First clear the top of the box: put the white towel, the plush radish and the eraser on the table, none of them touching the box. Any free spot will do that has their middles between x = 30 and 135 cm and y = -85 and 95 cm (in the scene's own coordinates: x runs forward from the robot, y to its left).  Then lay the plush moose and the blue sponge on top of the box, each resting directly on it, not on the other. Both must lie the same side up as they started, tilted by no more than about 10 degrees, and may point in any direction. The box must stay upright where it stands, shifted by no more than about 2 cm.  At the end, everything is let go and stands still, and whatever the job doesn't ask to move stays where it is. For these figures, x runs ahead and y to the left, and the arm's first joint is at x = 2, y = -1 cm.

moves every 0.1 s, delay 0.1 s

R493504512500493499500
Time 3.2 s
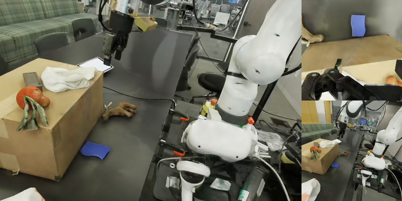C532 R476567408485599494475491404088e592456394

R487508524501485498500
R479511536501479497500
R473513543501476497500
R476510534501482497500
R475511533501481496500
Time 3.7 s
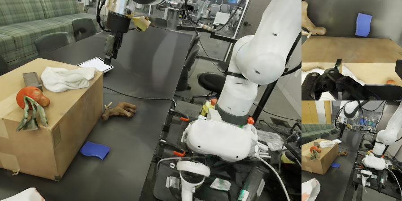C532 R471571418487599493495492400088e585456397

R475510534502478496500
R480506528502482496500
R478507533502481496500
R477508537502479496500
R481506531502483496500
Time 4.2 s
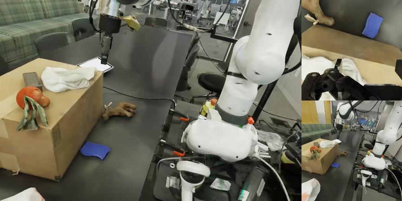C532 R464575428491599492519494402088e573458401

R479508535502481496500
R478509538503479496500
R481507532502482496500
R480508535502481496500
R477510538503478496500
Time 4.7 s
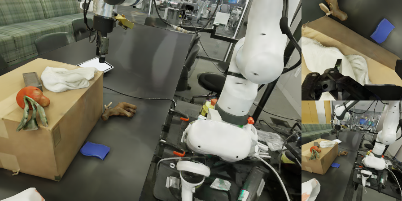C532 R458578438495600493540496408088e562461405

R481507532503482497500
R479509535503481497500
R478510538503479497500
R482507532502483497500
R481508533502483497500
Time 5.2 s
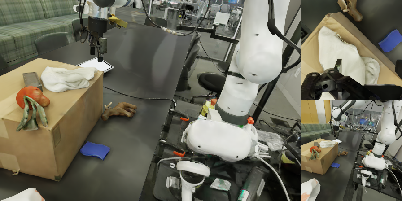C532 R450582450497600496562498421088e553466409

R482509532502483497500
R482508530503483498500
R486506524502487498500
R488506520502488498500
R489506517501489498500
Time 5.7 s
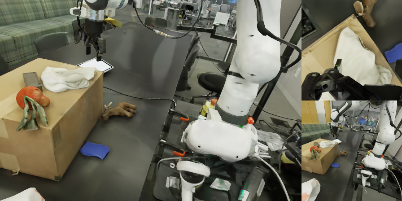C532 R446586458498600498573500432088e547471412

R490505515501490498500
R491505514501491498500
R492504513501492498500
R493504512501493498500
R493503511501493498500
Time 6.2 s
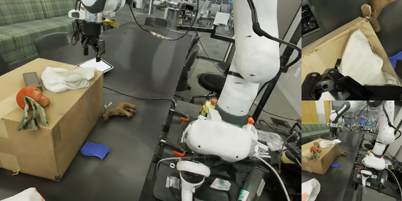C532 R444589462499600499579500439088e543473414

R493503511501493498500
R495502509500495499500
R496500507500496499500
R497499506
R497497505
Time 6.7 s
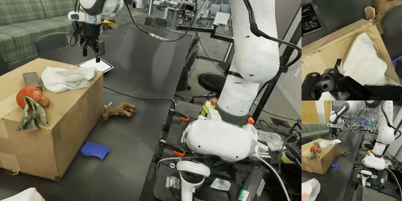C532 R443590463500600500582500443088e542475415

R497497504
R497497504
R498498504
R499499503
hold
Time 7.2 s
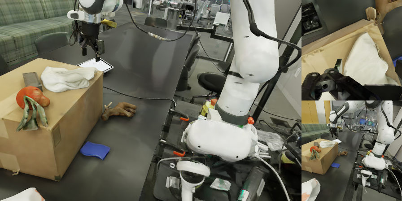C532 R442589464500600500583500444088e541475416

hold
hold
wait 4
R500513499
R500527498
R499537499
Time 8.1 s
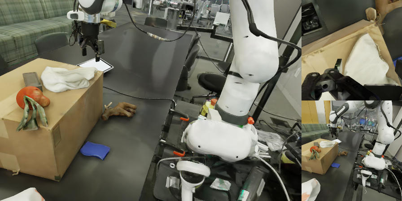C532 R442591464501600500583499444088e540477417

R498542500
R497538500
R497531501
R497523501
R497517501
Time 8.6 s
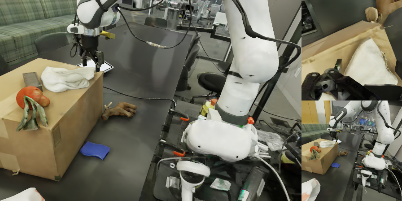C532 R442604464503600499583497445088e536481418

R497512501
R497510501
R498508500
R498508500
R498507500
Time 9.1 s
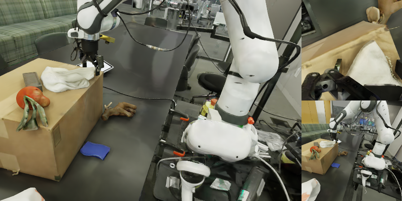C532 R442608464503600499583497445088e534483419

R498507500
R498506500500500503460
R498506500500500503460
R500507499500500502460
R503510497500500501460
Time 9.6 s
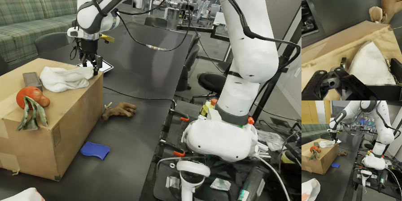C532 R440606465501600500583500445064e534483419

R505513496500500500460
R505513496500500500460
R505513496500500500460
R505512496500500500460
R505512496
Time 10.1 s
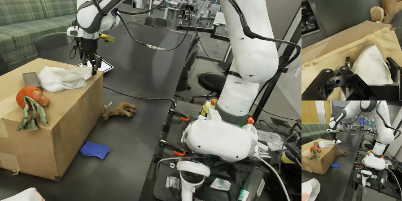C532 R440606465501600500583500445062e535482419

R505512496
R505512496
R505512496
R505502496
R505492496
R505472496
R505452496
R505431496
R505416497
R505411498
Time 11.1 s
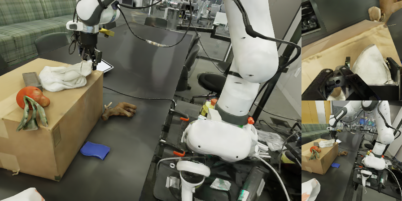C532 R440594465501600500584499445062e538479418

R506411498
R506437498
R505463499
R504485499
R504496500
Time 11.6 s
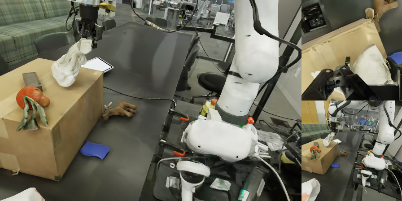C532 R441573464500600500584500446062e545472415

R503497500
R502497500
R502496500
R502496499
R501496499
R501496499
R501496499
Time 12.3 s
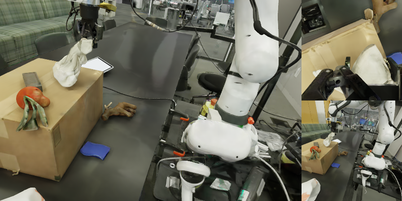C532 R441573464501600500584500445062e546472415

R501497499
R501498499
hold
hold
hold
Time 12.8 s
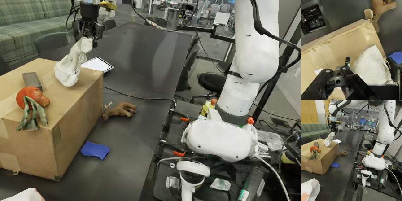C532 R441572464500600500583500445062e546471415

hold
R505490508500506500490
R510478516500512500490
R516472528500517500490
R519470537500519501490
R518474537499518501490
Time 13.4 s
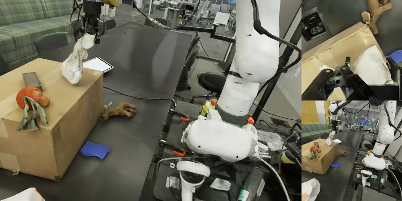C532 R447565472501600501573500432062e549470415

R518481538499518501490
R517486538499518501490
R514490535498517501490
R513496537498518501490
R512500539498519501490
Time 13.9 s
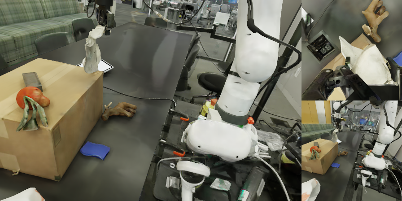C532 R455560485502600502558500418062e552469417

R509504537498518502490
R507510539498518502490
R505516540497519502490
R503518539498518503490
R502521541498518503490
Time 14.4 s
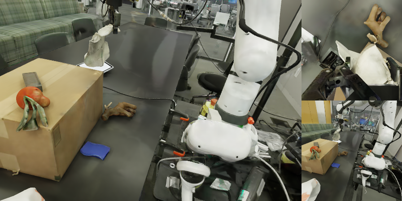C532 R464562499503600501537500407062e552470421

R501523543499518503490
R498522542499518503490
R497524544500518504490
R497526546500519504490
R497525544500518504490
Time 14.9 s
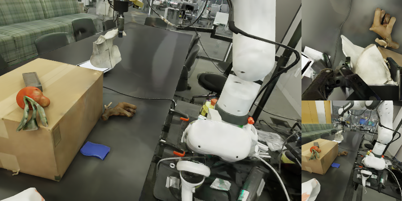C532 R470569512504600500515499401062e549475427

R498527545500518504490
R498528546501519504490
R497527545501518504490
R497529545501518504490
R497530546501518503490
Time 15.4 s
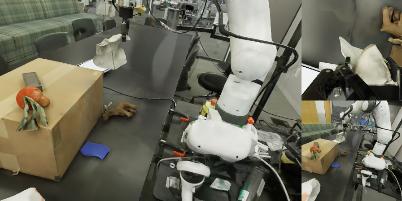C532 R476579526503600499489499401062e545482435

R497529545501517503490
R498532545502518503490
R499534544502519503490
R499534542502518504490
R500536541502518504490
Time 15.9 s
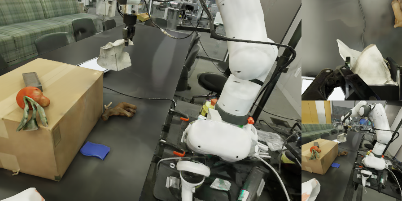C532 R480588537504600498468500405062e543490441

R501538540502518504490
R501538537502517503490
R502541535502518503490
R502543534502518503490
R502542531502517503490
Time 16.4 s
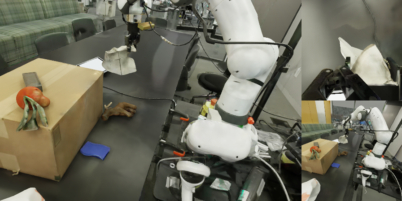C532 R486602547503600498446500416062e541499448

R503544529502518503490
R505546527503518503490
R504544524503517503490
R505546521503514503490
R506547519502511503490
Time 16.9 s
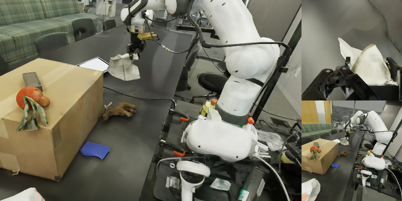C532 R491615552503600498430500428062e541507453

R507549517502508503490
R508550515502505503490
R509551513503503503490
R508552510502502503490
R503540508502501504490
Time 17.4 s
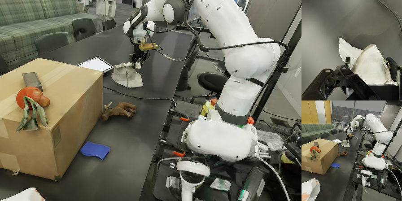C532 R498633554504600498425502434062e541515456

R504540504502500504490
R505541502502500504490
R508546499501499504490
R506539499501499504490
R508542498501498504490
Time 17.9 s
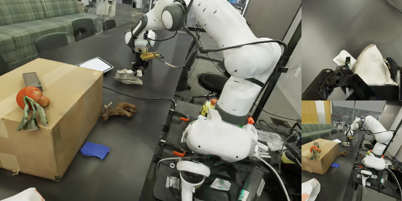C532 R502645553504600498424502435062e541521458

R509543497502498504490
R510545495502498504490
R510545494501498504490
R509540495501498504490
R507534497501498504490
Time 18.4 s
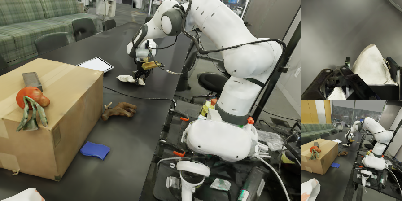C532 R506659549503600498424501435062e541526459

R504523500502498504490
R503519500502498504490
R502517500502498503490
R502517500501498503490
R502517500501498503490
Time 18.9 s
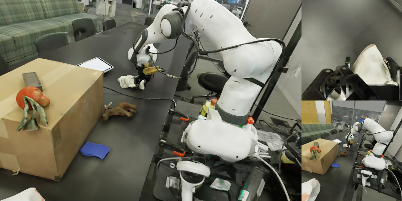C532 R508664548503600498424501435062e541528460

R501515501502498503490
R501515502502498504490
R502516501502498504490
R503516501501498503490
R503515501501498503490
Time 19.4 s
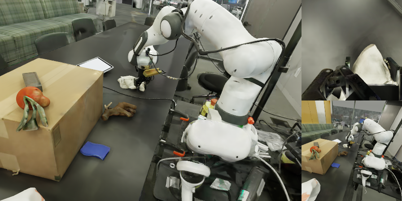C532 R509667546503600498424501435062e541529460

R501512503502498503526
R500510504502498504526
R499509504502498504526
R500508504501498503519
R500508504501498503509
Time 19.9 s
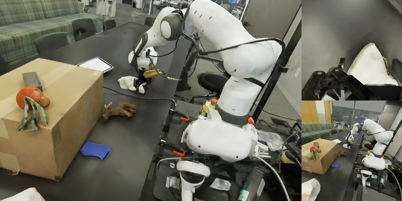C532 R510669546502600499424501435087e541530460

R500507503501498502500
R500506503
R499503502
R498501502
R497499502
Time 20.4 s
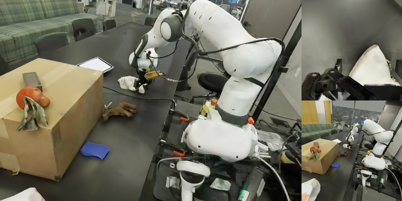C532 R510671547501600499425500434088e542531460

R498499502
R498499501
hold
hold
hold
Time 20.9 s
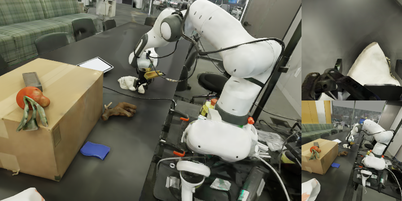C532 R509670547500600500425500433088e541530460

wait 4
R499484498
R497469496
R488452483
R479438469499501500500
R473432454
R483447456498502498500
R485449451498503498500
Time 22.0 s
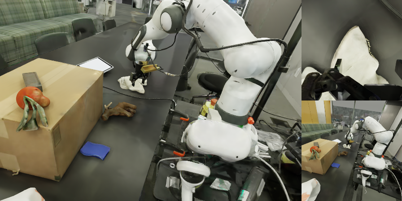C532 R497653542497600501427499432088e538518455

R487450449498504497500
R484447445498504497500
R479442442498504497500
R477439439499504497500
R477439439499504497500
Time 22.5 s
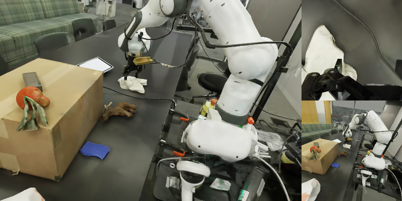C532 R485638528496600500425497434088e535504445

R479440440499503497500
R481442441499503497500
R483444442499503497500
R483446443500503497500
R482447443500503496500
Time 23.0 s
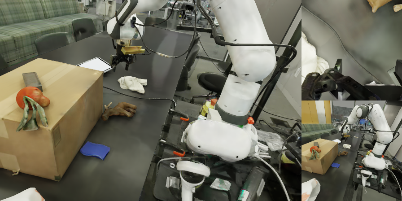C532 R469619510495600499424496435088e535490431

R481448442500503496500
R479450443500504497500
R479452443501504497500
R479454444501503497500
R484461449501503497500
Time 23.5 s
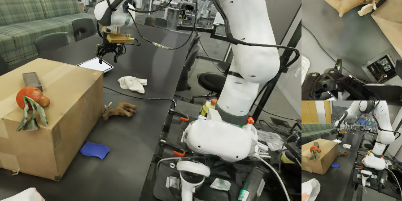C532 R453601490494600499424495436088e536482420

R487467455501503497500
R490471462501503496500
R498480474501503496500
R496481475501503496500
R492480474501503497500
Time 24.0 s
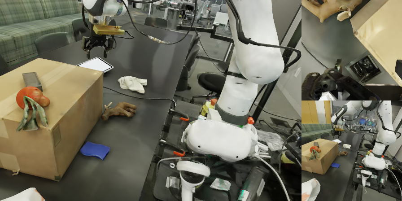C532 R444592475494600498423494437088e538478413

R487478469502503497500
R491481474502503497500
R489482471502502497500
R488483469502502497500
R485482466502503497500
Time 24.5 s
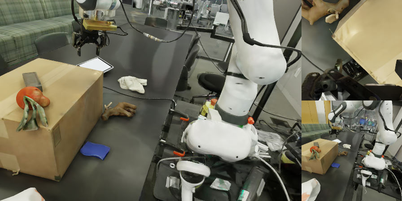C532 R436586464494600499422494437088e537477410

R490485473502503497500
R489486472502503497500
R487488471502503497500
R483489468502503497500
R487492475502502497500
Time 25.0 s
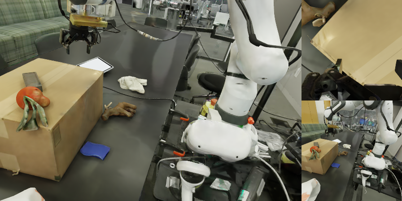C532 R428581453493600498422493438088e536478407

R485496474503502497500
R483499474503503497500
R479501470503503497500
R484501476503503496500
R483502475503503496500
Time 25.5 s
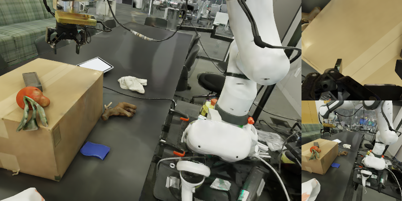C532 R420580441493600497422492438088e533480404

R481503474503503497500
R477503470504503497500
R483503477504502497500
R481503475504502497500
R480504474504503497500
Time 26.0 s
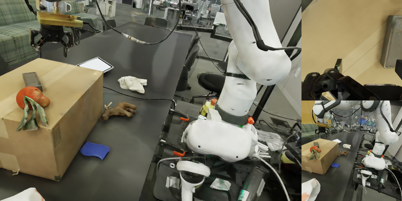C532 R412581429493600497421493439088e529484401

R479504473504503498500
R481504478504503498500
R484506481504503498500
R487506486504503497500
R490506489504503497500
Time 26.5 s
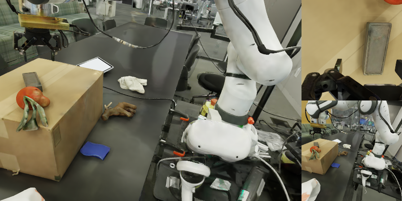C532 R405582419493600497421492439088e525489398

R491506492504503497500
R493505493504502498500
R495504495504502498500
R496503495504502498500
R497503495504503498500
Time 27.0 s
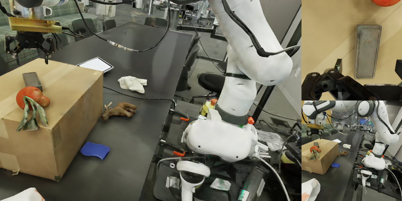C532 R401584415493600497421492439088e522493397

R497503495504503498500
R498503496504503498500
R500502498504502497500
R501501500504502497500
R502500502504502498500
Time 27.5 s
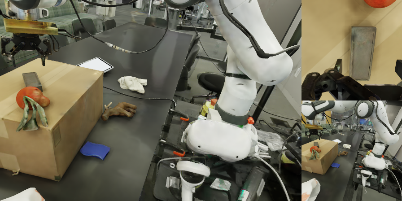C532 R399585413493600497421493440088e521495397

R503500503504502498500
R503500503503503498500
R503500503503503498500
R503500502503502498500
hold
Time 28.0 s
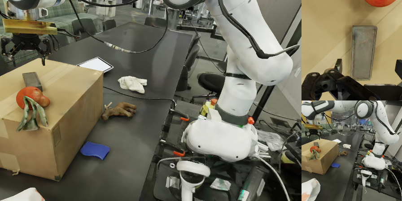C532 R400585414494600499419495441088e520496396

hold
hold
hold
hold
hold
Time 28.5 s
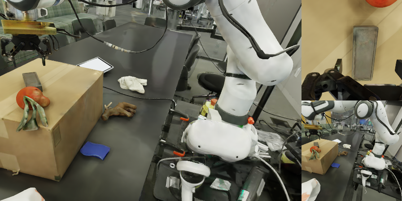C532 R400585414495600501419496441088e520496396

R497512504500500501500
R494524508500501502500
R492533509500501503500
R490538510500502504500
R491535508500502504500
R492530505499501504500
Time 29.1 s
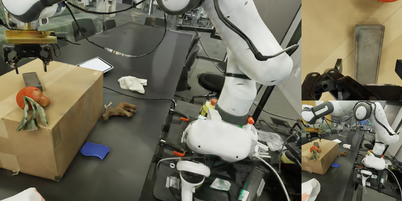C532 R399595416495600502419497442088e518500396

R493522502498501504500
R494517501498501503500
R495512500498501503500
R494510499498501503500
R494508499497501504500
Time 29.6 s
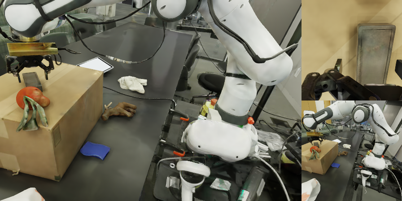C532 R399602417495600503418498442088e516503396

R493507499497500504500
R494505499497500504460
R495504499497500503460
R495502498497500503460
R495501498497500503460
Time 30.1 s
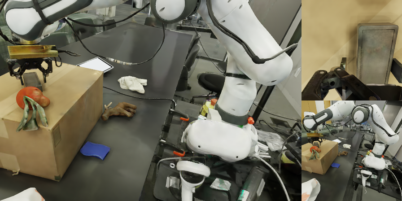C532 R398604417495600503418498442064e516504396

R495501498497500503460
R495501499497500503460
R496501499497500503460
R497501499498500502460
R500502499498500501460
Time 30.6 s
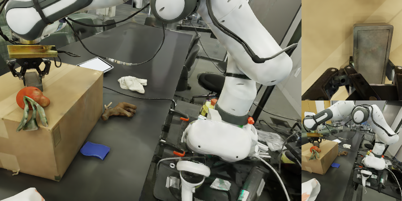C532 R397603417492600502418495443050e516504397

R501502498
R502502498
R502501499
R502501499
R502491499
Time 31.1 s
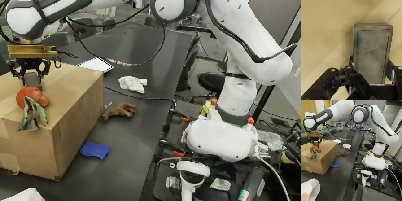C532 R397604417492600501418493443050e516504397

R502482499
R502462499
R503443499
R504449499
R506462500
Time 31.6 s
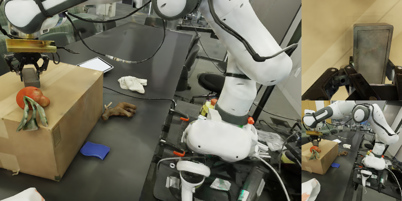C532 R395593416489599500419491443050e517501397

R507479502
R507491503502500497490
R507496503502500497490
R505495503502500498490
R503495504
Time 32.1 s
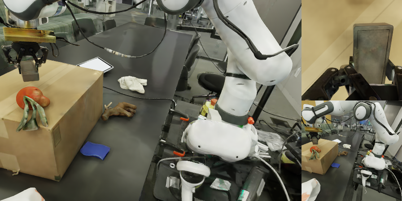C532 R397591416491600499418492443050e519499397

R502494504
R501495502
R500497501
hold
hold
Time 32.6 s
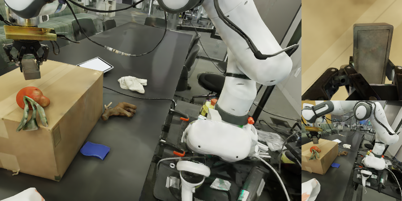C532 R397589417492600500419493442050e519498397

hold
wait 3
R503486498
R506470497500502499490
R523458489500503499490
R538451481500504499490
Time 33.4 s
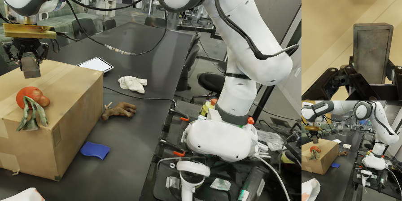C532 R398584416492600502418494443050e521495396

R550463476500504499490
R559478474499503499490
R562491474499503499490
R548499482
R546505483
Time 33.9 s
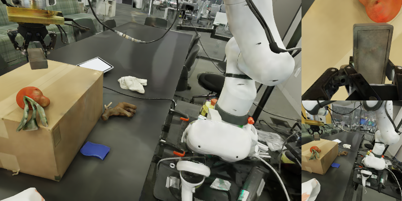C532 R413574408495600502416497446050e532480393

R545508483500502502490
R548509481500503502490
R539506483500502502490
R540506482499502503490
R541507482499502503490
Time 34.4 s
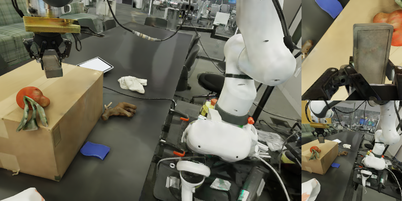C532 R428578402496600503415498448050e543471391

R545509480500503503490
R537507484500502503490
R537508481500502503490
R538509479499502503490
R541512477499502503490
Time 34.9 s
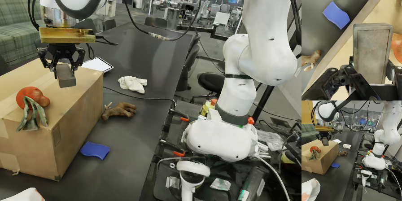C532 R441582396497600504413499451050e551466391

R533509481499502503490
R532510478499502504490
R532512475499502504490
R535515471500502503490
R528511476500501503490
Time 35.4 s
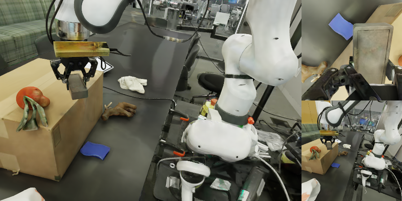C532 R453588389498600504412500453050e557463391

R526514474499501503490
R524516472499502504490
R525520469499502503490
R520516474499502503490
R516518472499502503490
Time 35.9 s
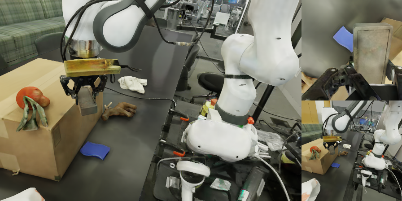C532 R462596379498600504411501455050e559462389

R511521470499502503490
R510526466499502503490
R506523472500502503490
R500528471500502503490
R495531471500502503490
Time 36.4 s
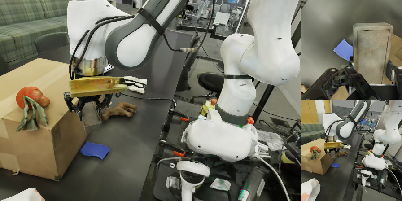C532 R466603370498600505410500456050e557464386

R493536467500502502490
R492529473
R489532473499502502490
R486535473499502502490
R486540471499503502490
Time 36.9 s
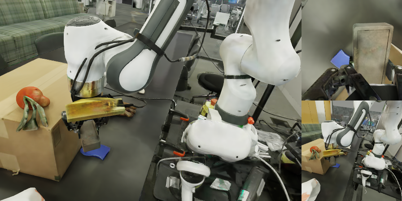C532 R467613362498600506409501458050e550468380

R487534475499503502490
R488538476498503502490
R488541477498503502490
R488546476498503502490
R489538479498503501490
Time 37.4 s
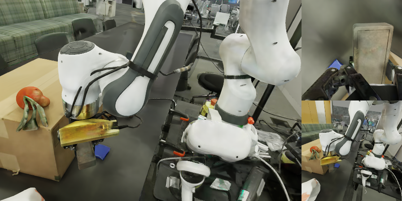C532 R465626356498600507409501459050e541476374

R490541479498504501490
R490543480497504501490
R490547480497504502490
R491539483497504502490
R491542485497504502490
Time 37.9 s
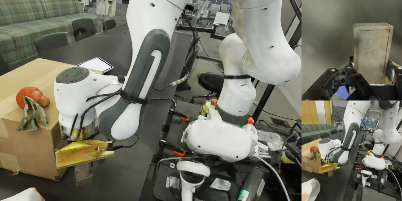C532 R465641352499600507408502461050e533485369

R491545485497504502490
R492547486497504502490
R492547487498504501490
R493543488498504501490
R492537488497503502490
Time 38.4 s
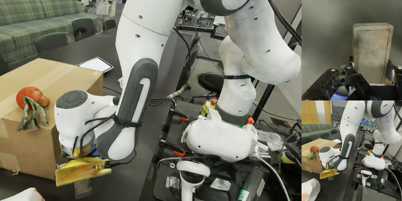C532 R464655350500600508407503463050e527496365

R492526489497503502490
R493521490497503502490
R493518490497503502490
R494516490497503502490
R495516491497502502490
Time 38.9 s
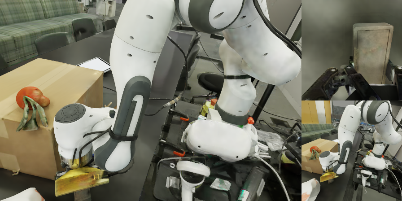C532 R464663350500600508407503464050e524503363

R496513491497502502490
R496513491497502502490
R496513491497502502490
R496514491496503502490
R496513492496503502490
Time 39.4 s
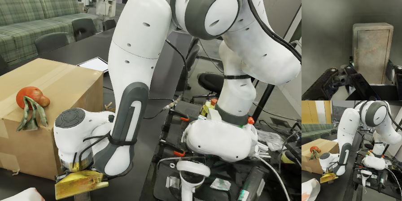C532 R463666350500600508407503464050e523505363

R496510492497503502537
R496508492497502502537
R495505492497502502537
R496504492497502502529
R496504492497502502520
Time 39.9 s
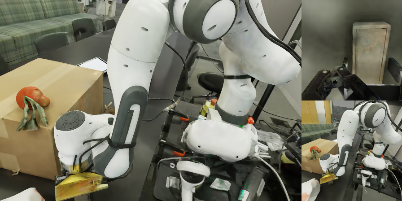C532 R463667349500600508407502464077e522507362

R498505494497502502510
R499504496
R499503499
hold
hold
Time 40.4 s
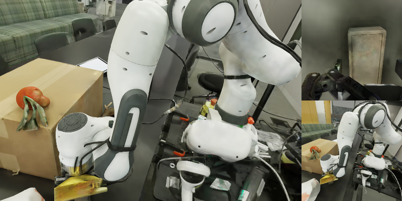C532 R463669347498600506406500466088e522508362

R499498501
hold
hold
hold
hold
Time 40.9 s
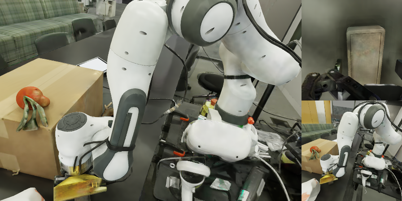C532 R462669348498600505406500466088e522508362

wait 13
R502500501
R502500501
hold
hold
hold
hold
hold
R500483499
R500466498
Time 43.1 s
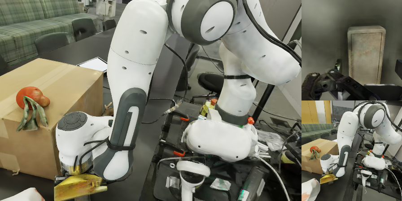C532 R462668348498600505406500466088e523505363

R499444500500497499500
R499427502500494499500
R498416506500492498500
R498413511501491498500
R497413514501490498500
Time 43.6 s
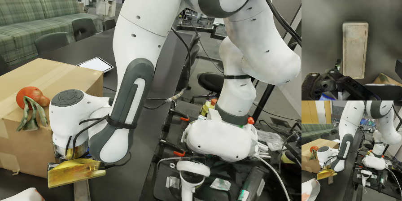C532 R458641347497600503409498459088e531489368

R496416517501490498500
R494418518501490498500
R492420519502490498500
R488421521502489499500
R485423522502489499500
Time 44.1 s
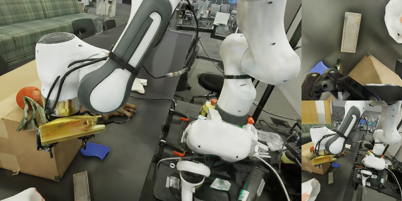C532 R455614350498600500414499449088e542474377

R478426525502489499500
R471429528502490499500
R460436533502490499500
R452443537503490499500
R449460537503491499500
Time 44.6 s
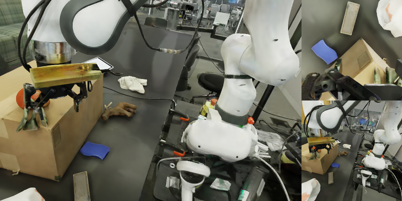C532 R445584361498600498422498437088e550467384

R449475535503493499500
R450487533503494499500
R458498524503496498500
R456503523502496498500
R454505523502496498500
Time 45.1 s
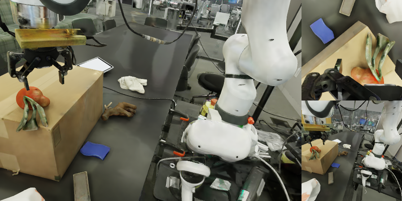C532 R434577371498600499427498432088e546469387

R453504524502496498500
R456504523501496498500
R460506520501497498500
R465508517501498498500
R469510513501498499500
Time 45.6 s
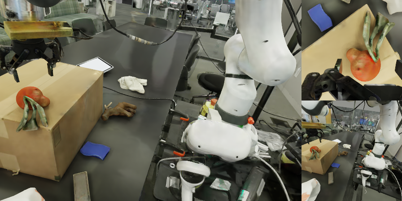C532 R422576379499600499431498427088e538475388

R473510511
R477510509
R479508508501499498500
R480508508
R480507508
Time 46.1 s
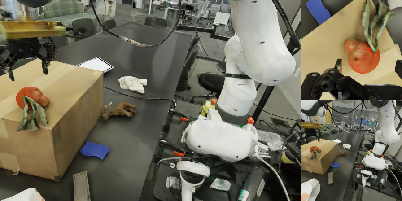C532 R417578382499600499433499426088e534479389

R480508508
R483508506
R486508504
R488507503
R490506502
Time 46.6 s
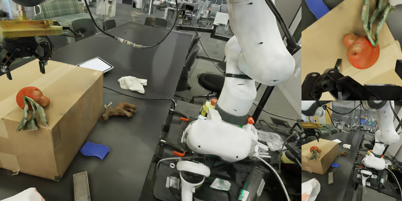C532 R415578383500600499433499426088e532481389

R490506503
R491506503
R490505503
R491502502
R493499501
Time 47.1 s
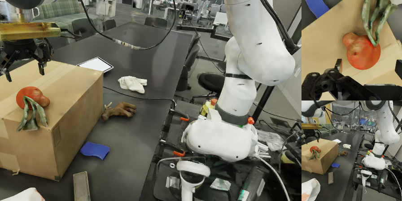C532 R414580383501600499433500426088e530483389

R496497500
R499496500
R501497501
R502499501
R502500501
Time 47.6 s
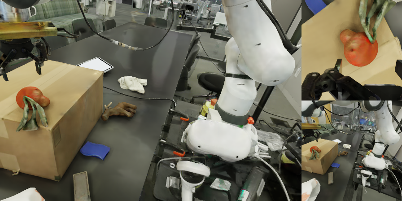C532 R412580383500600499433500426088e529484389

R503500500
R503500500
R503500500
R503500500
R503500500
R503500500
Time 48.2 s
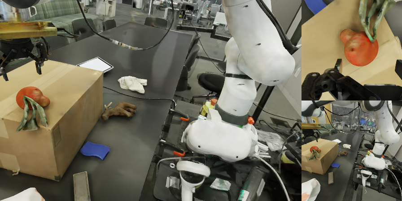C532 R412580383501600499432500426088e529484389

R503500500
R502499500
R502499500
R501498500
R501498500
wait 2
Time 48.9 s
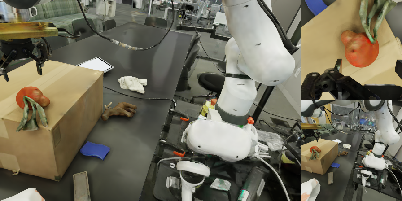C532 R413580383501600499433500426088e529484389

hold
hold
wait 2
R498514502
R498528504501502501500
R498539504
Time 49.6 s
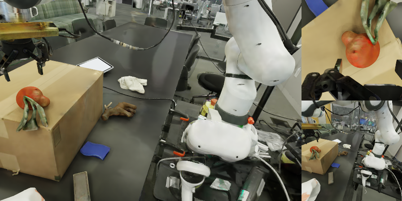C532 R414581384501600499432500427088e529484389

R496547503
R495544501
R493539500
R492531500
R492525499
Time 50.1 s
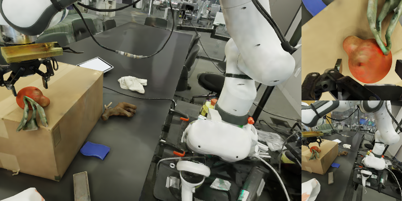C532 R415595385501600500431501427088e527487388

R492520499
R492517499
R493515499
R493514499
R493511499499500501460
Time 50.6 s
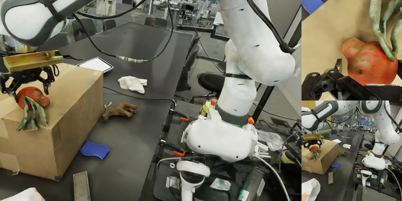C532 R415600385501600501431501427088e525489388

R493509498499500501460
R493507498499500501460
R493507498499500501460
R493507498499500501460
R493507498499500501460
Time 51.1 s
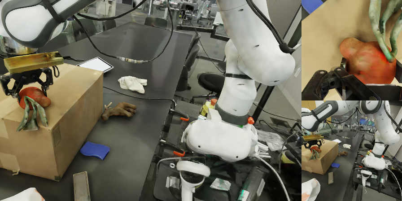C532 R415600385501600501431501427074e525489388

R493507498
R494507498
R494507498
R495507498
R495498499
R495489499
R495469499
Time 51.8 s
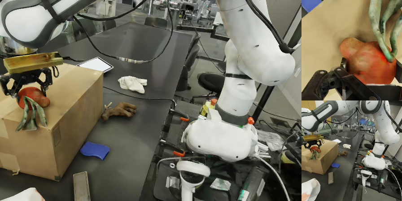C532 R414600385500600501431500427074e525489388

R497450499
R500454499
R505463500
R508477501
R509487501500501497490
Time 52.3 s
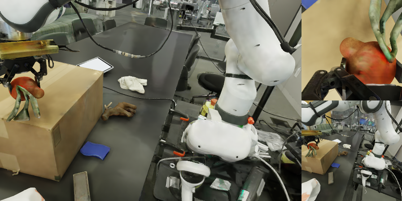C532 R411590384497600500432498427074e527487388

R509491502500500497490
R507491502
R504491502
R502493501
R501497501
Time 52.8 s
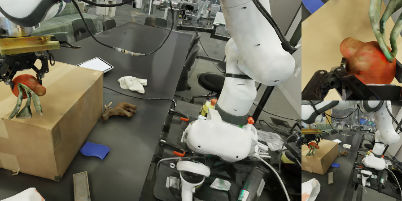C532 R413587384500600500431500427073e527486388

hold
R500502501
R500502501
R500502500
R500502500
R500502500
R500502500
R500502500
R500502500
R499502500
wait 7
R511495506
R524491512
R526491512
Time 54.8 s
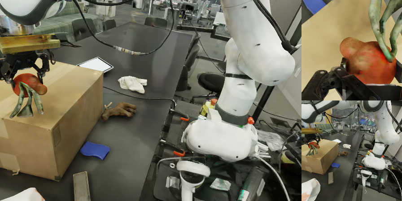C532 R414588385501600500431501427073e529484389

R536488515
R544488517
R551488520
R545490517
R547490518
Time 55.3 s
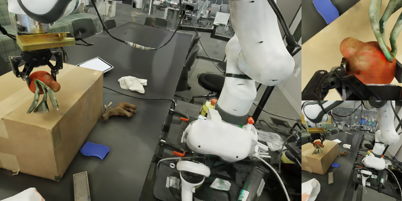C532 R426586392501600500431501428073e537476392

R549492518
R553493521
R545493517
R545497519
R546500520
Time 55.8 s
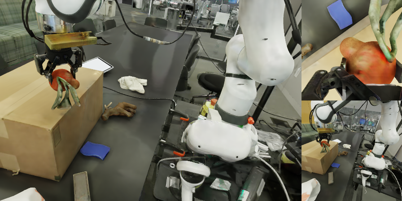C532 R439585398502600500431501427073e546469394

R549504523
R541503519
R540507519
R539511520
R541516523
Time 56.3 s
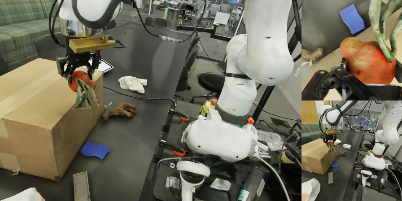C532 R451589405502600500431501427073e553465396

R535513519
R533516520
R531519520
R532524522
R526519518
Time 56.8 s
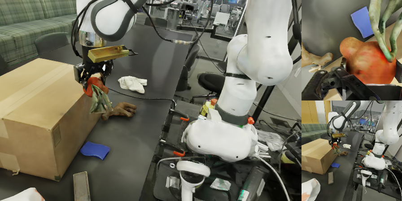C532 R462598412502600501432501427073e556463398

R524522518
R522526518
R523532520
R518528517
R516532518
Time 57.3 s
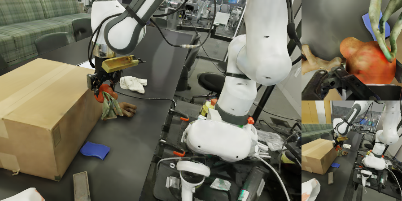C532 R470609419501600501432502426073e554464400

R514534518
R515539519
R512532516
R512534517
R512535516
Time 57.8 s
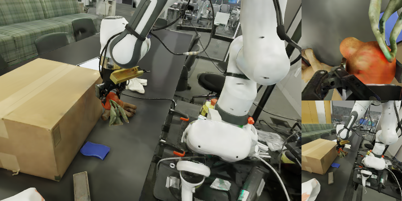C532 R476622425501600501433502426073e546469402

R513539518
R511532515
R511534516
R511536517
R511540519
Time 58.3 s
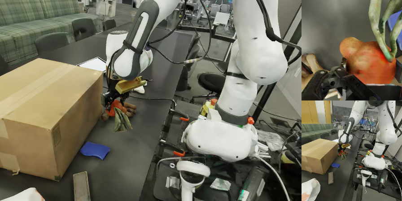C532 R480634430501600500433501426073e539475406

R509533517
R508535518
R506537518
R506540519
R504531516
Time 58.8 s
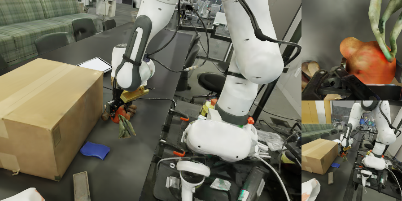C532 R484647434501600500433501426073e532483412

R503531515
R501528514
R501526513
R500520511
R499518510
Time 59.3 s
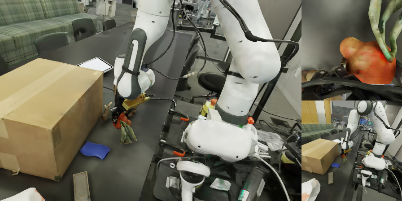C532 R487658437501600499433500426073e526492417

R498515509
R498514508
R499512508
R499509508
R500509508
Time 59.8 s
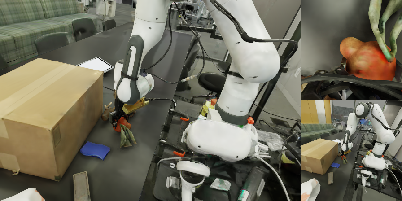C532 R486663437501600499432500426073e524496419

R499509508
R500510508
R500508508
R500506508501502501515
R500503508501502501515
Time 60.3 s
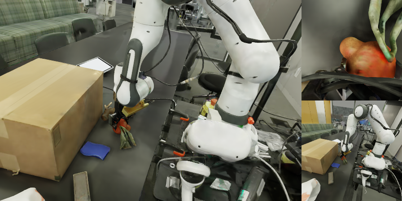C532 R486665437501600499432500426073e523498420

R499501508501502501515
R500501508501502501508
R500501508
R501501507
R501501505
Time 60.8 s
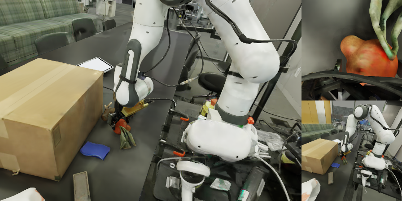C532 R486666439500600499431500427088e523499420

R501500503
hold
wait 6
R500483501
R500467501
R500451503500497500484
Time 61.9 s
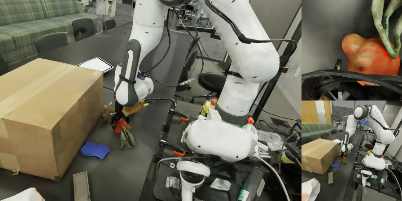C532 R485665440499600500431500428088e524497420

R503438503500494499484
R506443503499486498488
R508452504499479497500
R510464506499475497500
R511474510499473496500
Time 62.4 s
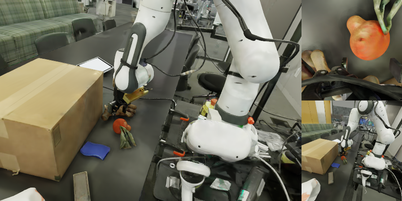C532 R482649444497600501444499417072e530487419

R511480514499472497500
R509482516499472497500
R506483516499472497500
R503483515499472497500
R500483516499472497500
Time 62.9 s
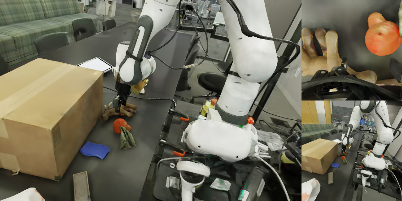C532 R483645452498600501476501403072e535484423

R500484516499472498500
R500485517499471498500
R500486518499471498500
R500487519499471497500
R499488519500472497500
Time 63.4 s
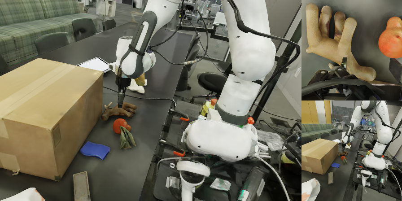C532 R482642459498600500511500401072e539483429

R499489520500472497500
R499491520500471498500
R499494520500471498500
R499496521500471497500
R498500521500472497500
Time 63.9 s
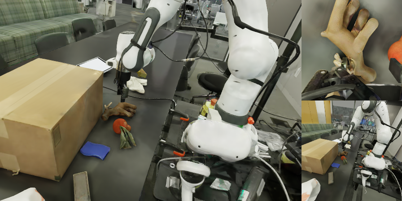C532 R481639468498600500548501412072e543484435

R497504521500472497500
R496507520500472498500
R496510520500471498500
R498508514499479498500
R498509512499481497500
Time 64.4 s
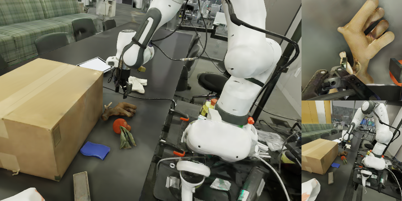C532 R480640475498600500572501431072e545486440

R498509511500482497500
R497508510500482498500
R498507507500487498500
R499507506500489498500
R500508505500488498500
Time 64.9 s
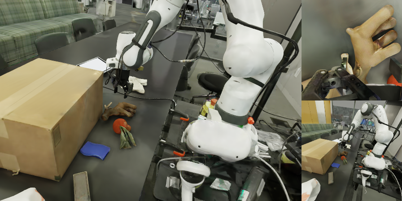C532 R479643479498600500584501446072e546490444

R500509504500487498500
R500510504500487498500
R500509504500488498500
R500506503500492498500
R500503502500495498500
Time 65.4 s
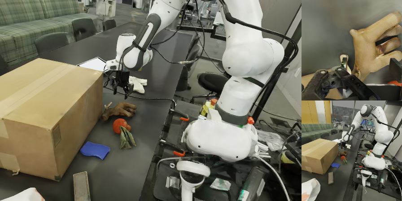C532 R479646480498600499590501456072e546492446

R500501501500497498500
R500500500501498498500
R501500500501498497500
hold
hold
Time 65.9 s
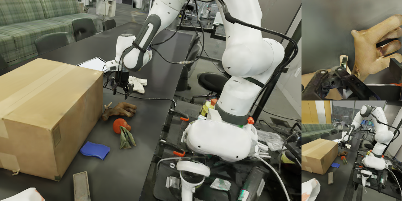C532 R479646480500600500592500460072e546493447

hold
hold
hold
hold
R499513501
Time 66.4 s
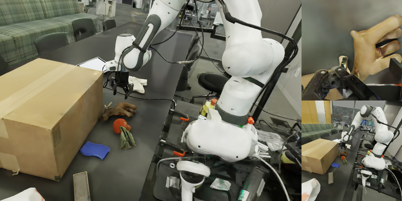C532 R479646480501600500591499459072e545494448

R498526503500501500500
R498536504
R498543504
R496540505
R495536504
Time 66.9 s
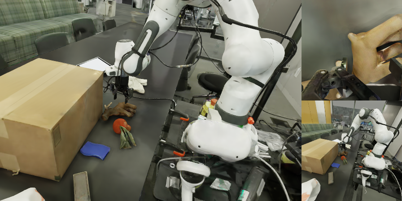C532 R480656480502600498590497457072e543500450

R493528504502499502500
R493522504503499502500
R493516505503499502500
R495513505503499502500
R496511504503499502500
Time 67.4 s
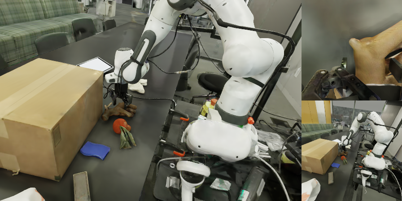C532 R479665480502600497590497457072e541507453

R496510504503499502500
R496507504503499502460
R496506503503500502460
R496504502502499502460
R497505501502499501460
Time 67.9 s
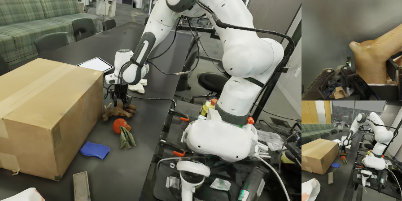C532 R478665481501600498590498457052e540509453

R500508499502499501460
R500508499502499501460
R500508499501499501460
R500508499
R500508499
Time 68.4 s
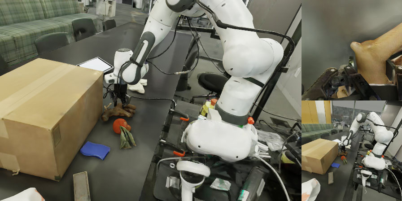C532 R478665481501600499590499457052e540507452

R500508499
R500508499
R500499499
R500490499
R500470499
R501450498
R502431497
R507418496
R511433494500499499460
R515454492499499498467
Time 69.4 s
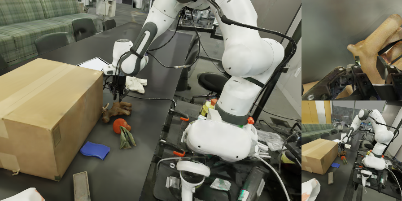C532 R475646484499600502590502457021e544498450

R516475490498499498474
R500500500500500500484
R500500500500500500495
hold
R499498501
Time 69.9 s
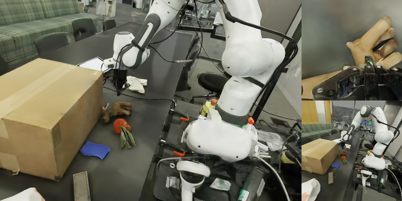C532 R476644483500600502590501457000e546493448

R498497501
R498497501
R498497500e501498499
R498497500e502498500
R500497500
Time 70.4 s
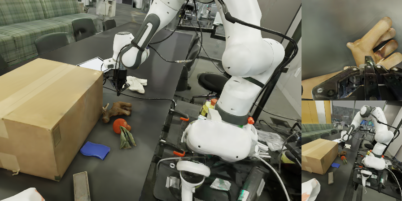C532 R475644483500600502590501457000e545494448

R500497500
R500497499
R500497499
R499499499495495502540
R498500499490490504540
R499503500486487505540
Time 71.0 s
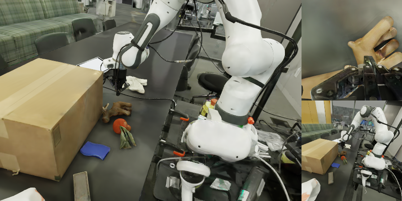C532 R474643483498600498593501462018e548495451

R500507502484486505540
R498510502482485504540
R495512500481484504535
R493511499486489503526
R492509499490494502516
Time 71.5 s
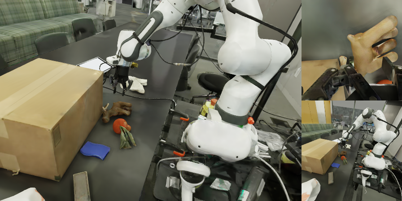C532 R475644484495598482597500478060e555498458

R494508497494497501507
R495505495496498500500
R497503496497499500500
R499503497497499500500
R500503499
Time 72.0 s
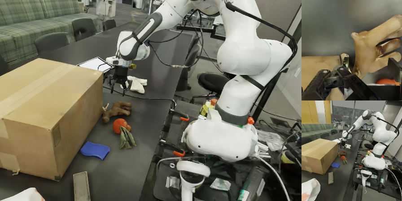C532 R474645483495597478598501480067e557502461

R500502500
hold
hold
hold
hold
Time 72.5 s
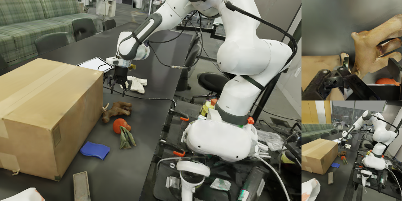C532 R474646483494597476598501480067e557504462

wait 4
R501513497500501499500
R501526495
R500537492
R498545493
R495543496
R493539498503501500500
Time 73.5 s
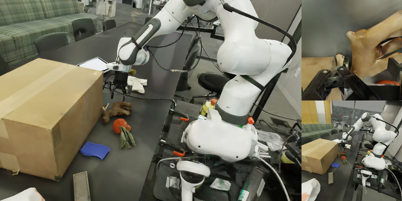C532 R475657479495596472598499479067e555510463

R493531501504500500500
R493525503505500500500
R494520505505500500500
R495518505505500500500
R497516505505500500500
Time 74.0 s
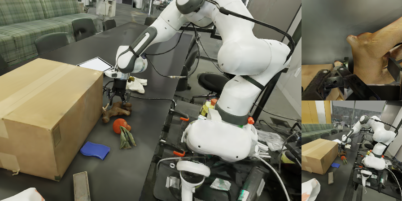C532 R474663477495596472598499479067e552515464

R497515505505500500500
R498513505505500500460
R498511505505500499460
R498509505505500499460
R500510503505500499460
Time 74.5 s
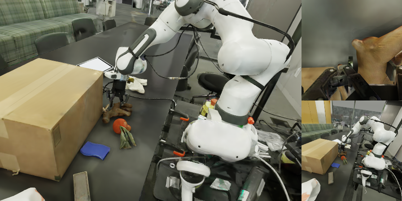C532 R473664478495596472598499479053e552517464

R501510503505500499460
R501510503505500499460
R501510503504500499490
R501509503504500499490
R501509503504500499490
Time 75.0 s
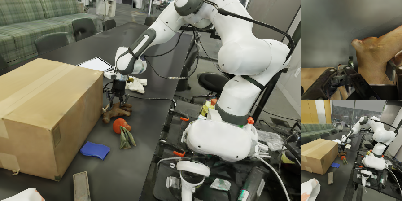C532 R473664478495596473598499480053e553514464

R501509503504500499490
R506500503504501499490
R512492503503501499490
R519472503503501499490
R526452503503501499490
R530433503503501499490
R531420500
R527436496
R524457492
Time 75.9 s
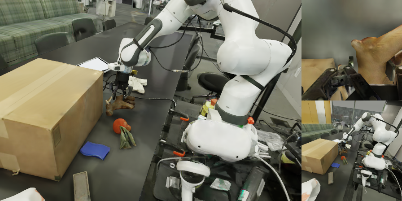C532 R478647481494597476598501479052e558505463

R518477489
R513489488
R509493490
R507493493
R506492496
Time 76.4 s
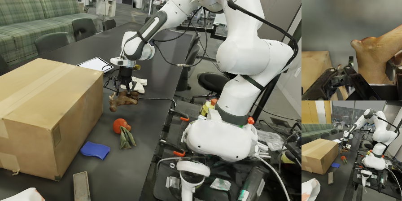C532 R481644479496597476598499480052e561498460

R504492499
R502494500
R501497500
hold
hold
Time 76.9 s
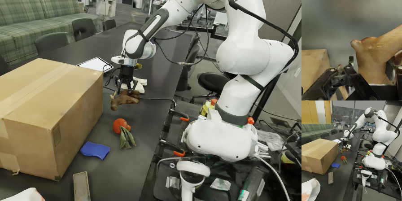C532 R483641479496597476598499479052e562495459

R498502500
R498502501
R498502501
R498502501
R498502501
R498502501
R498502501
R498502501
R498502501
R498502501
R498502501
R498502501
R498501501
R498501501
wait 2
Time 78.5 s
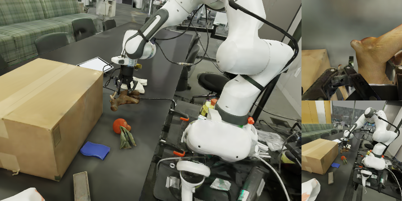C532 R482642479496597476598499479052e562496460

hold
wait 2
R504484497500505500490
R507469495500511500490
R514449490501518500490
R524433486502523499490
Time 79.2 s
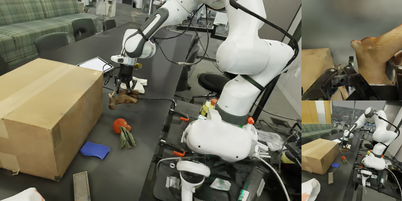C532 R480635478491596475595500468052e565490456

R533423482502526498490
R539420480503527497490
R536442484503519496490
R535445482504519496490
R531444480503522496490
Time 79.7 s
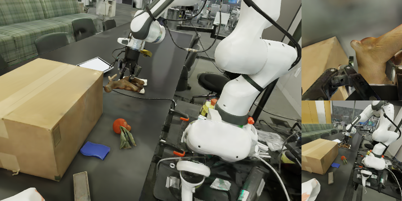C532 R485613474484596477583500445052e572474443

R518439476503525496490
R509435476504527495490
R493442474504527494490
R480449473503528493490
R473464477503525494490
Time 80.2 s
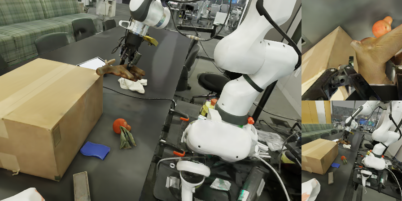C532 R479591466477596483561500421052e574463424

R469476481502523495490
R467483486501521497490
R464489492501520497490
R460493496501519498490
R456496497501519499490
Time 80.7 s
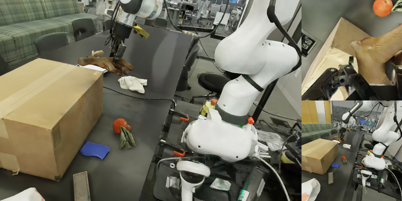C532 R465584458478597490538499407052e570461417

R453500496500519500490
R451502496500519500490
R451503496500519500490
R450503496500519500490
R449504496500519500490
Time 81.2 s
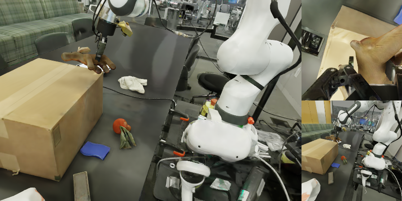C532 R448583453476597495515499401052e563466423

R450505497501519500490
R450508497501519499490
R451510498501519499490
R454512498501518498490
R462516500501515497490
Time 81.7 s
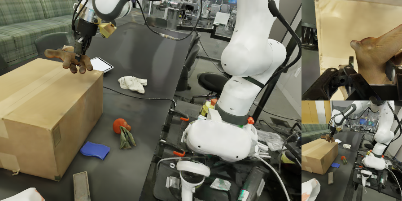C532 R428585449474597500489497401052e551473427

R469519502502512497490
R476519505502509497490
R484515507502506497490
R491514508502504497490
R496513508503502498490
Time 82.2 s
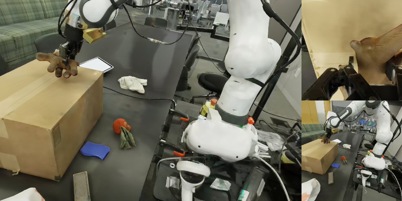C532 R421591447475597501480496402052e544479429

R499513508503501498490
R500512507504501498490
R499508506504501498490
R499508506503501499490
R498508505503500499490
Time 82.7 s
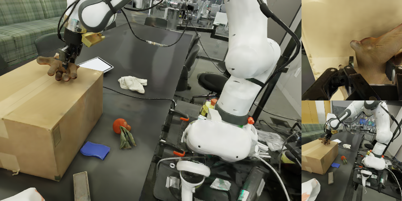C532 R421595448476597501479496402052e542481430

R499509506503500500490
R498508506504500500490
R498506506504500500518
R498504505503500500517
R498502505503500500518
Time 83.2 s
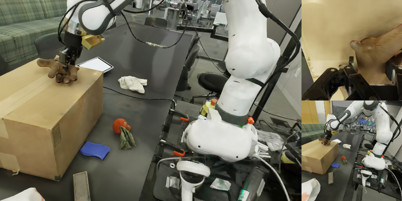C532 R421597448477597502480497402058e541482430

R498501506503501500511
R498501505503500500500
R499502505503500500500
R499502504
R499502503
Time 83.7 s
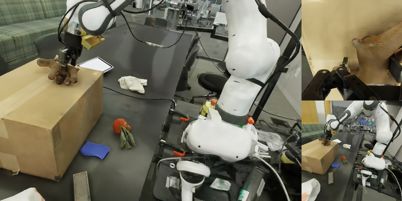C532 R421597449477597503480498402069e541482430

hold
hold
hold
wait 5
R504483499
R508467498
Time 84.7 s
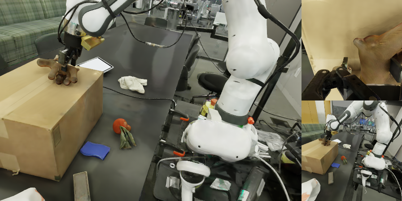C532 R420597450476597504479499402069e541482429

R520461490500500499519
R534461481499500497519
R546467475498500495515
R555480469498499494505
R560491467498498493500
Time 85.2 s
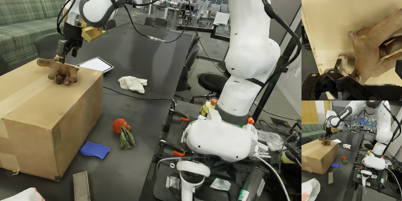C532 R423586446475597505479500402088e546476425

R563498465498498493500
R555500472499498494500
R552504473499498495500
R551507472499498496500
R552511469499498496500
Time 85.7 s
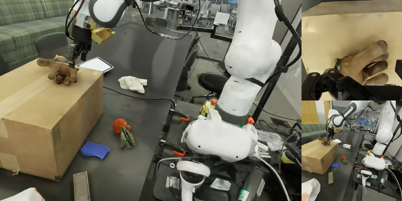C532 R437588435481598504480500402088e553469419

R545509475499498497500
R543514475499498497500
R541518476499499497500
R542524473499499496500
R536520477499500497500
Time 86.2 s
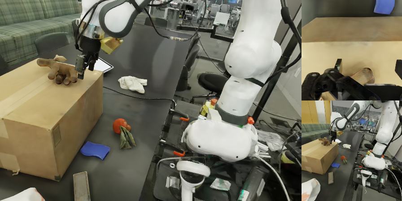C532 R449596425485599502483499401088e556466415

R533522477500500497500
R531525477500499497500
R531530476501499497500
R526527481501499497500
R523531481500499497500
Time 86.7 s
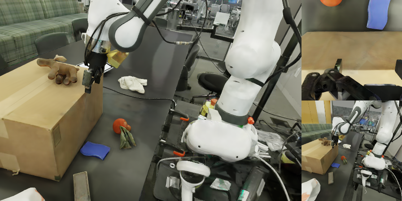C532 R457606417488599501485499401088e554467415

R521535482500499497500
R521540480499499496500
R518535483499500497500
R517536482499500497500
R516537483500500497500
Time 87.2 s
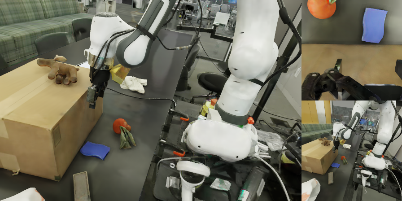C532 R462617411491600501486499401088e548471416

R517541481500499497500
R515534483499499497500
R514535483499499497500
R513536484499499497500
R512539484500499497500
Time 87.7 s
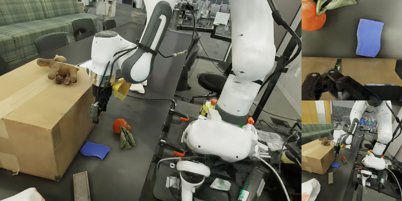C532 R467631405495600500487499401088e540477417

R509533485
R507531487500500497500
R505527490
R504524492
R504521494500500499500
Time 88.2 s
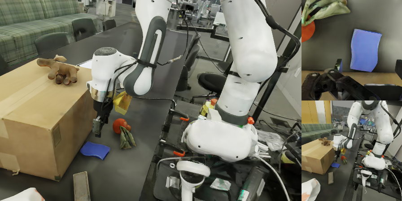C532 R470644400498600500488500401088e532484415

R504517494
R503513495
R502511496500500499500
R502509497
R502509497
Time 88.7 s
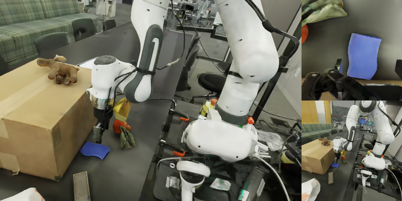C532 R471649398500600500489500401088e528488414

R503509497
R503507497
R503504497
R502502498
hold
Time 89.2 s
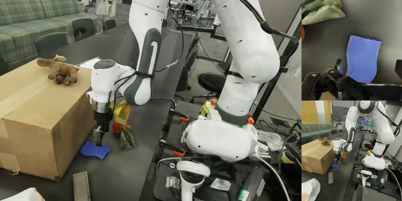C532 R472651397500600500489500401088e527489414

hold
hold
hold
R502499499
hold
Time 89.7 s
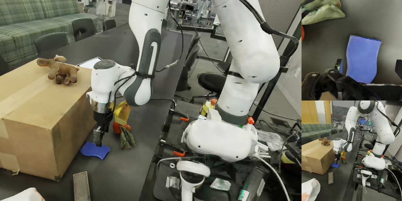C532 R472651397500600500488500401088e527489413

hold
hold
hold
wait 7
R496513502500500502500
R492528503500501505500
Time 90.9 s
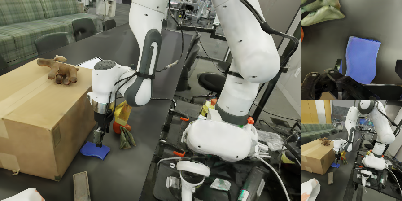C532 R472651397499600500488500401088e526491412

R492530502500501504500
R492541499501502504500
R488548498501502504500
R487540499501501503500
R488535499
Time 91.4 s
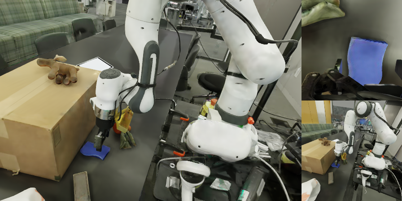C532 R471661398494600500486500401088e521497407

R489530500
R490523502
R491520502
R493516501
R493514500
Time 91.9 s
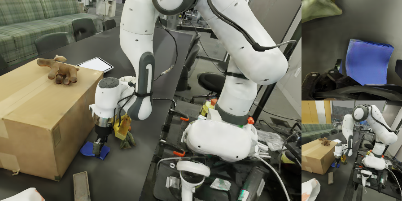C532 R470668398493600501486500401088e517503405

R494512500
R494510500
R495510500
R495509500
R495509500
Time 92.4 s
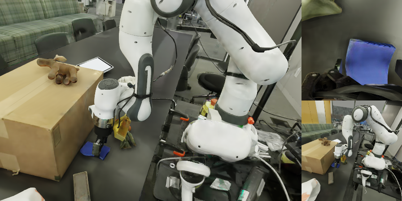C532 R469669398493600501486500401088e516505405

R496509500
R497507500500500500492
R498504500500500500492
R499501500500500501490
R500499500500500501495
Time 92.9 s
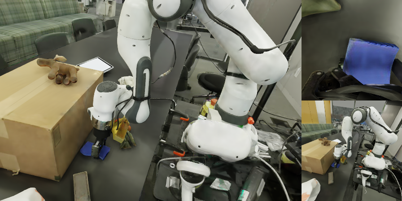C532 R468671398492600501486500401077e515507404

R501499500500500500460
R502499500500500500460
R502498500500500500460
R502498500500500500460
R502499500500500500460
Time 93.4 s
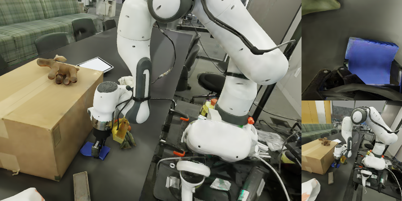C532 R468671398492600501486500401066e515507404

R502499500500500500460
R502499500
R502499500
R502499500
R502499500
R505490500
R509480499
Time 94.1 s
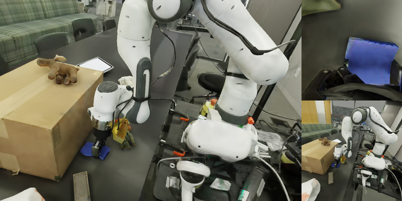C532 R468671398492600501486499401066e516506403

R513461498
R516443498
R517428498
R519419499
R517437501
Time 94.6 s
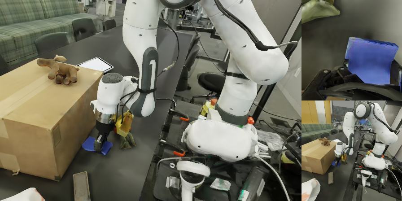C532 R471656396490600499485498401066e521496404

R515458505501499497490
R512478507501498497490
R509491506501498497490
R506497504501498497490
R503498503501498498490
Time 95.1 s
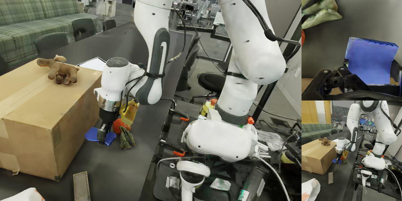C532 R474647396491600500485499401066e529485406

R501497503
R500496503
R499496502
R500497501
hold
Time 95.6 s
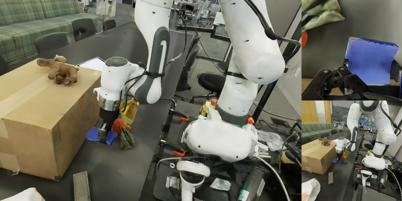C532 R475646397492600501486500401066e529484407

hold
hold
hold
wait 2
R499485500
R499470500
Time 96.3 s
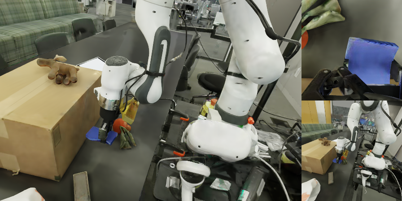C532 R475645397492600500486499401066e533481408

R499449500
R500432502
R502422503
R504418503
R504419502
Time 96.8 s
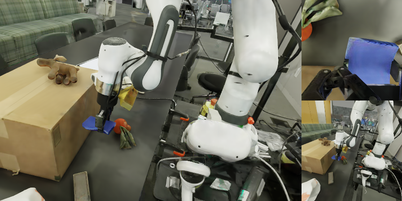C532 R472621395493600499485498401066e548470407

R503420500
R490430497
R476439495
R462457496
R451471497
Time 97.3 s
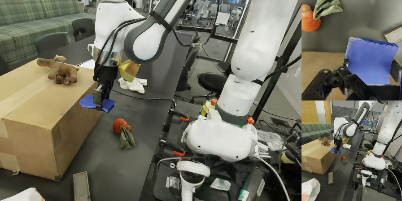C532 R469599393493600502487501401066e562461400

R444482498
R454492499
R451498498
R447501498
R440500499
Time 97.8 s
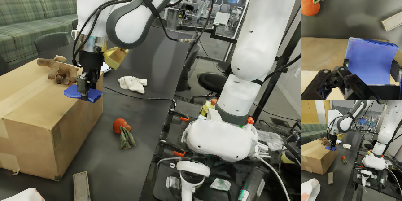C532 R457593393492600501488500401066e559462402

R449502500
R447504501
R445505502500503500490
R439505502501503500490
R449506502501503500490
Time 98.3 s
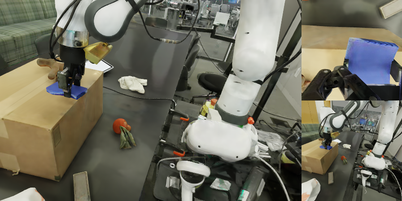C532 R441591392493600500489499401066e549468407

R447510503501503500490
R445513504501503500490
R444514505501504501490
R448520505501504501490
R454525505502504501490
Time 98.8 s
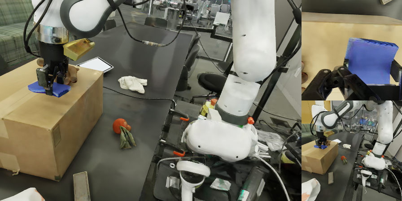C532 R428592391493600498489498401066e540475410

R461526506502503500490
R469522506503503500490
R476521506503503501490
R481520507503504501490
R484519507503504501490
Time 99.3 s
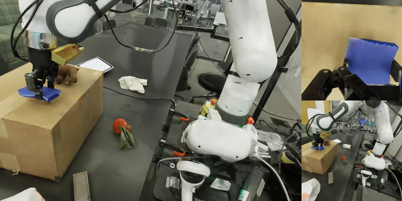C532 R422598391494600498489497401066e533482411

R484519507503504501490
R484516507503503502490
R484516507503503502490
R484517507503503502490
R484518506503503503490
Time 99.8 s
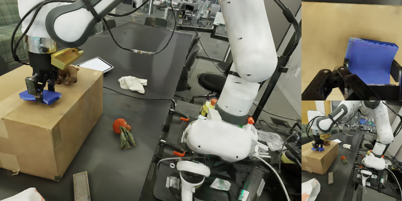C532 R423601391495600498489497401066e532483411

R484517506503503503490
R484514506503503503522
R483512505503503503522
R483510506503503504522
R483510506503503504514
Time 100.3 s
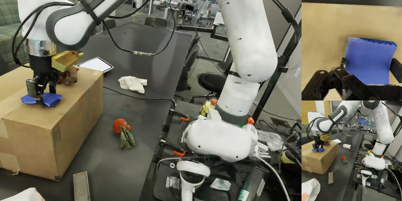C532 R423603391496600498489497401083e530484411

R483510506503504503505
R486510504502503503500
R489508502
R494504501
R498500501
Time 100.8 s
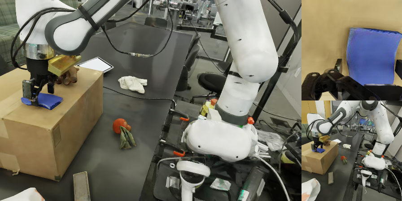C532 R419606392492600501486499401088e529486411

R500498501
R501497500
R502498500
R503498500
R503498500
R503498500
R503498500
R503498500
R503498500
R503498500
R503499500
R503499500
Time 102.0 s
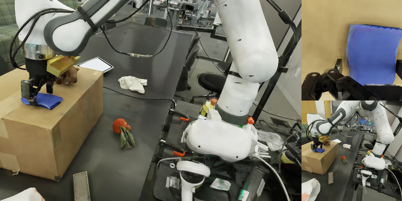C532 R418605392492600501486499401088e528487411

R503500500
R503500500
R502500500
hold
hold
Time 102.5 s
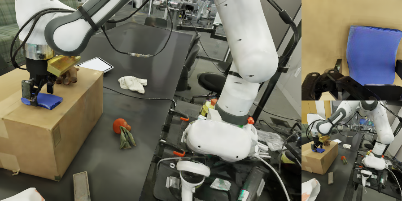C532 R418605392492600501486500401088e529486411

hold
R502486500
R503472500
R511453500
R520440499
R532435499
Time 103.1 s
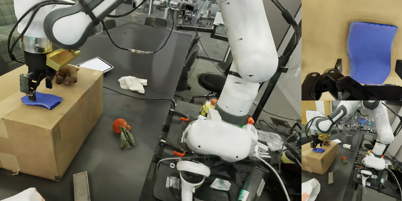C532 R419593392490600502485500401088e534480409

R542435500498499497500
R536455501499499497500
R527476501499498498500
R516493500498498498500
R509502498497498498500
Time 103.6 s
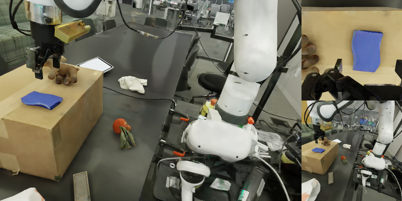C532 R428578393491600504484503401088e544471407

R504504498496498498500
R501502498496498499500
R499500498497498499500
R498500498
R498500497
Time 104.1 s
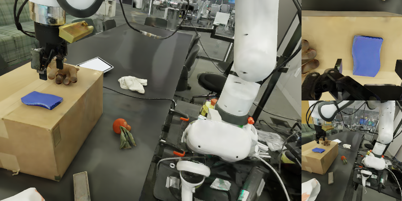C532 R429579393492600501486500401088e545470407

R498500497
R497501498
R497501500
R497501500
R497500501
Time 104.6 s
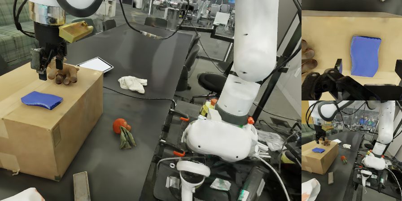C532 R429579392493600501487500401088e545470407

R498500501
hold
hold
hold
hold
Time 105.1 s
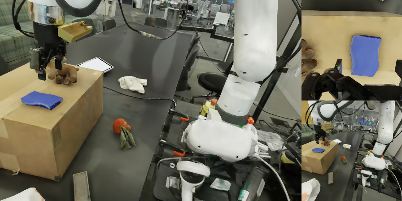C532 R429579392493600500486499401088e545471408

hold
hold
hold
hold
hold
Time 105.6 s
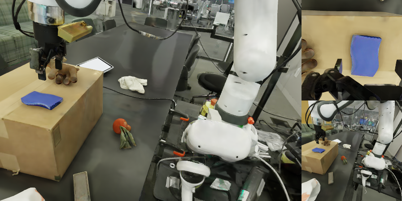C532 R429579393493600500486499401088e545471408

hold
hold
hold
hold
hold
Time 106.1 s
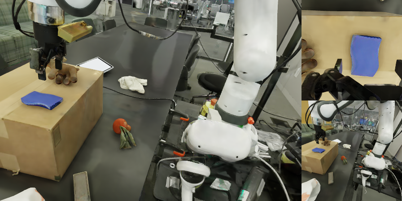C532 R429579393493600500486499401088e545471408

hold
hold
hold
hold
hold
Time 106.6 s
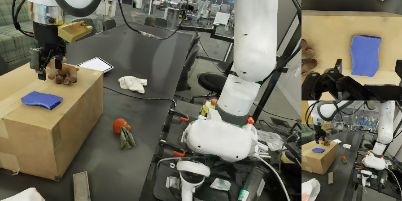C532 R429579393493600500486499401088e545471408

done
